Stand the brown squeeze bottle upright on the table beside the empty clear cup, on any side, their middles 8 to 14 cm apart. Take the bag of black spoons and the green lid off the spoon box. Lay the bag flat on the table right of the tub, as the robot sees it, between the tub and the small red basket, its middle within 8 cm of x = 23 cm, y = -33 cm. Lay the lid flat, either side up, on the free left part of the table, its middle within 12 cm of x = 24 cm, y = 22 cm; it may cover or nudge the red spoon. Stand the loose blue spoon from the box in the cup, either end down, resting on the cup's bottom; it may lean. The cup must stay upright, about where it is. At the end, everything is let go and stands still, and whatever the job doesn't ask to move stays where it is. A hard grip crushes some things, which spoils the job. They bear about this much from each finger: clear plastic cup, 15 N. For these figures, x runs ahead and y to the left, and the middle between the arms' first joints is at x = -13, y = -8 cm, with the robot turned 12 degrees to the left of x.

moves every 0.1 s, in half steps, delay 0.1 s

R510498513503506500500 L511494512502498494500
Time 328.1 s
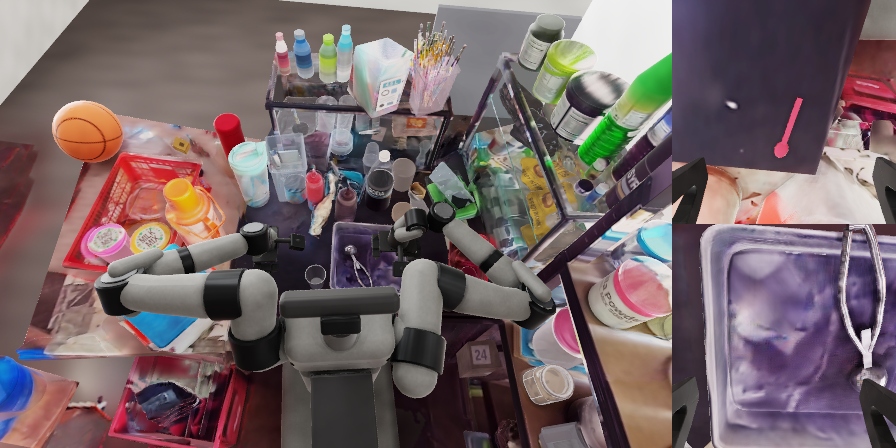C559 R541764379494600495400493499090e605705323 L450762377498600501507501400089e400675321

R521500525507512501500 L524490521503494490500
R547498553513532503500e517450489 L552482544507490480500
R568502568515546504500e521434484 L572478558508486472500e510522540
R588498582519560506500 L578474571509484471500e518528550
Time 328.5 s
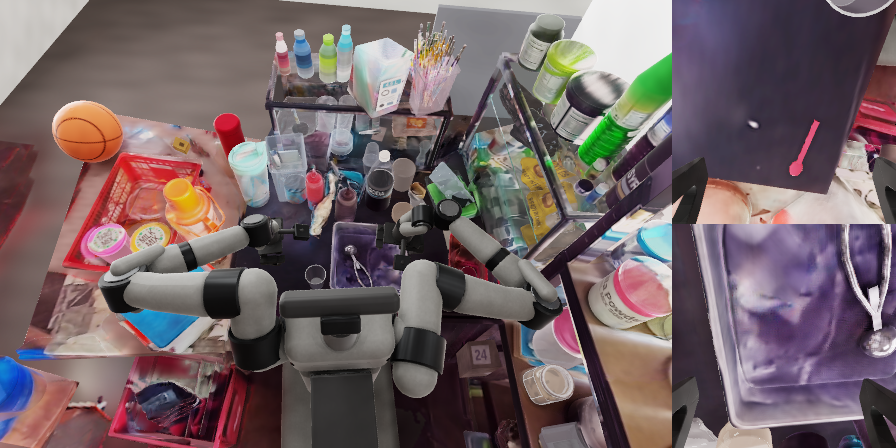C559 R545762387490599504402489515090e606700322 L457758384509599506512505401089e400677324

R585500579518568510500 L581468574509484474500
R583510563511570515500 L586466581512482473500
R583514557510570516500 L591478569506480471500
R584506558511570517500 L591486569503478471500
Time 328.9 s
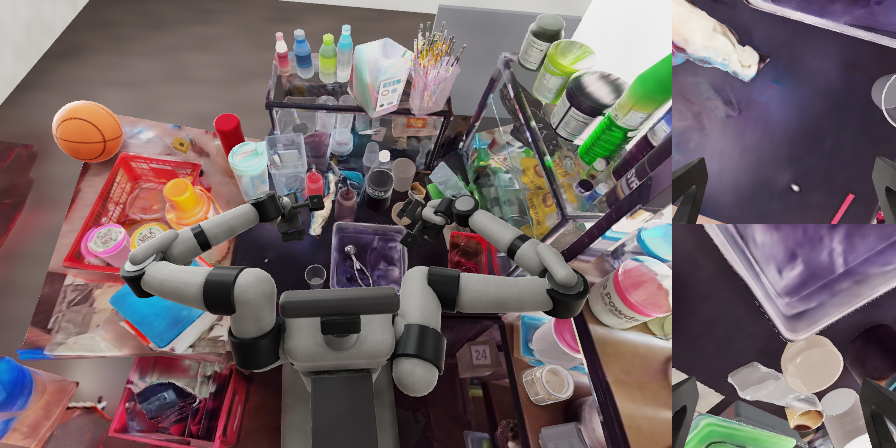C559 R562761405487596523423475558090e608680321 L473751402526595517526510404089e405686335

R569496564512572526500 L590482573505478473500
R564488567512572529500 L591488569505474473500
R559490566514572533500 L591492569505470473500
R556500558512570539500 L587508561502466473500e584592540
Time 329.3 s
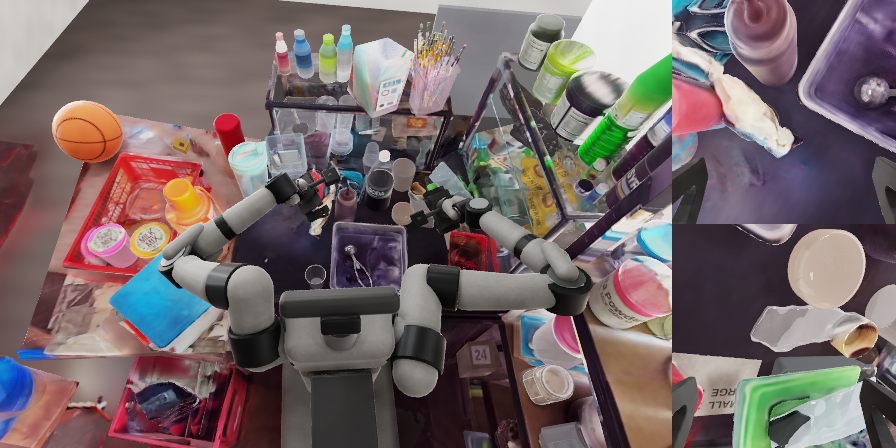C559 R575762416487592536462462584090e608677321 L487746416538588527543510410089e414700345

R554502556509570542500 L581516556502462473500e592594528
R553502558508568543500 L557518535498470480500
R549504557508568546500 L541520516497480485500
R547506556507566548500 L521512502496490492500
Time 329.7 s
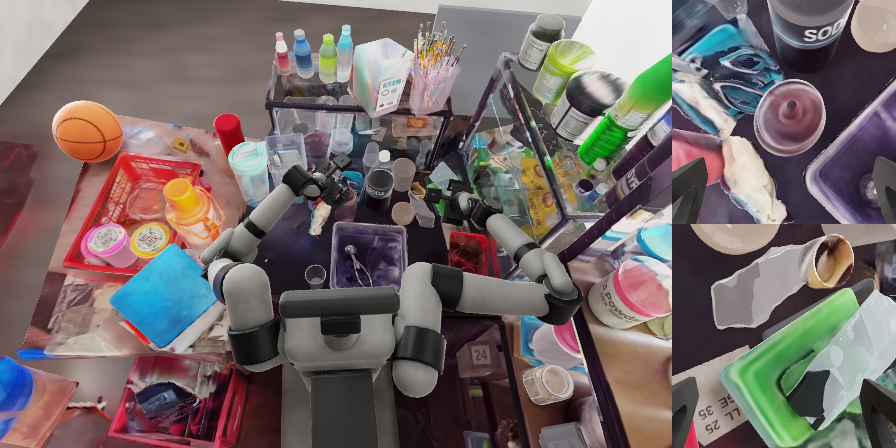C559 R589763428483585550527455585090e608690320 L502748430544580542566503425089e430718351

R546506554507564548500 L505508497
R543508555507562550500 L497504497e492488504
R540510555506560552500 L497504497e489484504
R534516552501556551500e462560539 L494502500
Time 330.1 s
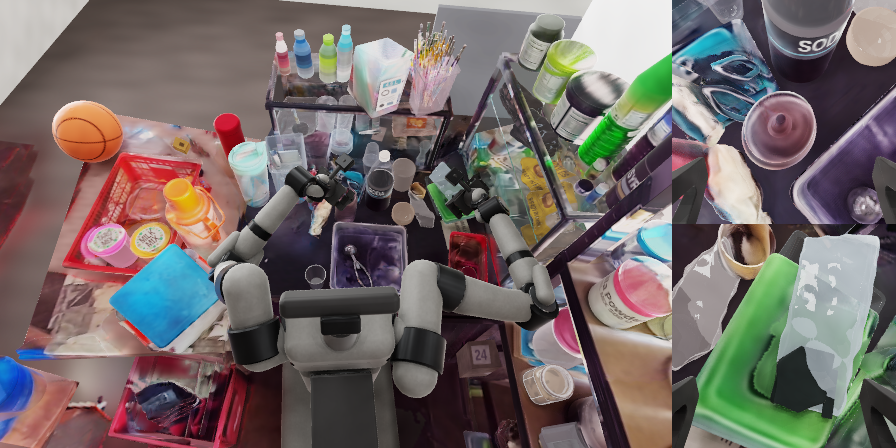C559 R599766437481578560575472560090e605706323 L505749429545579542568500427089e433721350

R530518551501552548500 L494500500
R518510541503538534500
R508508528503524524500
R504498517502510513500 Le490484502
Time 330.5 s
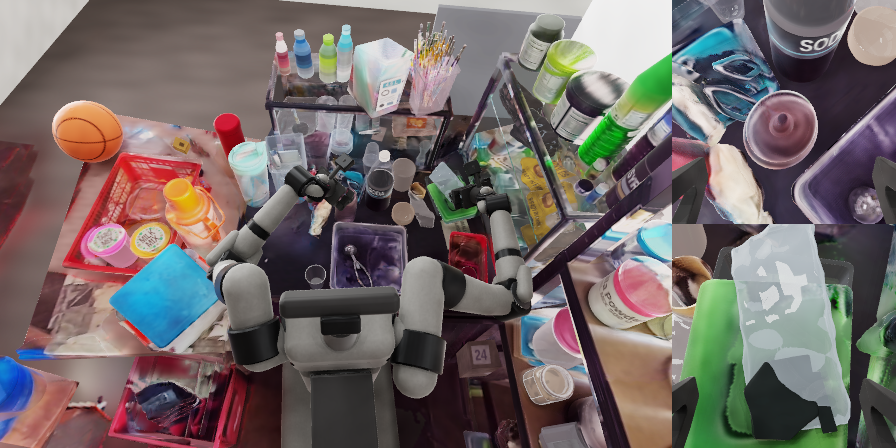C559 R605771445480572566594497533090e598716330 L504749430545579542568500427089e433720351

R506494508 Le492486504
R503492505
R502496504
hold
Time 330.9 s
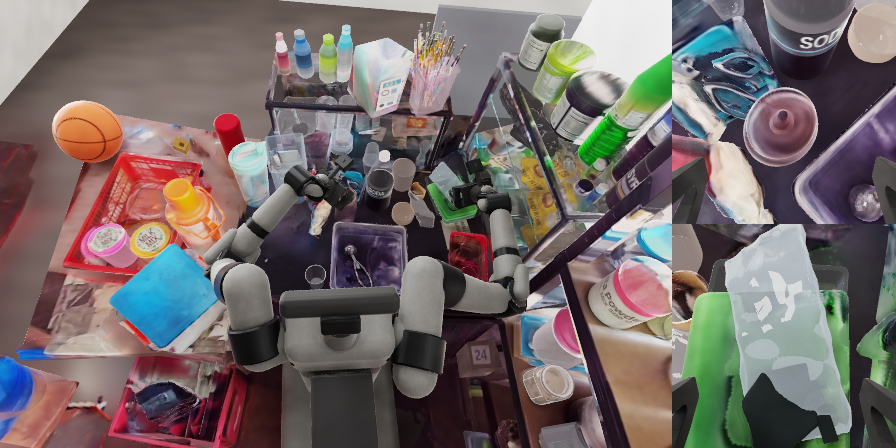C559 R606770446480571567595499530090e597717331 L504749429544580541568500427089e432719351

hold
hold
hold
hold
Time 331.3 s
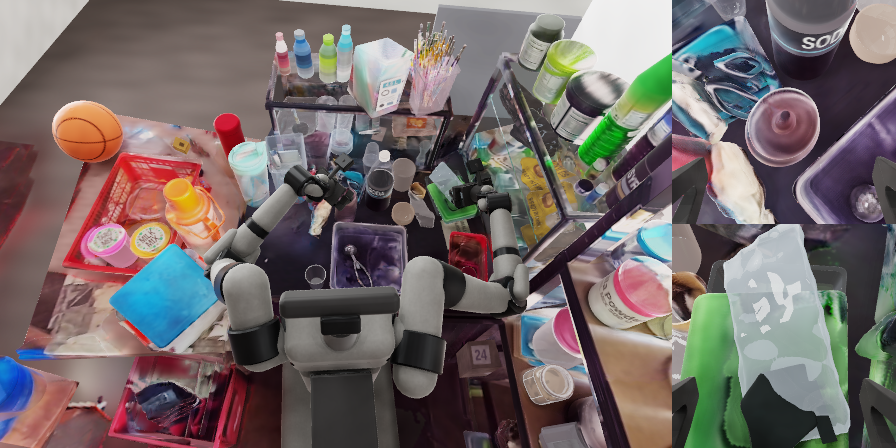C559 R606770447480571567596500529090e597717332 L504749430544579542569500427089e432719351

R497506510501498496500 L506516505
R493514520502496494500 L508532512
R487526537503490490500 L514548517
R486534548503486487500 L522552524
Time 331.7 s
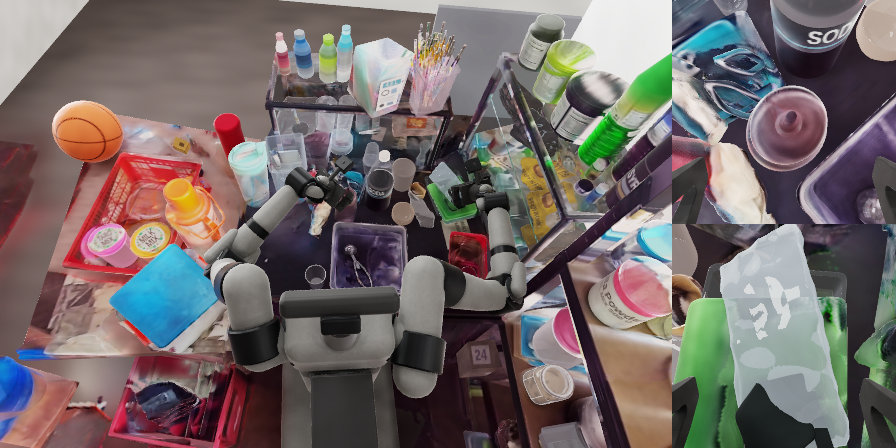C559 R606772449480571567595497531090e595717334 L504754431543580542569500428089e432718351

R485530540504490493500 L530542520
R484520528504494498500 L530530517
R491524514 L528516513
R495530506 L523512509
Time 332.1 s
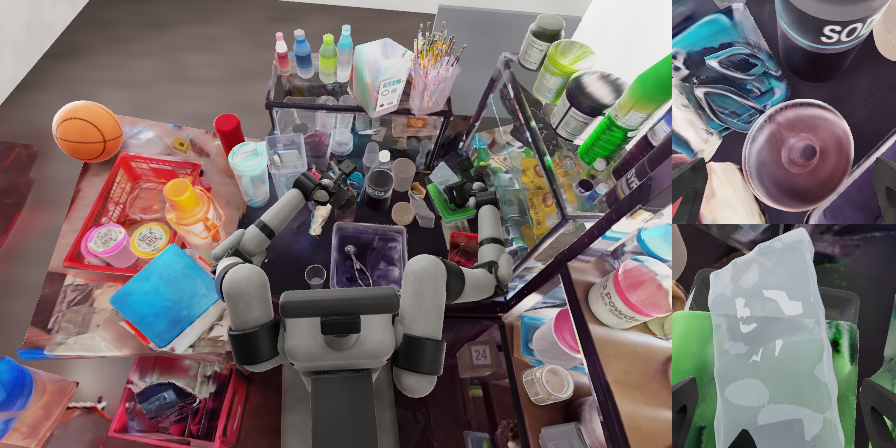C559 R604779456480571568593492536090e589717342 L507763435543580542569500428089e436719353

R495526503 L515504504501502498460
R495518503 L510498501501502498460
R497506503501498498460 L511494499501502498460
R499500502501498498460 L508494499500502500460
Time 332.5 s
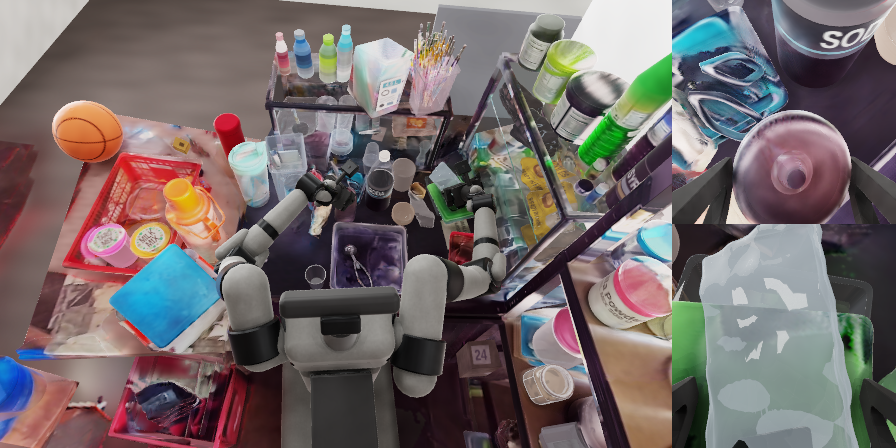C559 R603783456479571568593492536082e586718344 L508765436543580542569500428060e437719353

R500500500498500499460 L508494499500502500460
R500500500498500499460 L508494499501502498460
R500500500500500497460 L508494499
R500500500501500498460 L506496500
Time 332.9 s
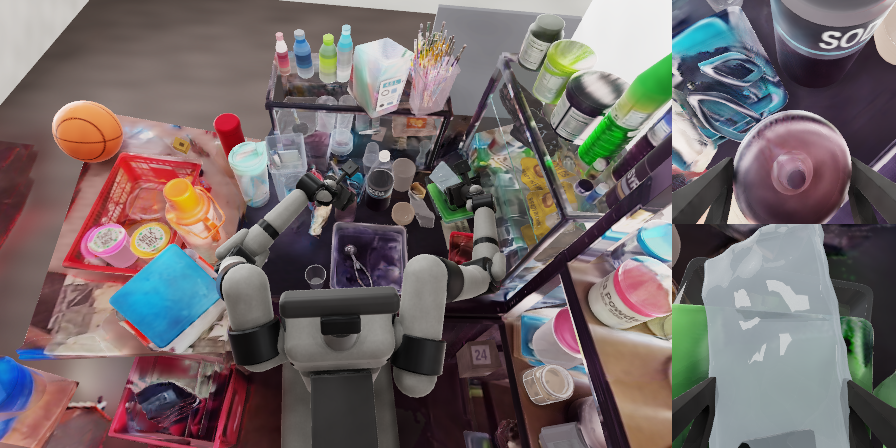C559 R603783457479571568593492537068e586718344 L509765436543580542569500428059e437719353

L506496500
L504498498
hold
hold
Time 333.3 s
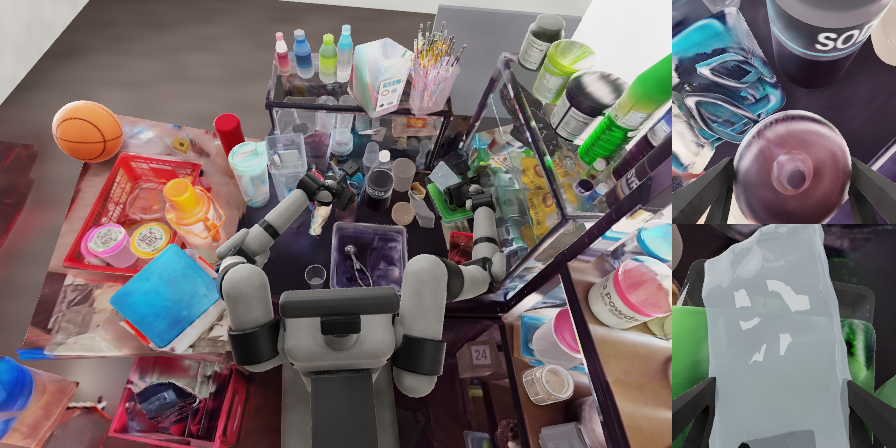C559 R603783457479571568593492537068e586718344 L509765436544580541569500427059e438719353

hold
hold
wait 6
R498492499 L499490502
R498484499 L499480502
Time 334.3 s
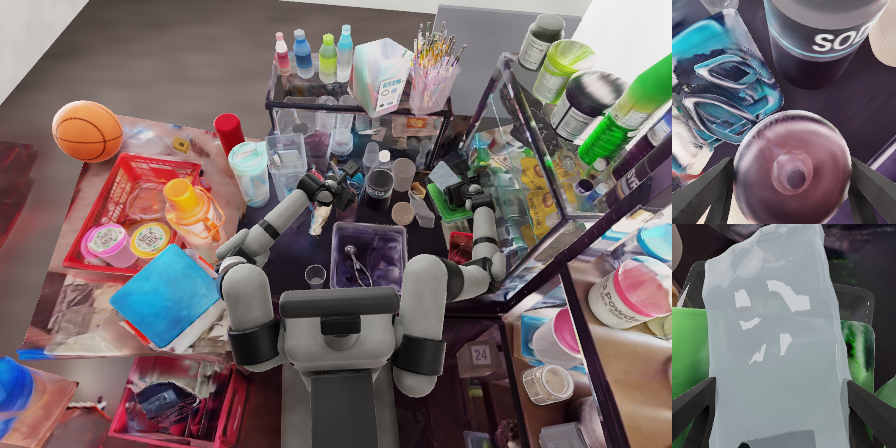C559 R603782457480570568592491537068e586718344 L510765436544580541568500427059e438719353

R491468489 L496446502
R483460480499504502490 L490414505500502500490
R465466455497512500490 L469396500503508500490
R453478432497520500490 L447398492503514500490
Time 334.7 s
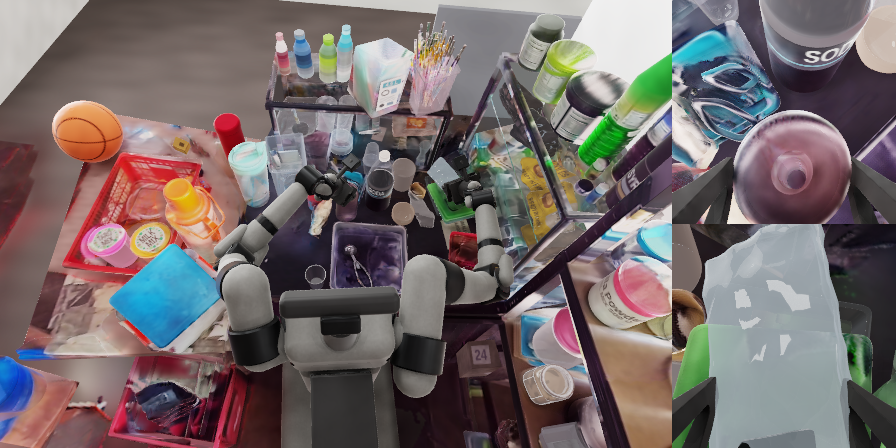C559 R600776456480570569593491536068e590718340 L509757435544580540568499426059e437717354

R443498410496526505490 L411434466500516503490
R444516395495532506490 L391458450499516504490
R444530390495532506490 L386482430499516504490
R442534388495530506490 L388492421500514503490
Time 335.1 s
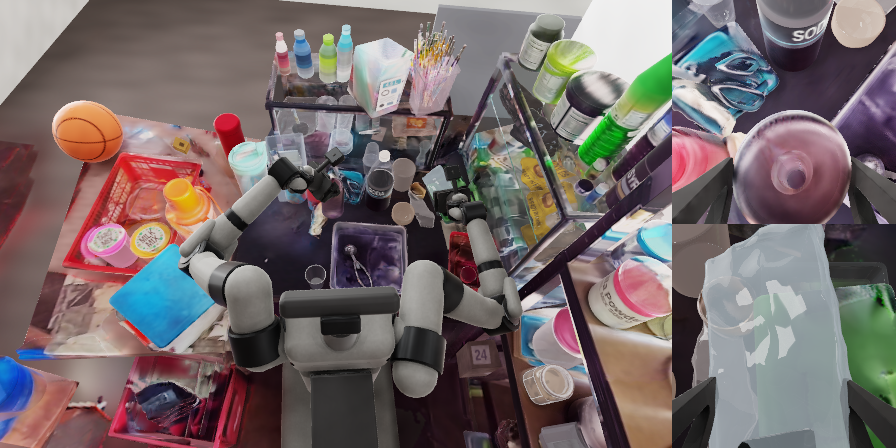C559 R589770438495569572599492515068e593728321 L495741426550579534556500417059e419704348

R445538388496526507490e427600407 L399504409499514502490
R452534389498522509490e411596404 L404520400496512502490
R464536391498520506490 L413528395496512502490
R468534395499514504490 L417532393497512503490e451378388
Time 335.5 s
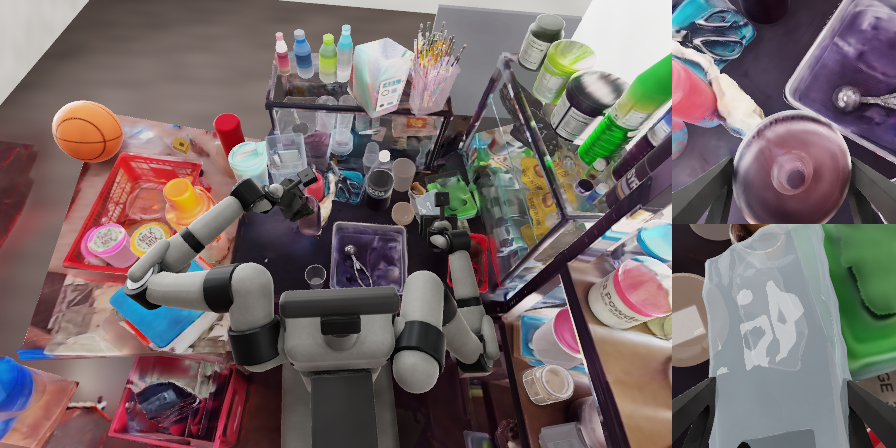C559 R579775419504570571600495499068e583744305 L479739410554579530547501412059e401695331

R482524422500508503490 L427542391497512503490e474364397
R490520447e447524448 L426544393496510505490
R498508477e450524479 L438554409498512506490
R497500495 L450572413498514506490
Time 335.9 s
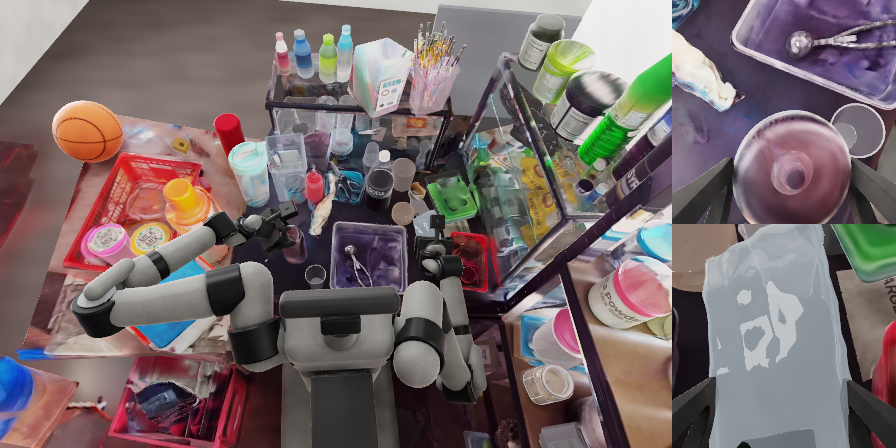C559 R575780402508571570600496493068e573750289 L466747387558578523535502406059e395671310

L469564440496510502490
L483544467497506500490
Re475512505 L490518494
Re475512505 L488510498
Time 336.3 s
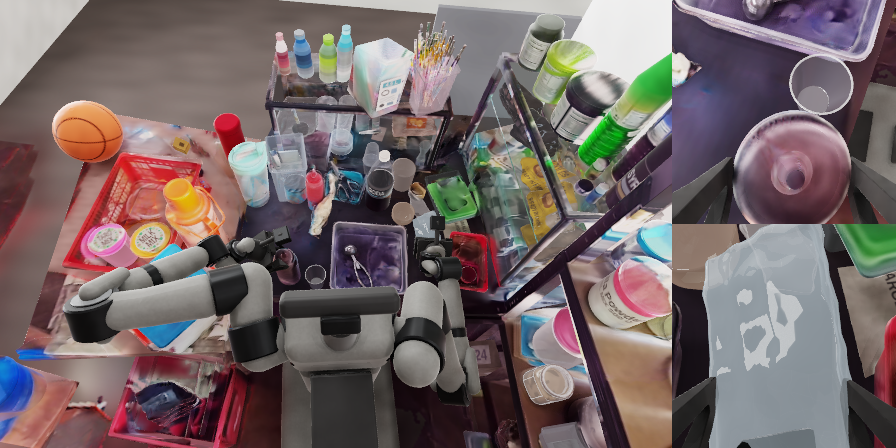C559 R575780402507571570600497493067e570751288 L463757376559579517527501404059e396666306

L486506504
L486504504
L487506502
L487504502
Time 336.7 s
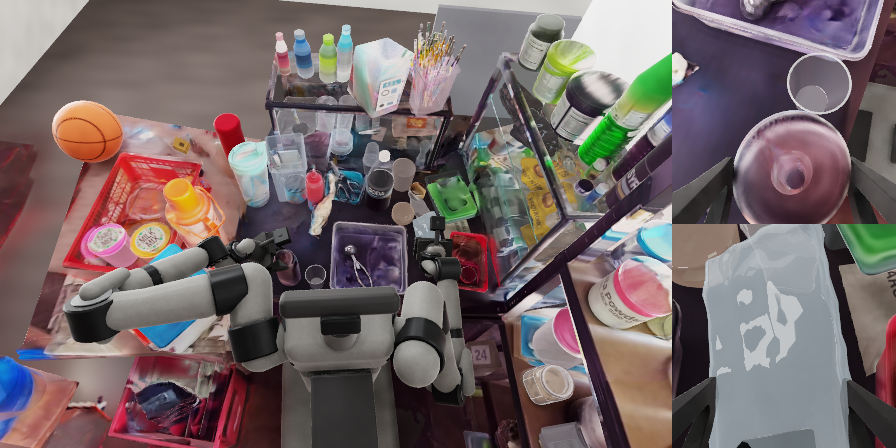C559 R575781401507571570600497493067e568752288 L462758375559579517527501404059e396666306

L490504502
L496502502
hold
hold
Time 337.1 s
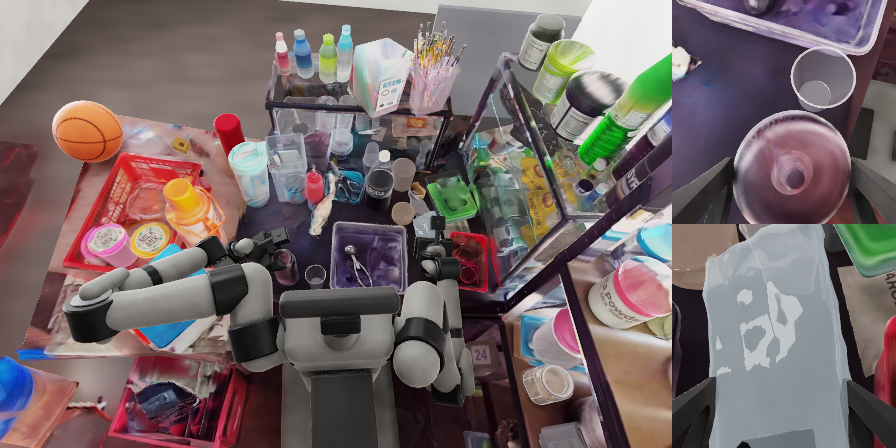C559 R575780402507571570600497492067e567752289 L461758376558579518528501404059e396666306

hold
hold
R498508490 L499504502
R497518479 L497508500
R494538458 L497514500
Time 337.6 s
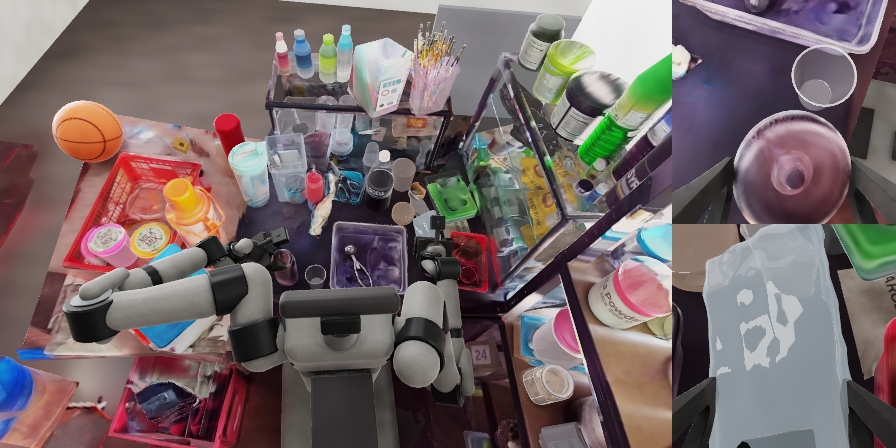C559 R575780402507570571600497493067e567752287 L460758376558580518528501404059e396666306

R495556438e492488435 L500518500
R495560438e488488437 L502520501
R497554448 L502518501
R496544465 L503514503
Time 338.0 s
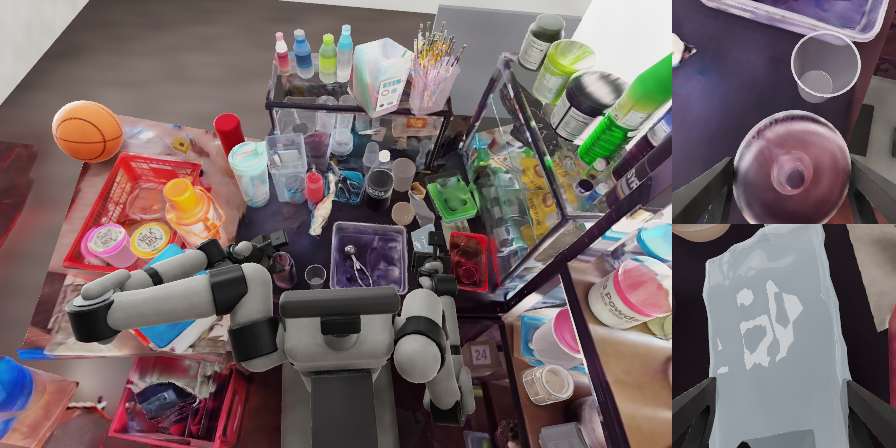C559 R574789392507570571600497492067e565751277 L459762375558580517528500404059e395668307

R495542478 L502508504
R500534484 L503504503501500498516
R500526487e482504493 L503500503501502498516
R499516492497500500514e480506496 L505498504501502498514
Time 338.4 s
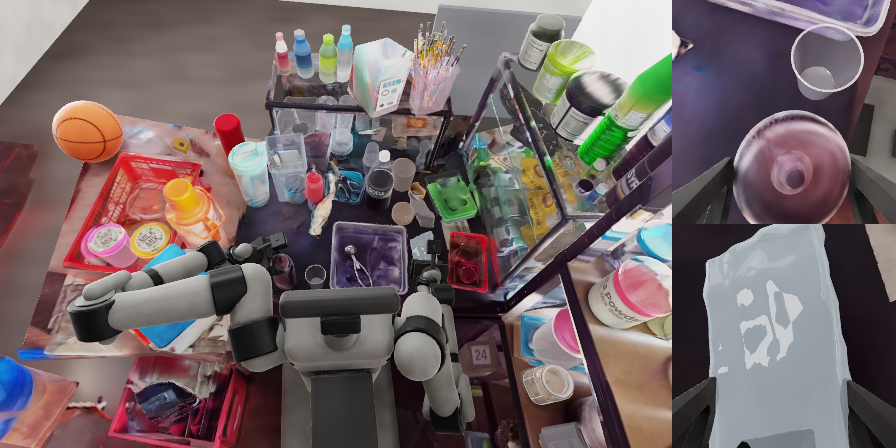C559 R573794389507570571600498492067e564750274 L459764375558580517528500404060e395670307

R499512492496502502510
R498508493497502500509
R500506494
R500508494
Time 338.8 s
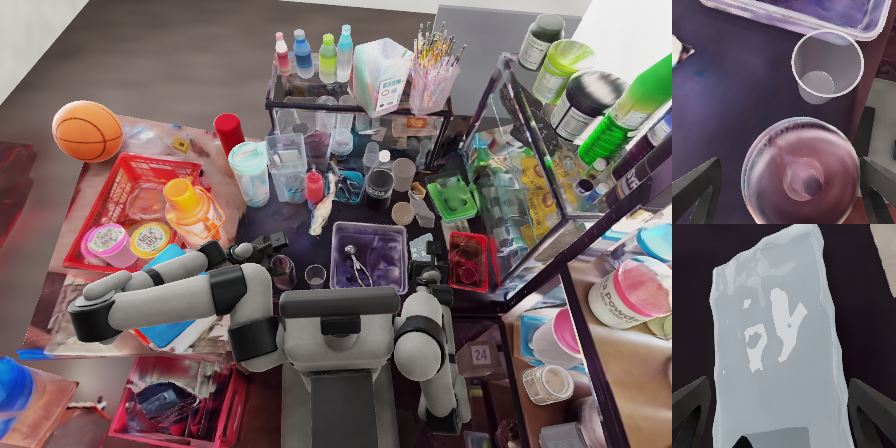C559 R573795389507570571600497492076e562751273 L460764376559579517528500404073e395670307

R501506496
R501506496
R501504496
R501504496
R501504496
hold
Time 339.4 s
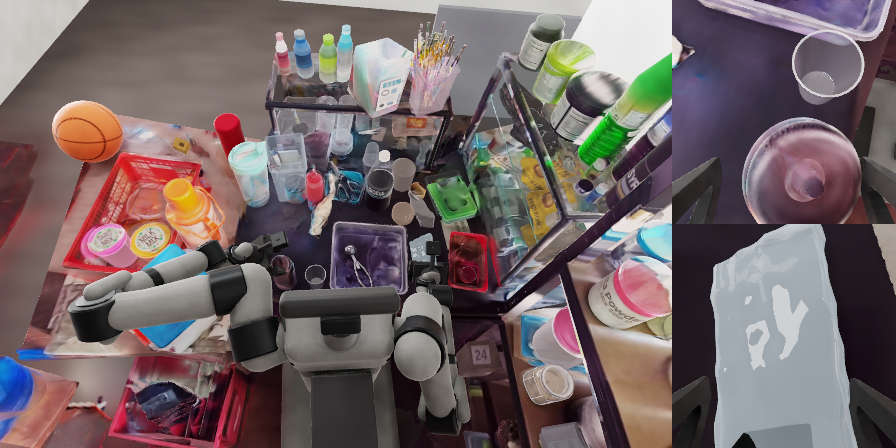C559 R573795389508570571600497492076e562751273 L460764376559579517527500404073e395670307

hold
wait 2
R500488503 L497492497500500500517
R502476507 L495484496499500502517
R503448521504494495500 L486464491502500501509
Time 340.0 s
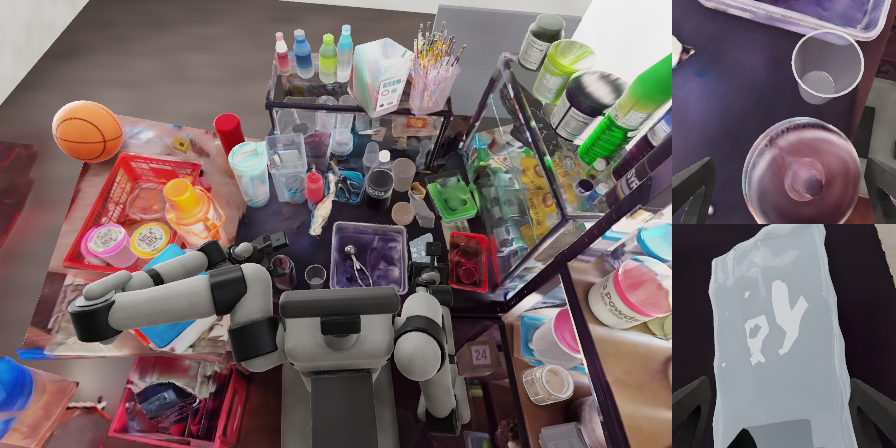C559 R573796388508571569600497492076e564749274 L459764376558579517527500404084e395669307

R504426532506488490500 L484448484
R506420549510472469489 L467440480
R508428556512460452489 L451438480
R510444556511460441484 L433444480e534436445
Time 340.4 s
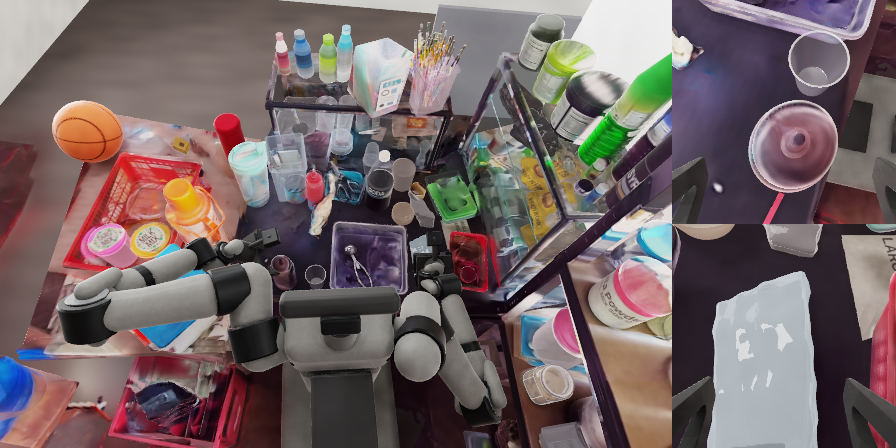C559 R575784393509568573599484502068e583740279 L454754373559579517526501404089e399657303

R516448561513462432491 L423450482e532450443
R516460561507470430488 L424452494
R523470559501480428493e521486575 L440452494
R525476558494494430491e501504585 L454472490
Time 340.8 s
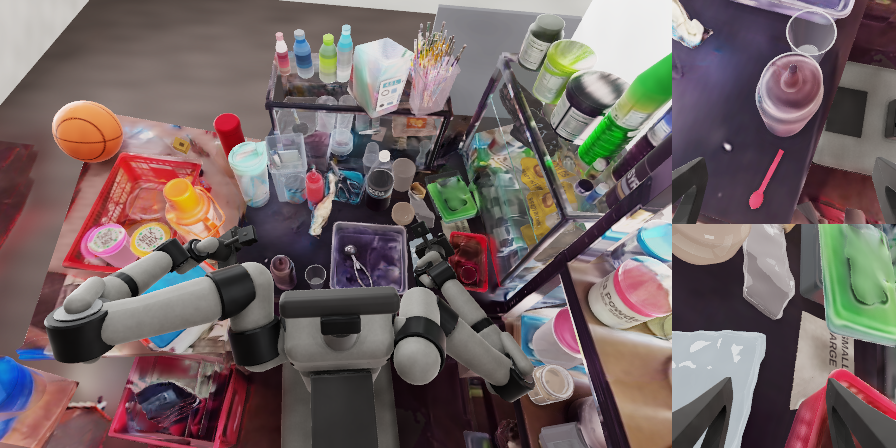C559 R579777404522557579577440522049e596731292 L441745370558579516525501403089e404647294

R523478559490502434495 L467482493
R519480558485512440495 L491488495
R523474556484520442500 L495494496e500506484
R510474547488518461500 L500496500e497510485
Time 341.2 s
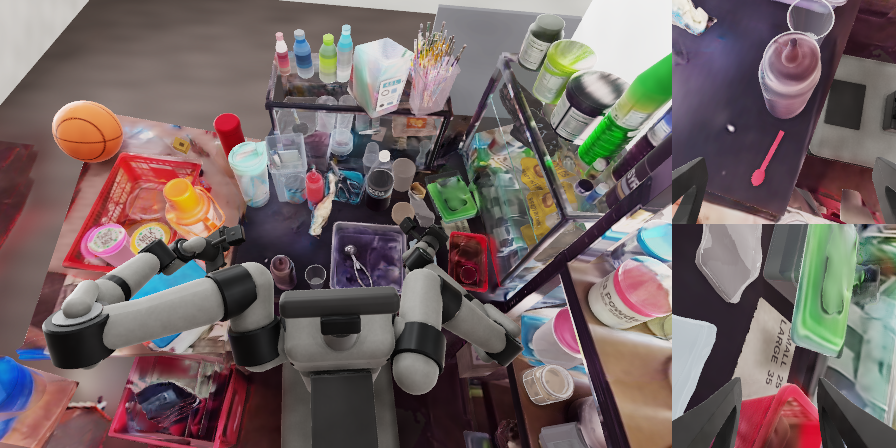C559 R584779411550551570543415531041e594731310 L436742368558580517527501404089e406644292

R503474537492512478500 L500496506
R503482521498506490500e482508524 L503494505
R499490510e490510502
hold
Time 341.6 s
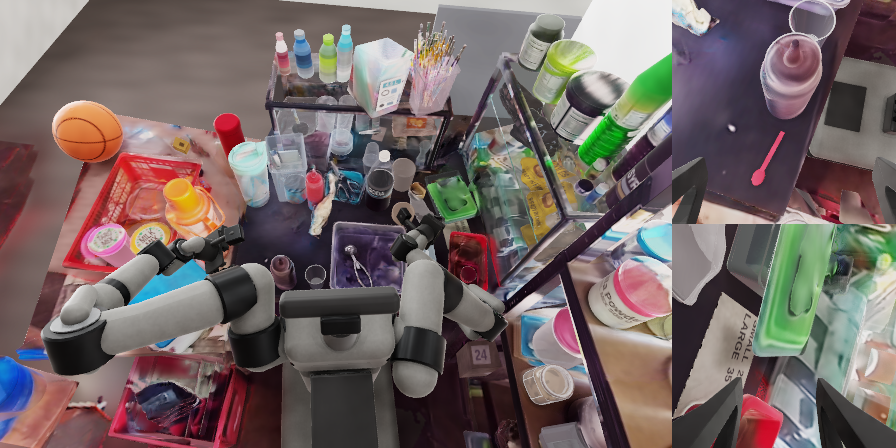C559 R585775417563545564530410532041e589732323 L436741368558580517527501404089e406645290

R497506497
R496502499
R496502499
hold
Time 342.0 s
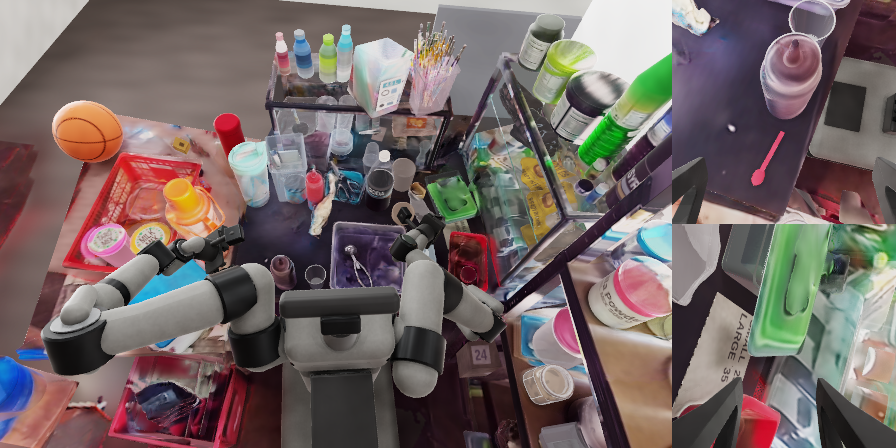C559 R585774417563544564530410532041e589733322 L436742368558580517527501404089e406645290

hold
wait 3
R508514509
R517528517
R529542527
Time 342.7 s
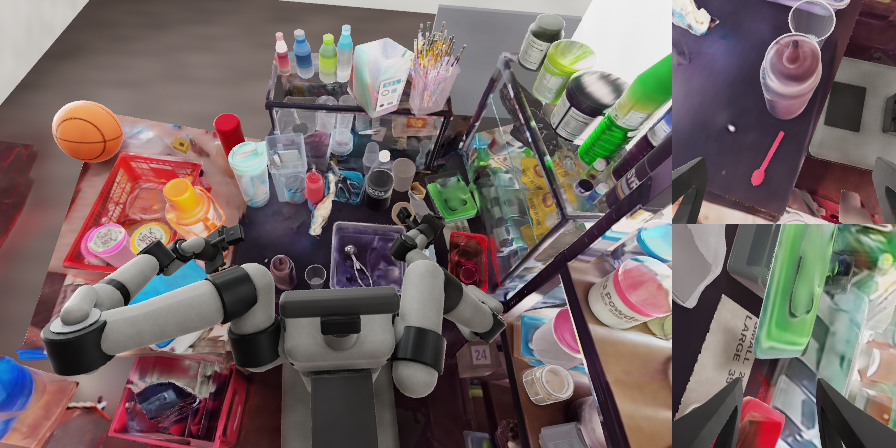C559 R585777417563545563531411532041e588733322 L436741368558580517527501404089e406645290

R534544537501498498500
R534538537e474526499
R535518540e473528501
R524514528
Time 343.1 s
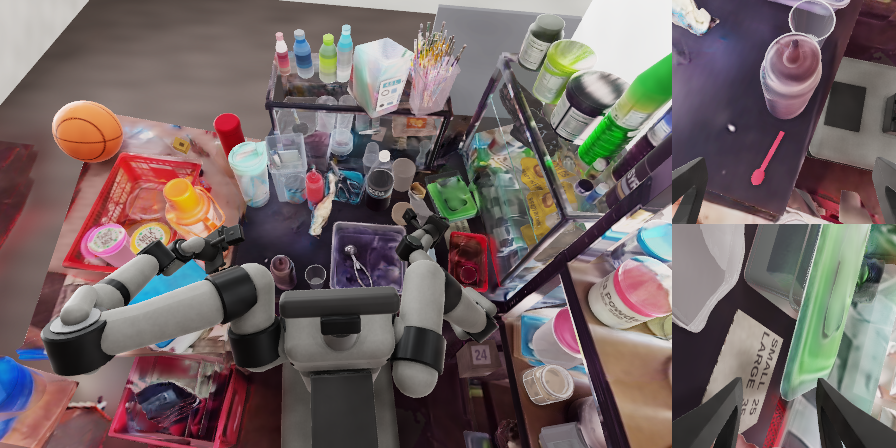C559 R592785424563545564531411533040e585736323 L435741368558580517527501404089e406645290

R514522517
R510502513501500498478
R506488508504500495478
R505470510511500491481e488516490
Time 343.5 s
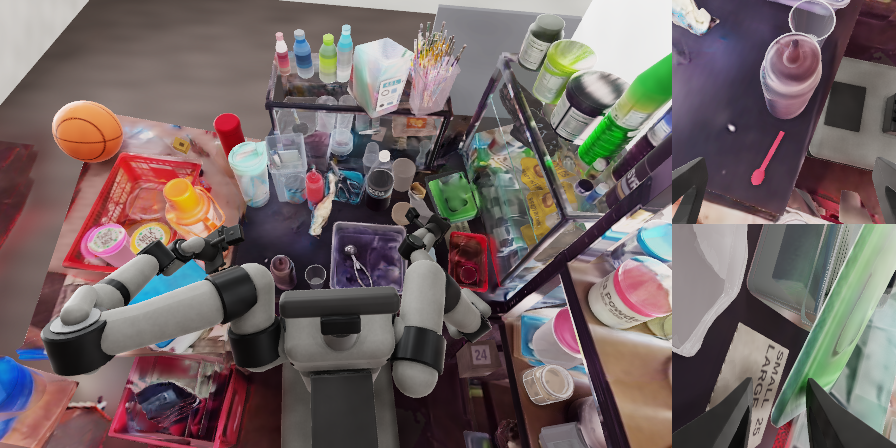C559 R595789426562546563532411533024e582739324 L435741368558580517527501404089e406645290

R504464508516498484491e481524482
R500462503514498486493
R496466499513498488500
R500448503514496486491
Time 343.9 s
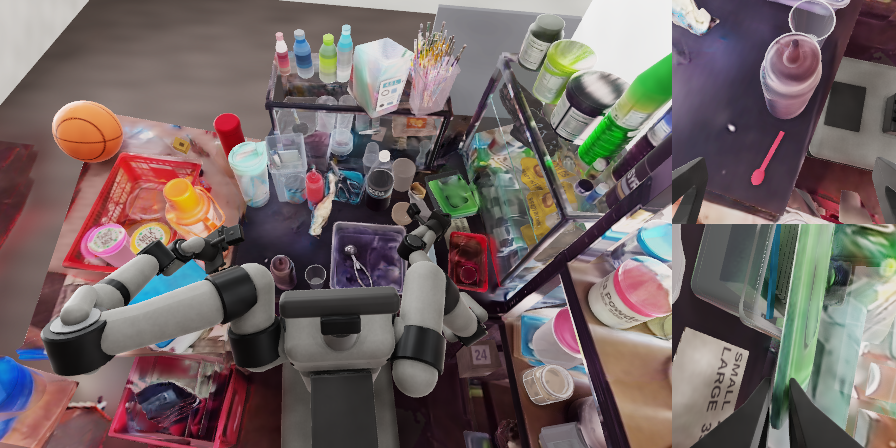C559 R595781428565535567524406525009e580741321 L435741368558580517527501404089e406645290

R503440500512494486492e508502478
R504440495509492486495e516498472
R504448493508490491500
R503470497504492495500
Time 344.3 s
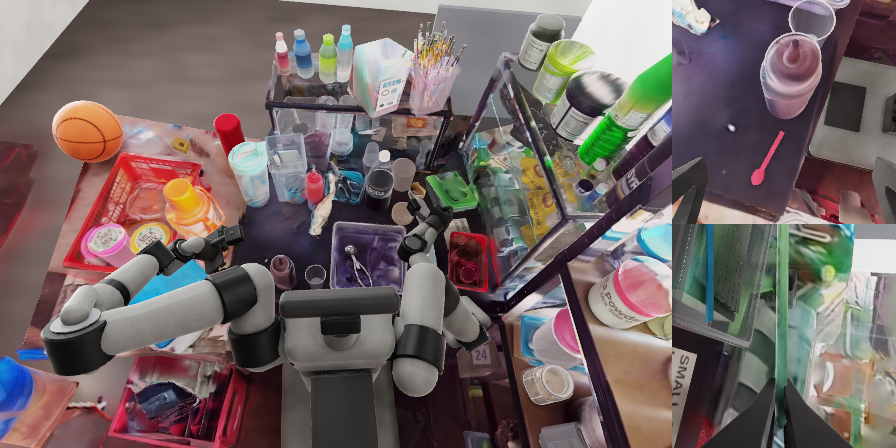C559 R594770428564524573517403517005e582741318 L435741368558580517527501404089e406645290

R506486500
hold
hold
R502496501
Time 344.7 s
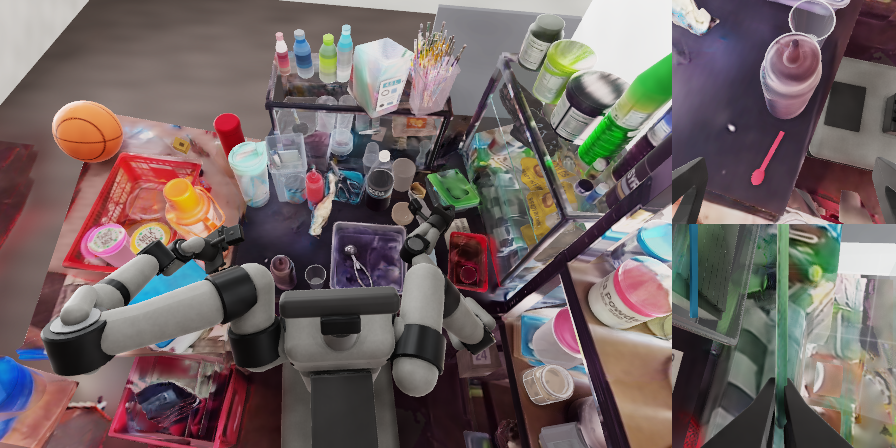C559 R595767427563523574515403517005e584740317 L435741368558580517527501404089e406645290

R502496501
hold
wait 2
R490496494506494508496
R479494488511488517496
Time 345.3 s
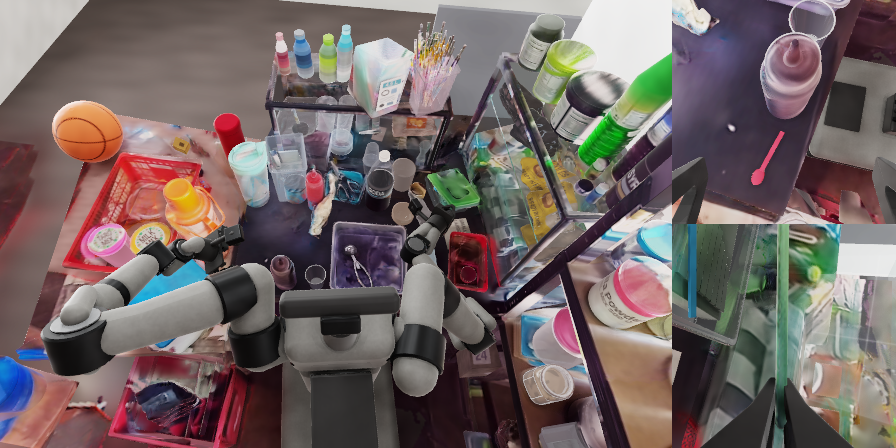C559 R595767428562523575516403516005e584740315 L435741368558580517527501404089e406645290

R460492466525476539496
R439494451536466557496e459548366
R426500435540464565496e428550356
R419512429537466573496
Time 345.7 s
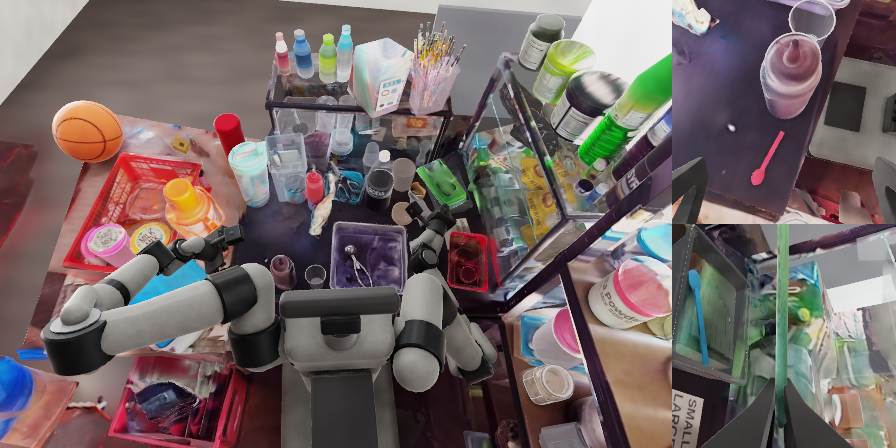C559 R585761423538519591542409502005e580746298 L435741368558580517527501404089e406645290

R420502430539472575496
R425490437539476575496e409520413
R420486440538476576496e408514430
R417488440535474577496
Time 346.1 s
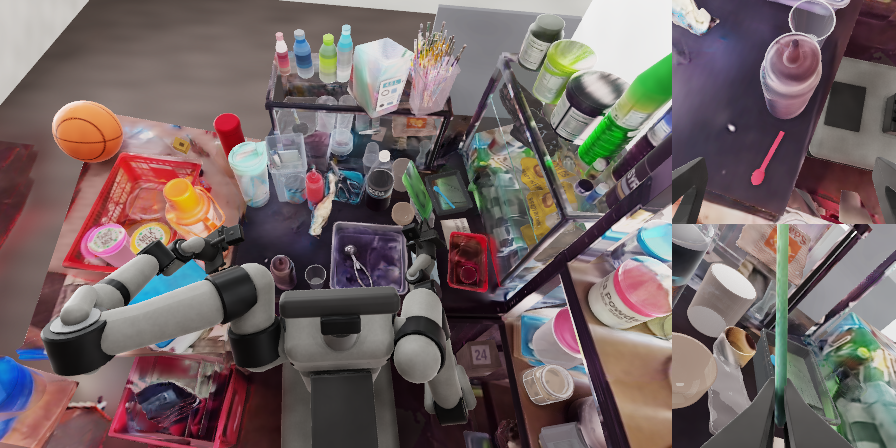C559 R568761412510506599579438496005e566751278 L435741368558580517527501404089e406645290

R406496441526472577496
R400500445522470576496
R392500451513464571496
R391504458503460565496
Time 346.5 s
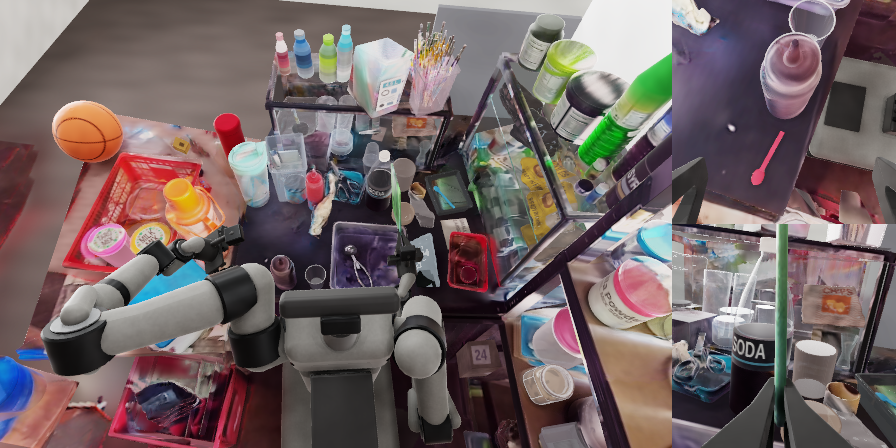C559 R545757399488481597599496512005e557750269 L435741368558580517527501404089e406645290

R387504467488454558496e552482500
R379510473476448553496e577480518
R377510485464444543496
R379504497458444538496
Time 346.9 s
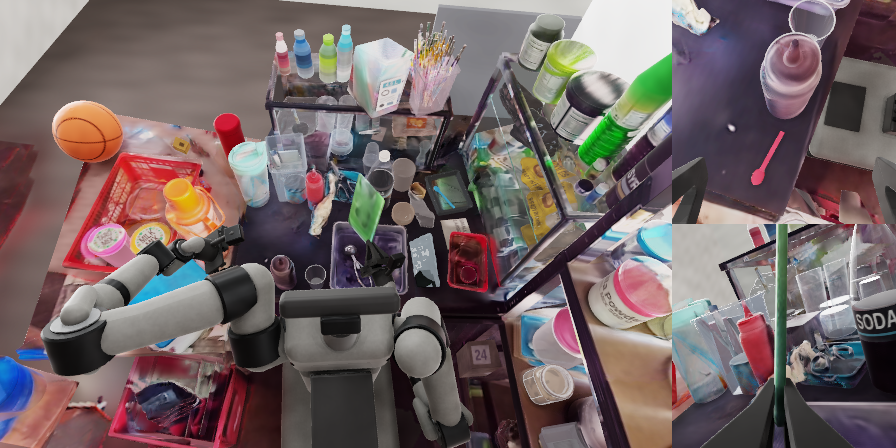C559 R520759392464483592582540540005e564747269 L435741368558580517527501404089e406645290

R383506506449444530496e577494589
R383512511442444525496e571498617
R388516524441448511496
R390518531440452507496
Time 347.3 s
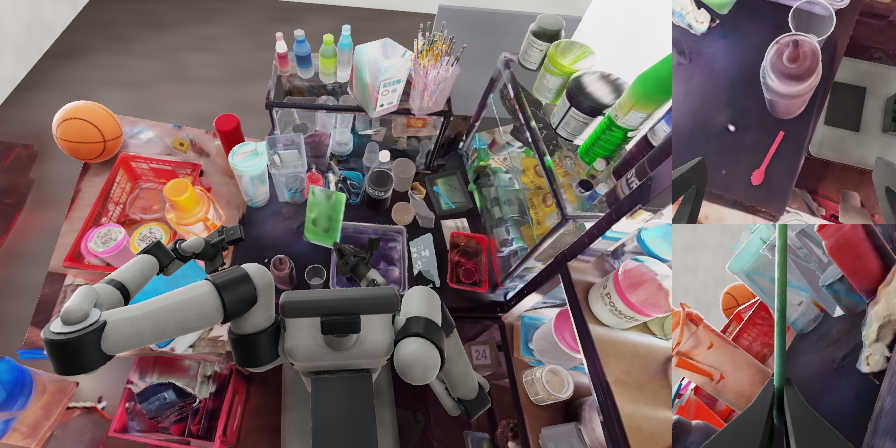C559 R498762391435502576554571545005e576746282 L435741368558580517527501404089e406645290

R388524536445458500496
R386520545453462494496
R382522547465470489496e427502648
R384524551479476485496e419488636
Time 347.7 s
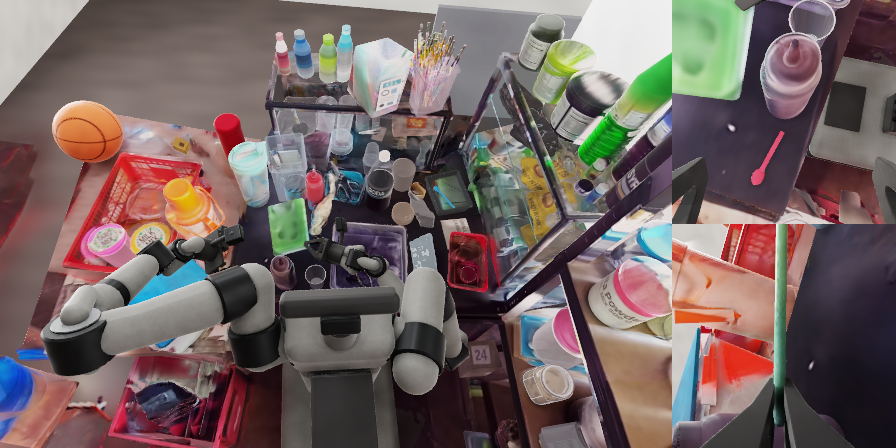C559 R472771396414531541543587523005e568750312 L435741368558580517527501404089e406645290

R396524546489486485496
R410520544492492485496
R429514534492498491496
R449516530494500492496
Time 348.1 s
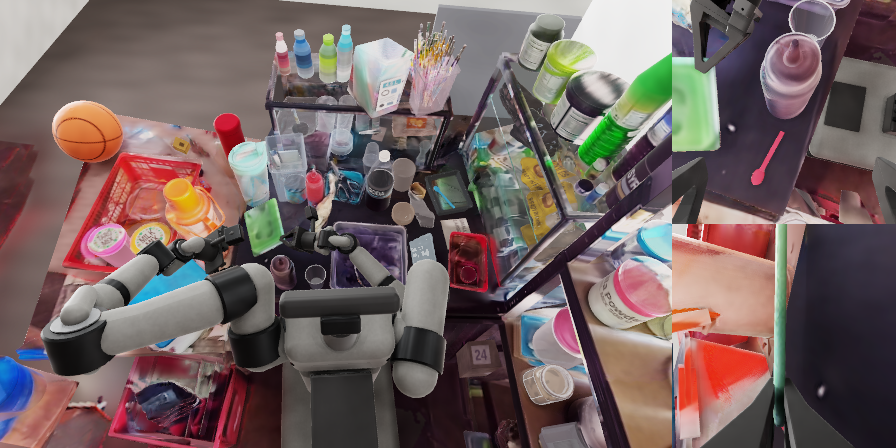C559 R453778403415543529549585518005e553748331 L435741368558580517527501404089e406645290

R468510520497502495496e473484532
R481506510e489486525
R490500505500500497514
R495500503498500499508
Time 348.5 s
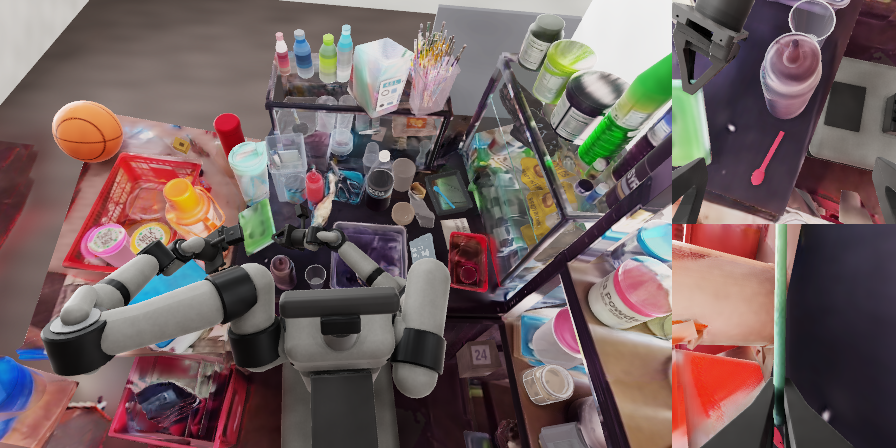C559 R447780406416547528552584516005e547746337 L435741368558580517527501404089e406645290

R500498500494502500514
R507500498490504499508
R511518496482510500510
R519540503476514498506
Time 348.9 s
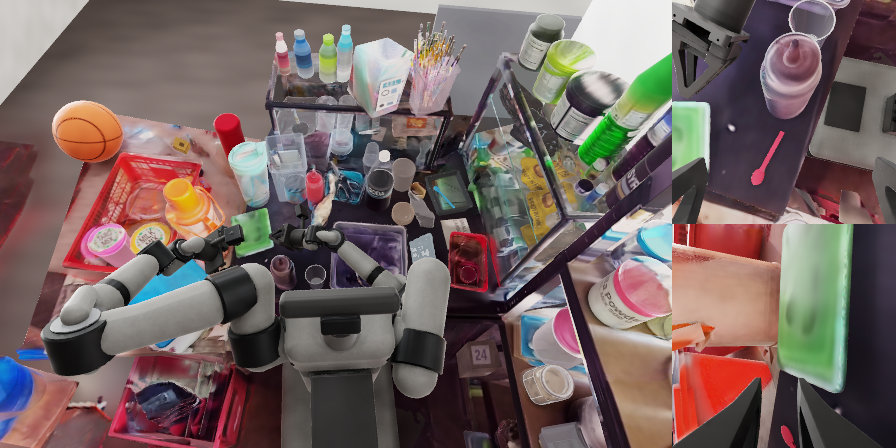C559 R446780405416546528550586510021e548744339 L435741368558580517527501404089e406645290

R526560506479514498505
R520564504486510498500e506484515
R515550497492504501500e508482515
R519538496496500499500
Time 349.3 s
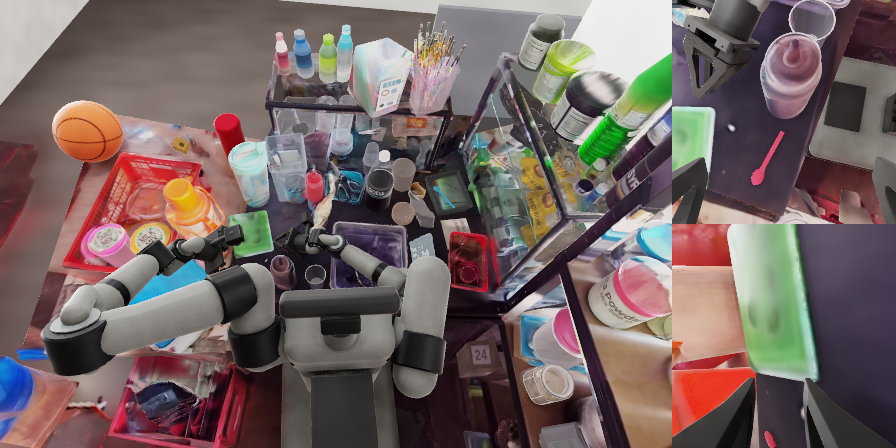C559 R449791405418550528550586494027e552740342 L435741368558580517527501404089e406645290

R530512502
R538504493
R528502495e530486505
R511504499e515486510
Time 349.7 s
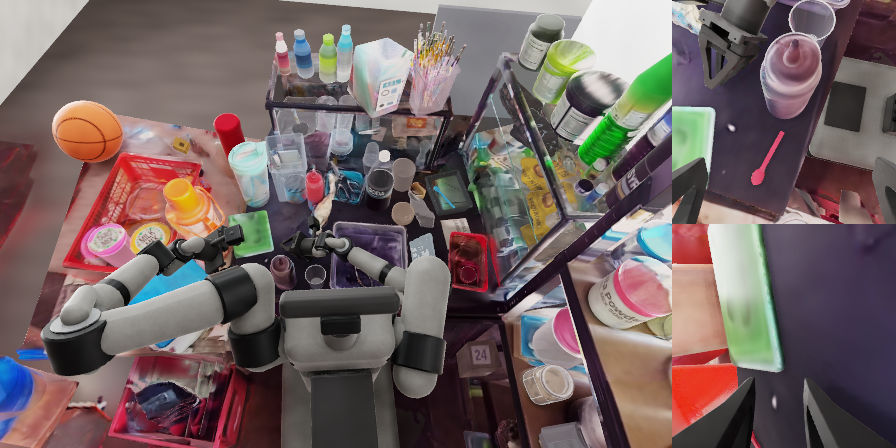C559 R454793404418550528550586494027e556739342 L435741368558580517527501404089e406645290

hold
R502496507
R502498504
R502498504
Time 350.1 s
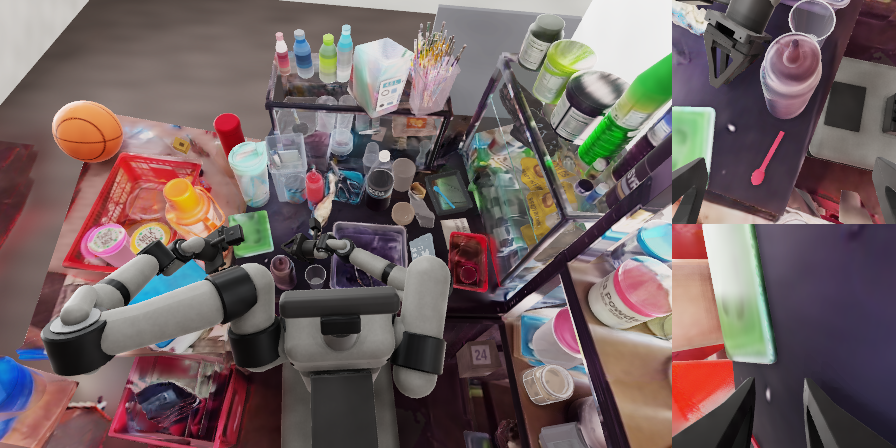C559 R455794403418550527550586493027e557738343 L435741368558580517527501404089e406645290

hold
hold
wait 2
R507484501506498500500
R513468500510498501500
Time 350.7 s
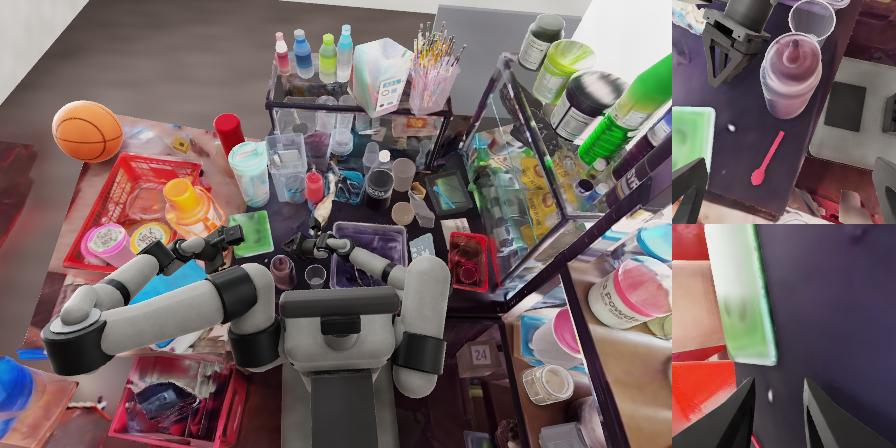C559 R455793403418550527550586493027e558737343 L435741368558580517527501404089e406645290

R534434503525492498500
R554414501536488494500e583442510
R588418511544488488500e601420507
R611430518547488485500
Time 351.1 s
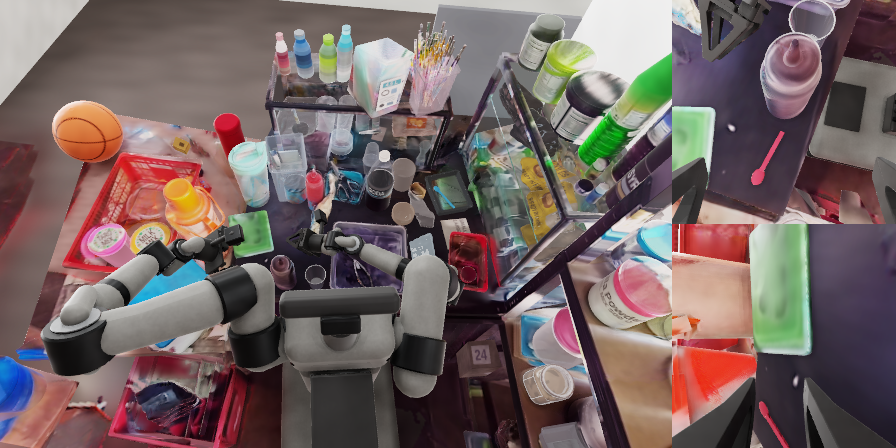C559 R463780403417545532551585512027e570730343 L435741368558580517527501404089e406645290

R628450519546492479500
R630464513543492476500
R634474511539492475500
R637480514538494474500
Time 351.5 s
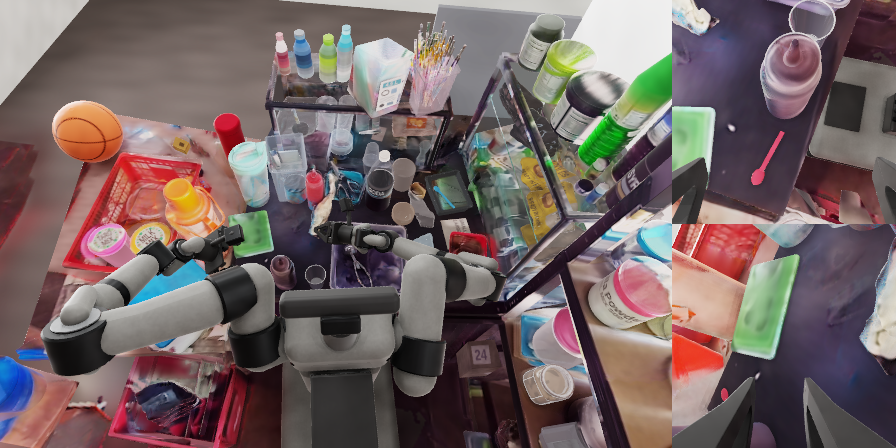C559 R487769407420544541559570540027e588714340 L435741368558580517527501404089e406645290

R639484515535496472500
R637488514530496470500
R636490518527498471500
R637492521525498471500
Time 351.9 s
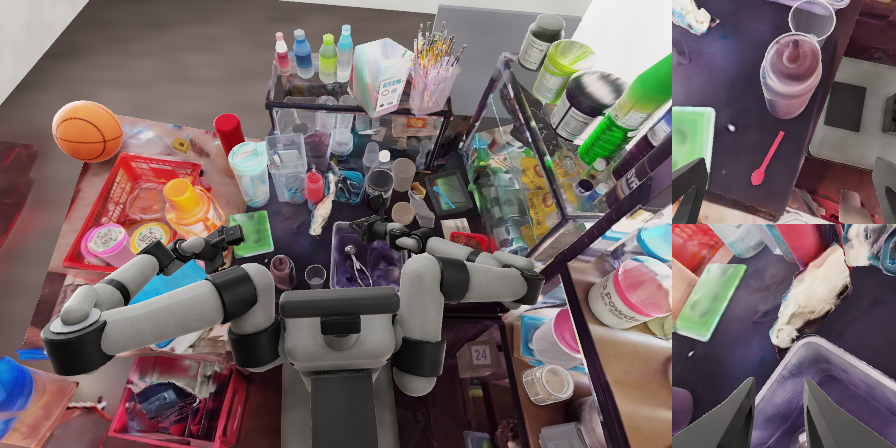C559 R512766410426547548568549555027e599700333 L435741368558580517527501404089e406645290

R635494523520498473500
R638498525519500471500
R639504528515502470500
R633504529512502471500
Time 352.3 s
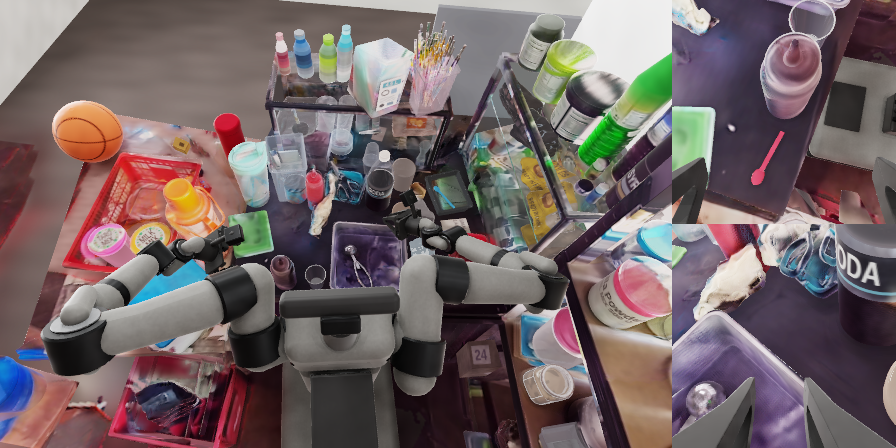C559 R539765415435552556574527561027e604687326 L435741368558580517527501404089e406645290

R631502534508502472500
R631504537505502473500
R629508543501504474500
R624514545495506475500
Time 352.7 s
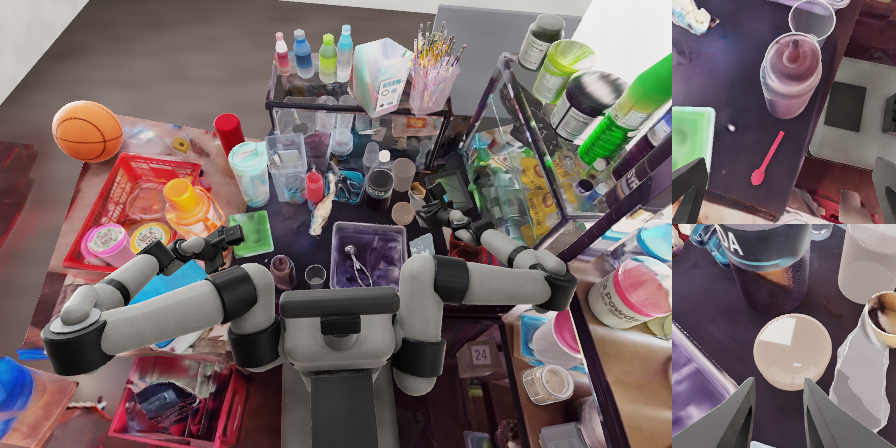C559 R570766423449561561580506560027e605683325 L435741368558580517527501404089e406645290

R613520556491506477500
R596522566486506480500
R572534576477508483500
R551544582473510485500e448576587
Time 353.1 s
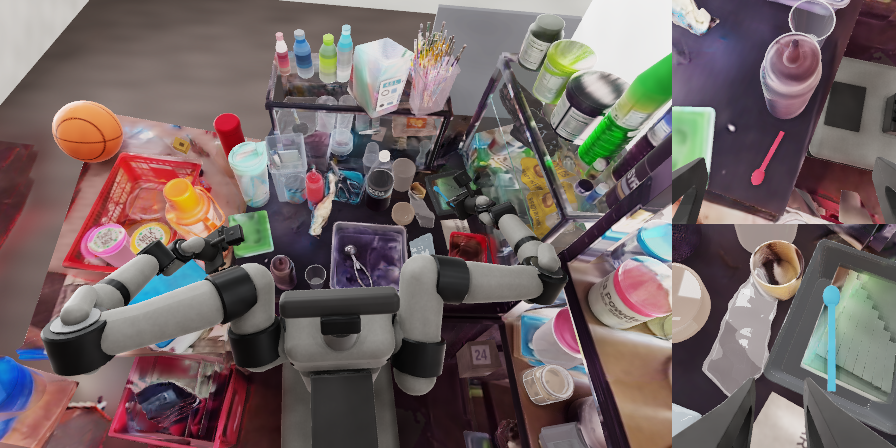C559 R597770435465574557584497555027e602688332 L435741368558580517527501404089e406645290

R510540569478506492500e442564582
R481538547483502499500
R478524523490500502500
R485508511
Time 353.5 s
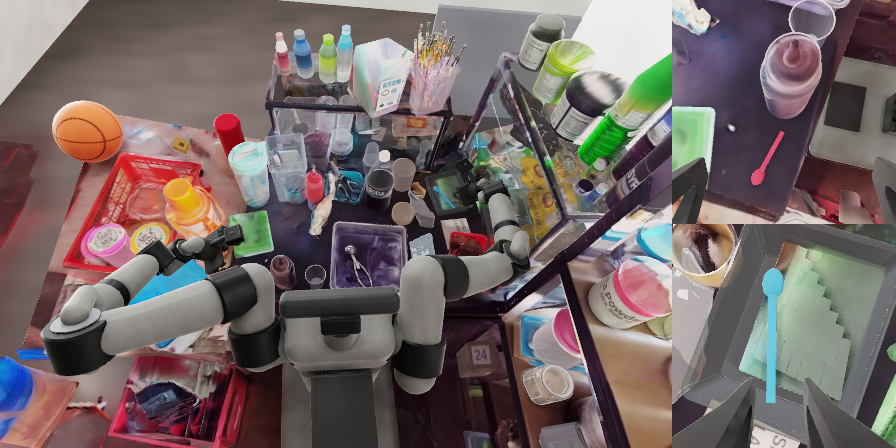C559 R602777446473584547586499551027e593698345 L435741368558580517527501404089e406645290

R493498505
hold
hold
R497502500
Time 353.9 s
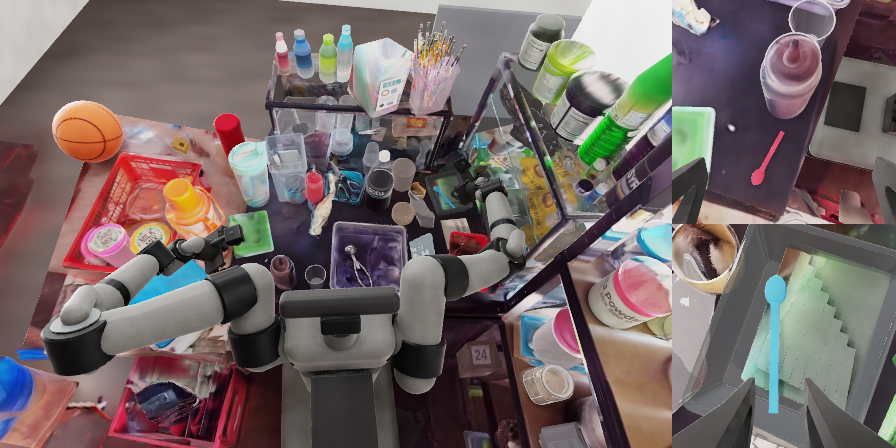C559 R602777447472584547586500551027e591699347 L435741368558580517527501404089e406645290

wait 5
R492516506
R488530511498500499500
R480550514
R473558519497500500500
R477552512
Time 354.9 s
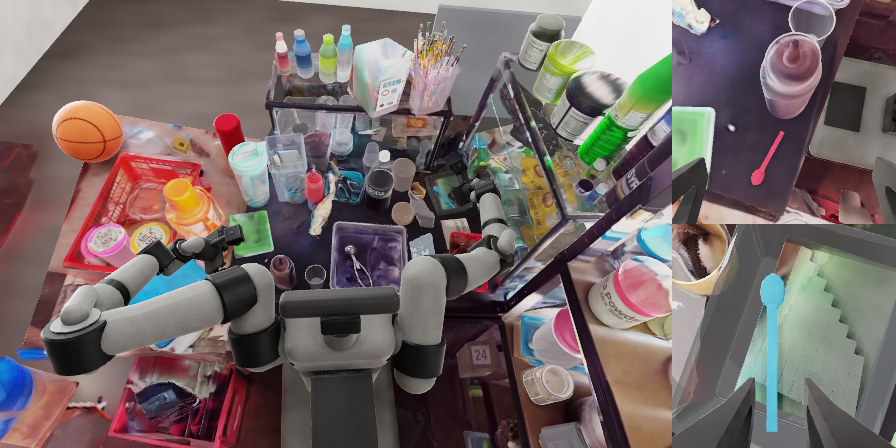C559 R601783449474585546587499550027e587702351 L435741368558580517527501404089e406645290

R481540504
R492526504
R500524497
R495514496498498499473
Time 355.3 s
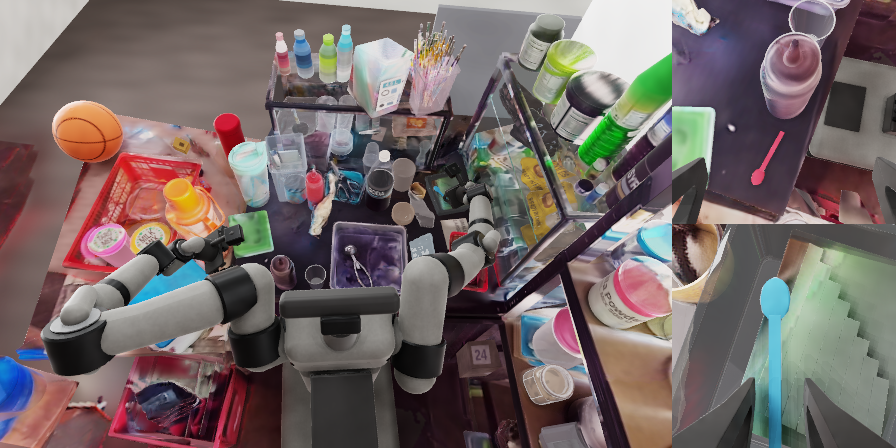C559 R599789451474585546587500550027e580706355 L435741368558580517527501404089e406645290

R493510496500498500473
R500506497500500500487
R501504498
R504504495
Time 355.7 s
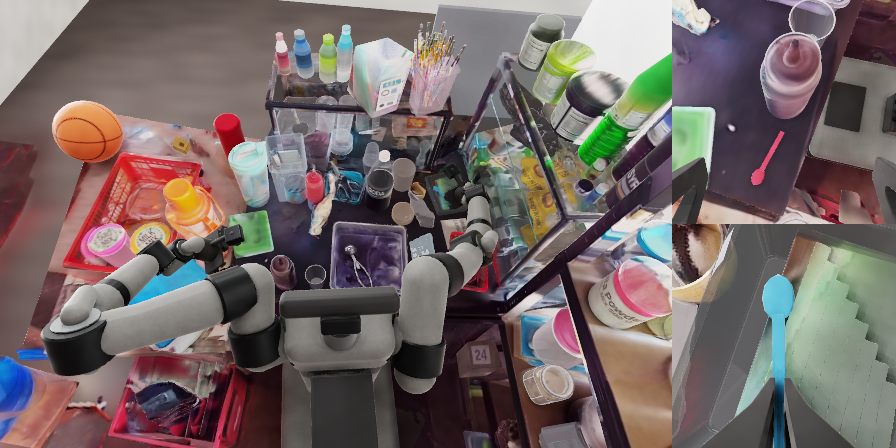C559 R598790451474585546586500550005e579706356 L435741368558580517527501404089e406645290

R501504496
R503504497
R505504497
R503504497
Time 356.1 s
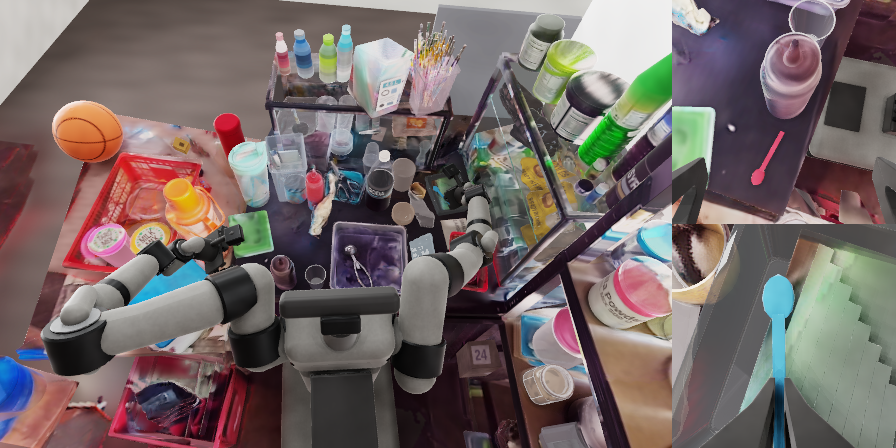C559 R597790451473585546586500550005e579706356 L435741368558580517527501404089e406645290

hold
R504502498
R503502497
hold
R503502497
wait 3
R500492500
R501482498
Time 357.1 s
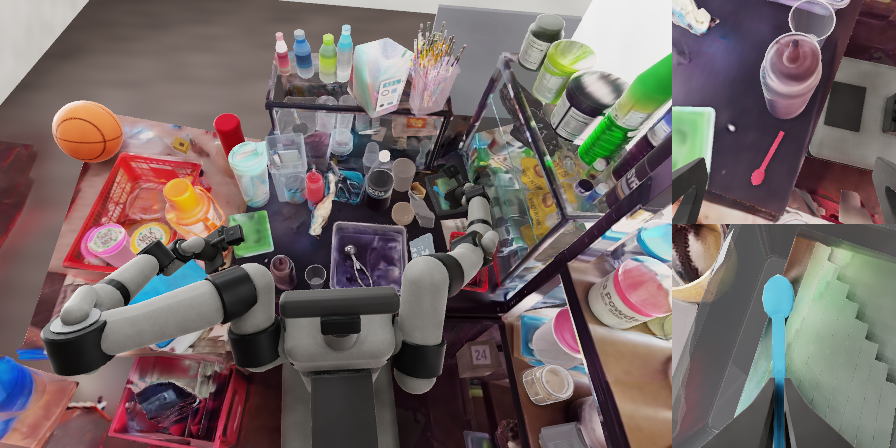C559 R598790451474585546586499551005e579706355 L435741368558580517527501404089e406645290

R500450494502490494496
R501420493506480487496
R498400480515460473496
R495390472522444461496
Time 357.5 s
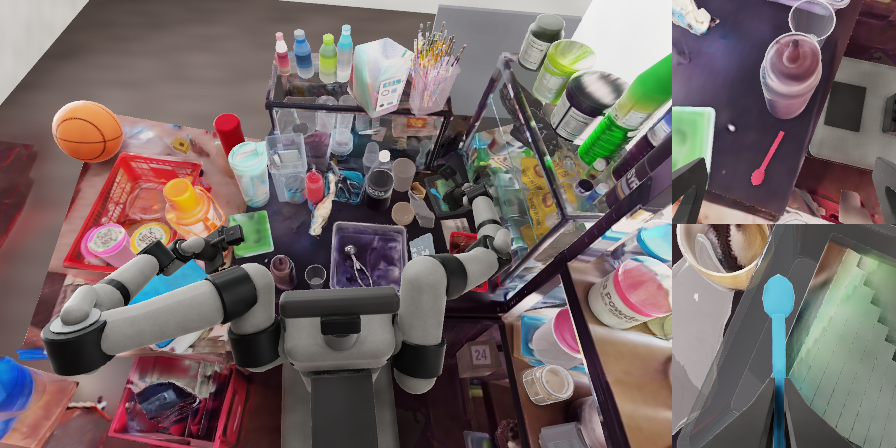C559 R595785446473586543579494561005e588700349 L435741368558580517527501404089e406645290

R475406455523434457496
R463422448523428454496
R444434445523424454496
R434438445523424454496
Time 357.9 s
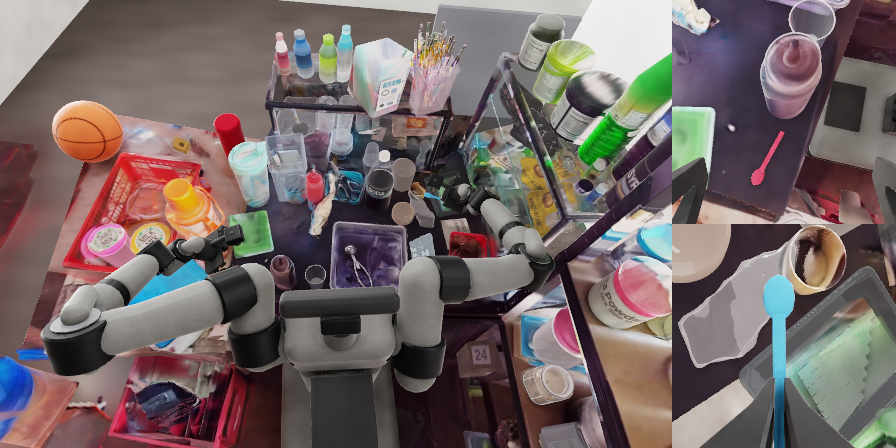C559 R587771435477587543535466587005e599685336 L435741368558580517527501404089e406645290

R419444444523424457496
R412450444524424460496
R400456442522422461496
R396458441522422461496
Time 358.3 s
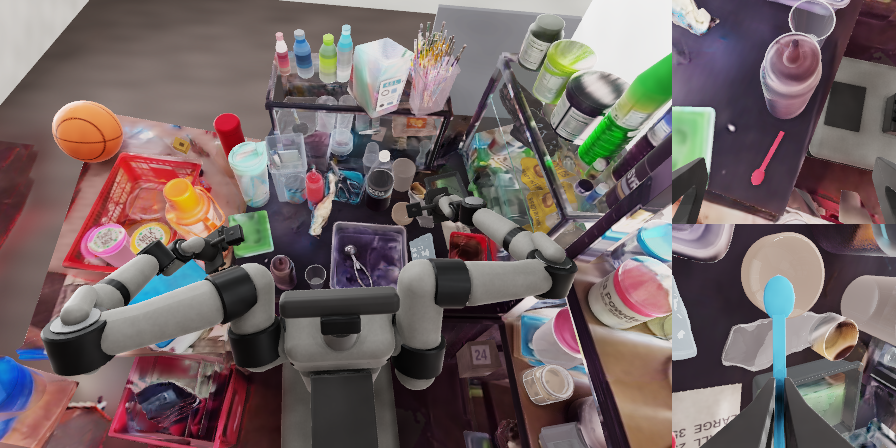C559 R569764421480588543472452583005e602674328 L435741368558580517527501404089e406645290

R387460441524422465496e505480475
R383464440524422465496e504488483
R382476435523426464496
R382486426520426467496
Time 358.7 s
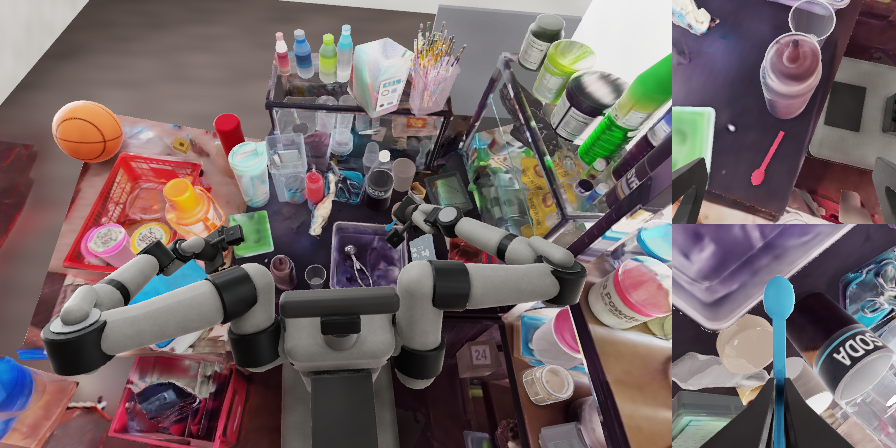C559 R546758408477586546422455544005e602670324 L435741368558580517527501404089e406645290

R377476435523428470496
R373470443526430472496
R370480437526430475496
R373484440527432478496
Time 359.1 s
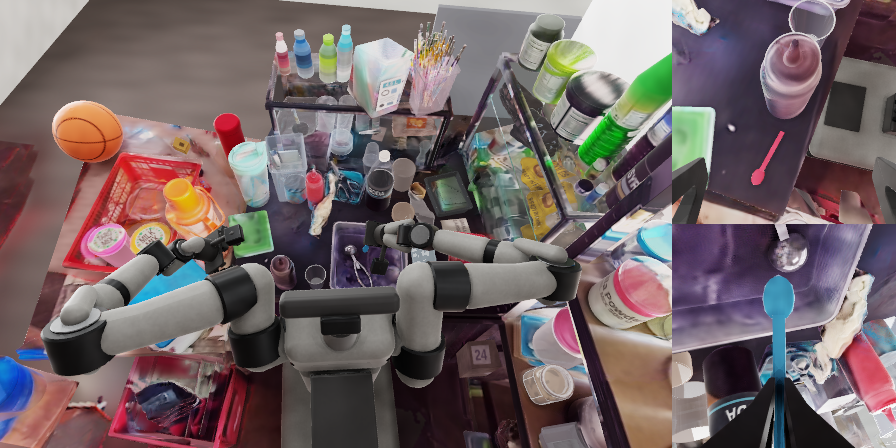C559 R522756392472585545404472493005e601672326 L435741368558580517527501404089e406645290

R370488443527436481496
R368490446527436484496
R368502452524440487496e441534586
R369510463525444489496e427536590
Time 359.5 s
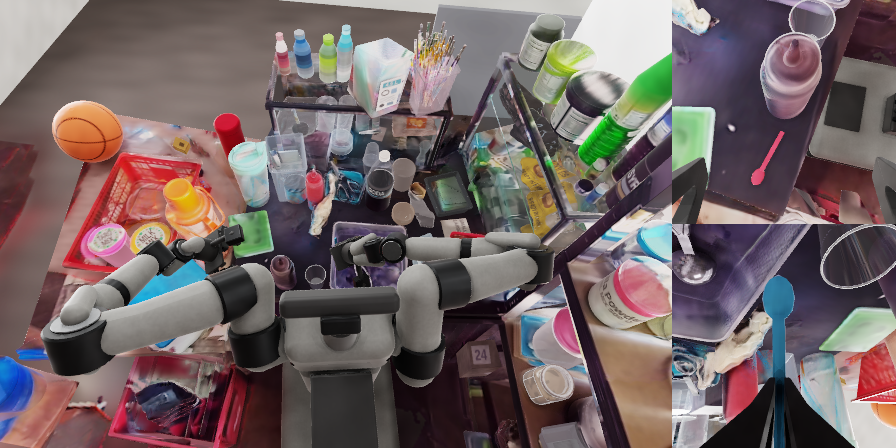C559 R501756380464582544413487453005e596679336 L435741368558580517527501404089e406645290

R405510488522462492496
R432506500515476497496
R469504503507490498496
R488498505506496500496
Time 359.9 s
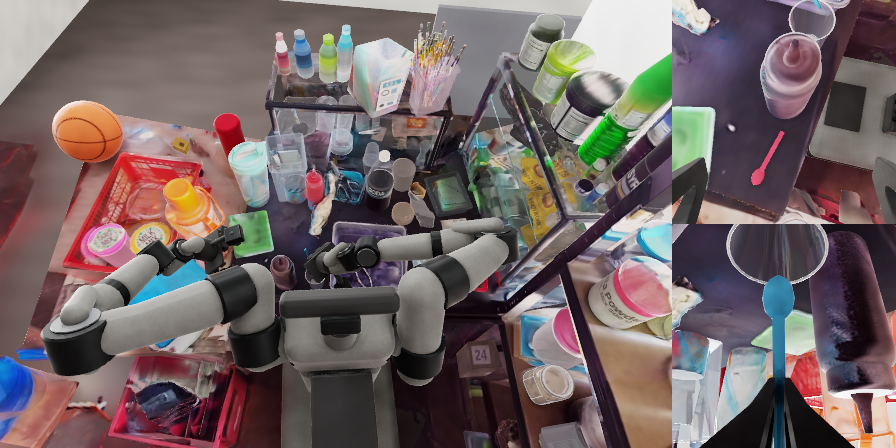C559 R480759375455579542430498429005e585685349 L435741368558580517527501404089e406645290

R496496505
R497496503
R497496503
R498494506
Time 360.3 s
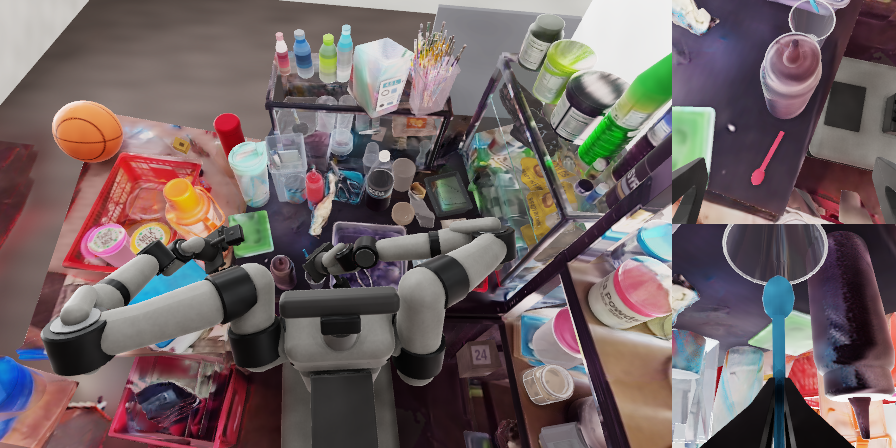C559 R480760375455579543430499428005e584686350 L435741368558580517527501404089e406645290

R498494506
R497496503
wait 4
R500512500
R500526500
R504556498
R505576494
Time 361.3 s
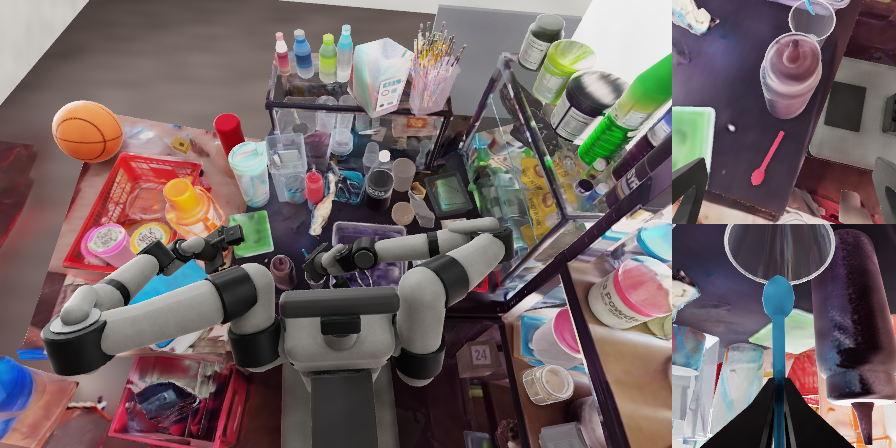C559 R480762376455578545431502428005e583688351 L435741368558580517527501404089e406645290

R503574490
R498560490
R497546495
R498540493
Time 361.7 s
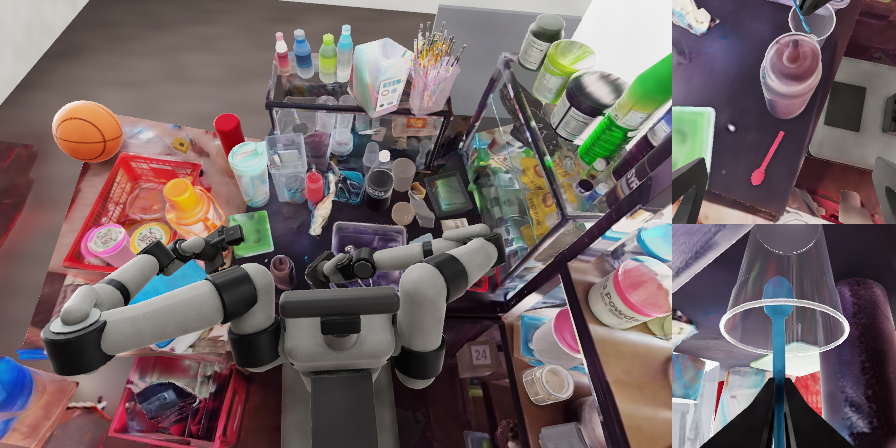C559 R481775376456578545430502428005e582695351 L435741368558580517527501404089e406645290

R500528494
R500522494
R500512494497500500516
R500508494497500500516
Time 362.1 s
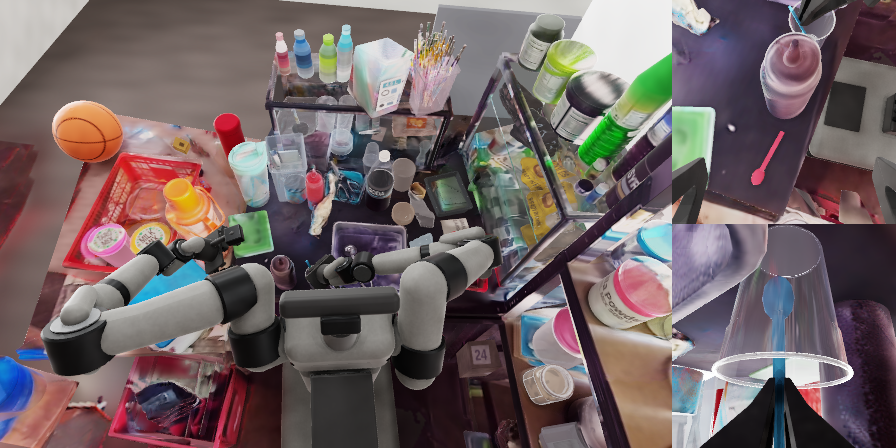C559 R480780376456578544430501428006e581698351 L435741368558580517527501404089e406645290

R500504494497500500512
R501504496
R501504496
R501504496
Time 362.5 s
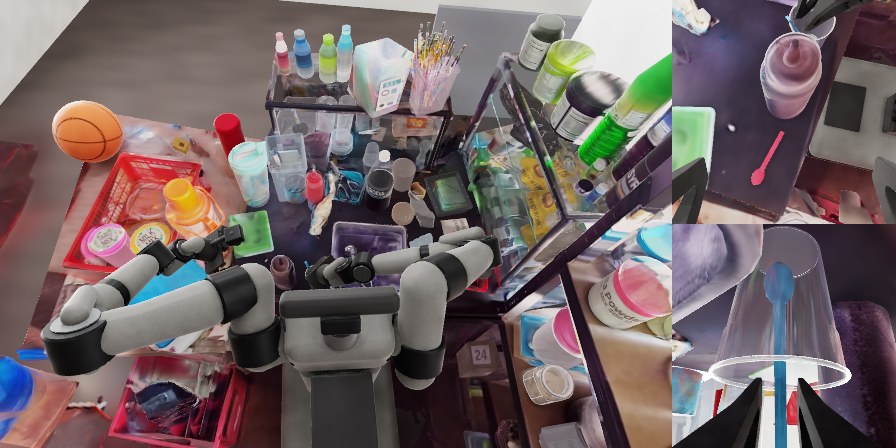C559 R480780376456578544430501428019e581698351 L435741368558580517527501404089e406645290

R500504497
R501504498
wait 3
R505492494
R509484489
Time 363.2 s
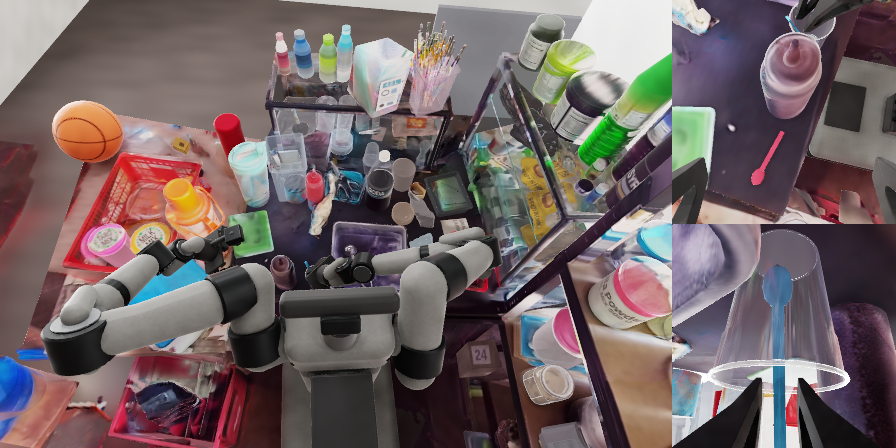C559 R480780375456578544431501428019e581698351 L435741368558580517527501404089e406645290

R522458480
R535438477
R542416478
R546410476
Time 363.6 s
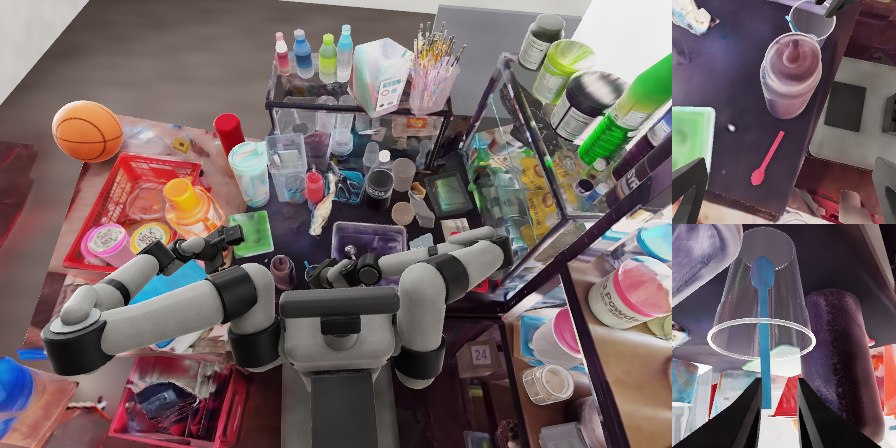C559 R483771369454578542431498427019e586692348 L435741368558580517527501404089e406645290

R538428483
R531450492
R518476500e506460487
R509490502e498474496
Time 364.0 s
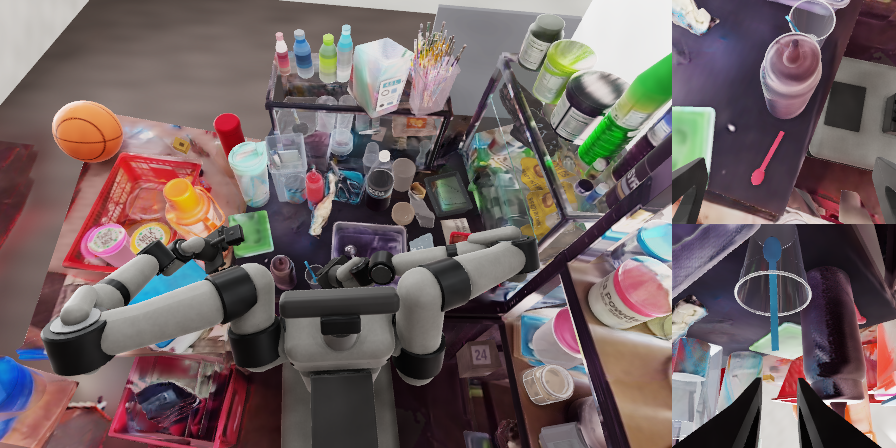C559 R489759365455578543431499428019e591681341 L435741368558580517527501404089e406645290

R503496505
R499496504
R499496504
R497496503
R499496502
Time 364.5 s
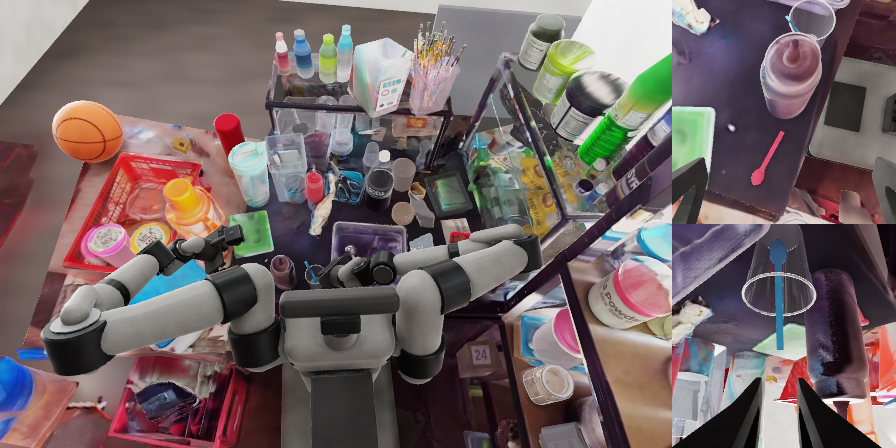C559 R490758365456579543431500428019e591678341 L435741368558580517527501404089e406645290

hold
hold
hold
hold
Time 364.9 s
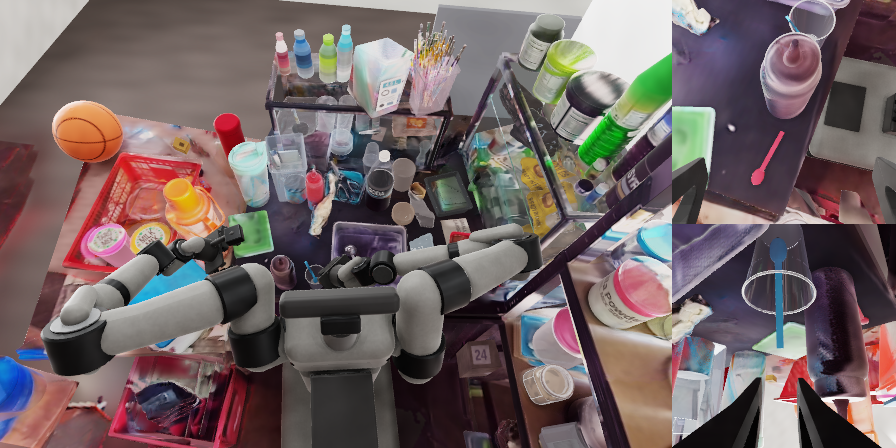C559 R490758365456578543431500428019e591678341 L435741368558580517527501404089e406645290

hold
hold
hold
hold
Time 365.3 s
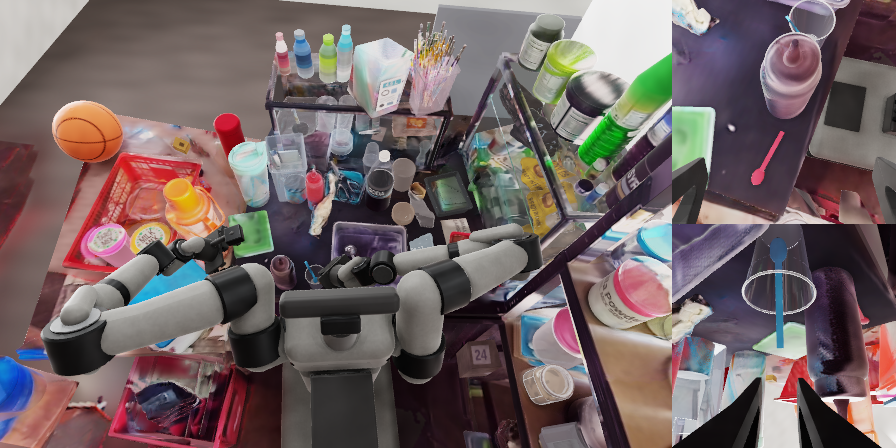C559 R490758365456578543431500428019e591678341 L435741368558580517527501404089e406645290

hold
hold
hold
hold
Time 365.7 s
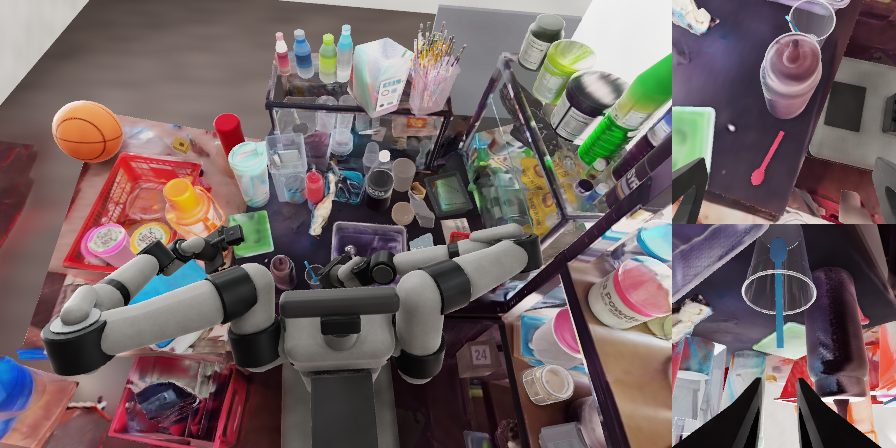C559 R490758365456578543431500428019e591678341 L435741368558580517527501404089e406645290

hold
hold
hold
hold
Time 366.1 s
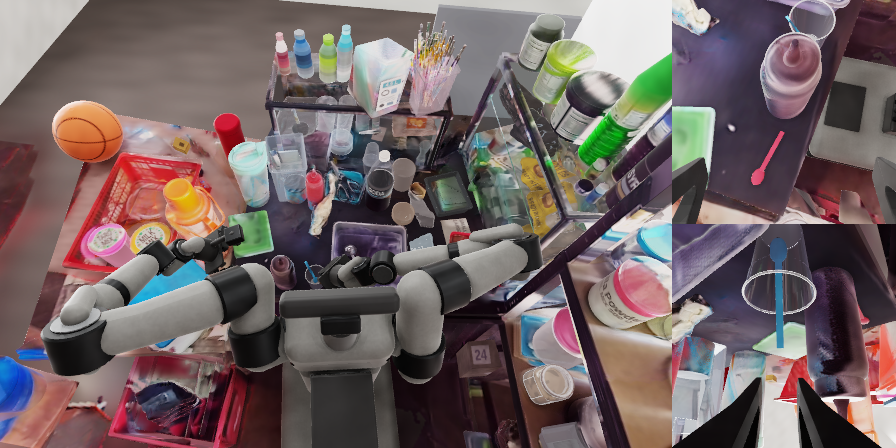C559 R490758365456578543431500428019e591678341 L435741368558580517527501404089e406645290

done
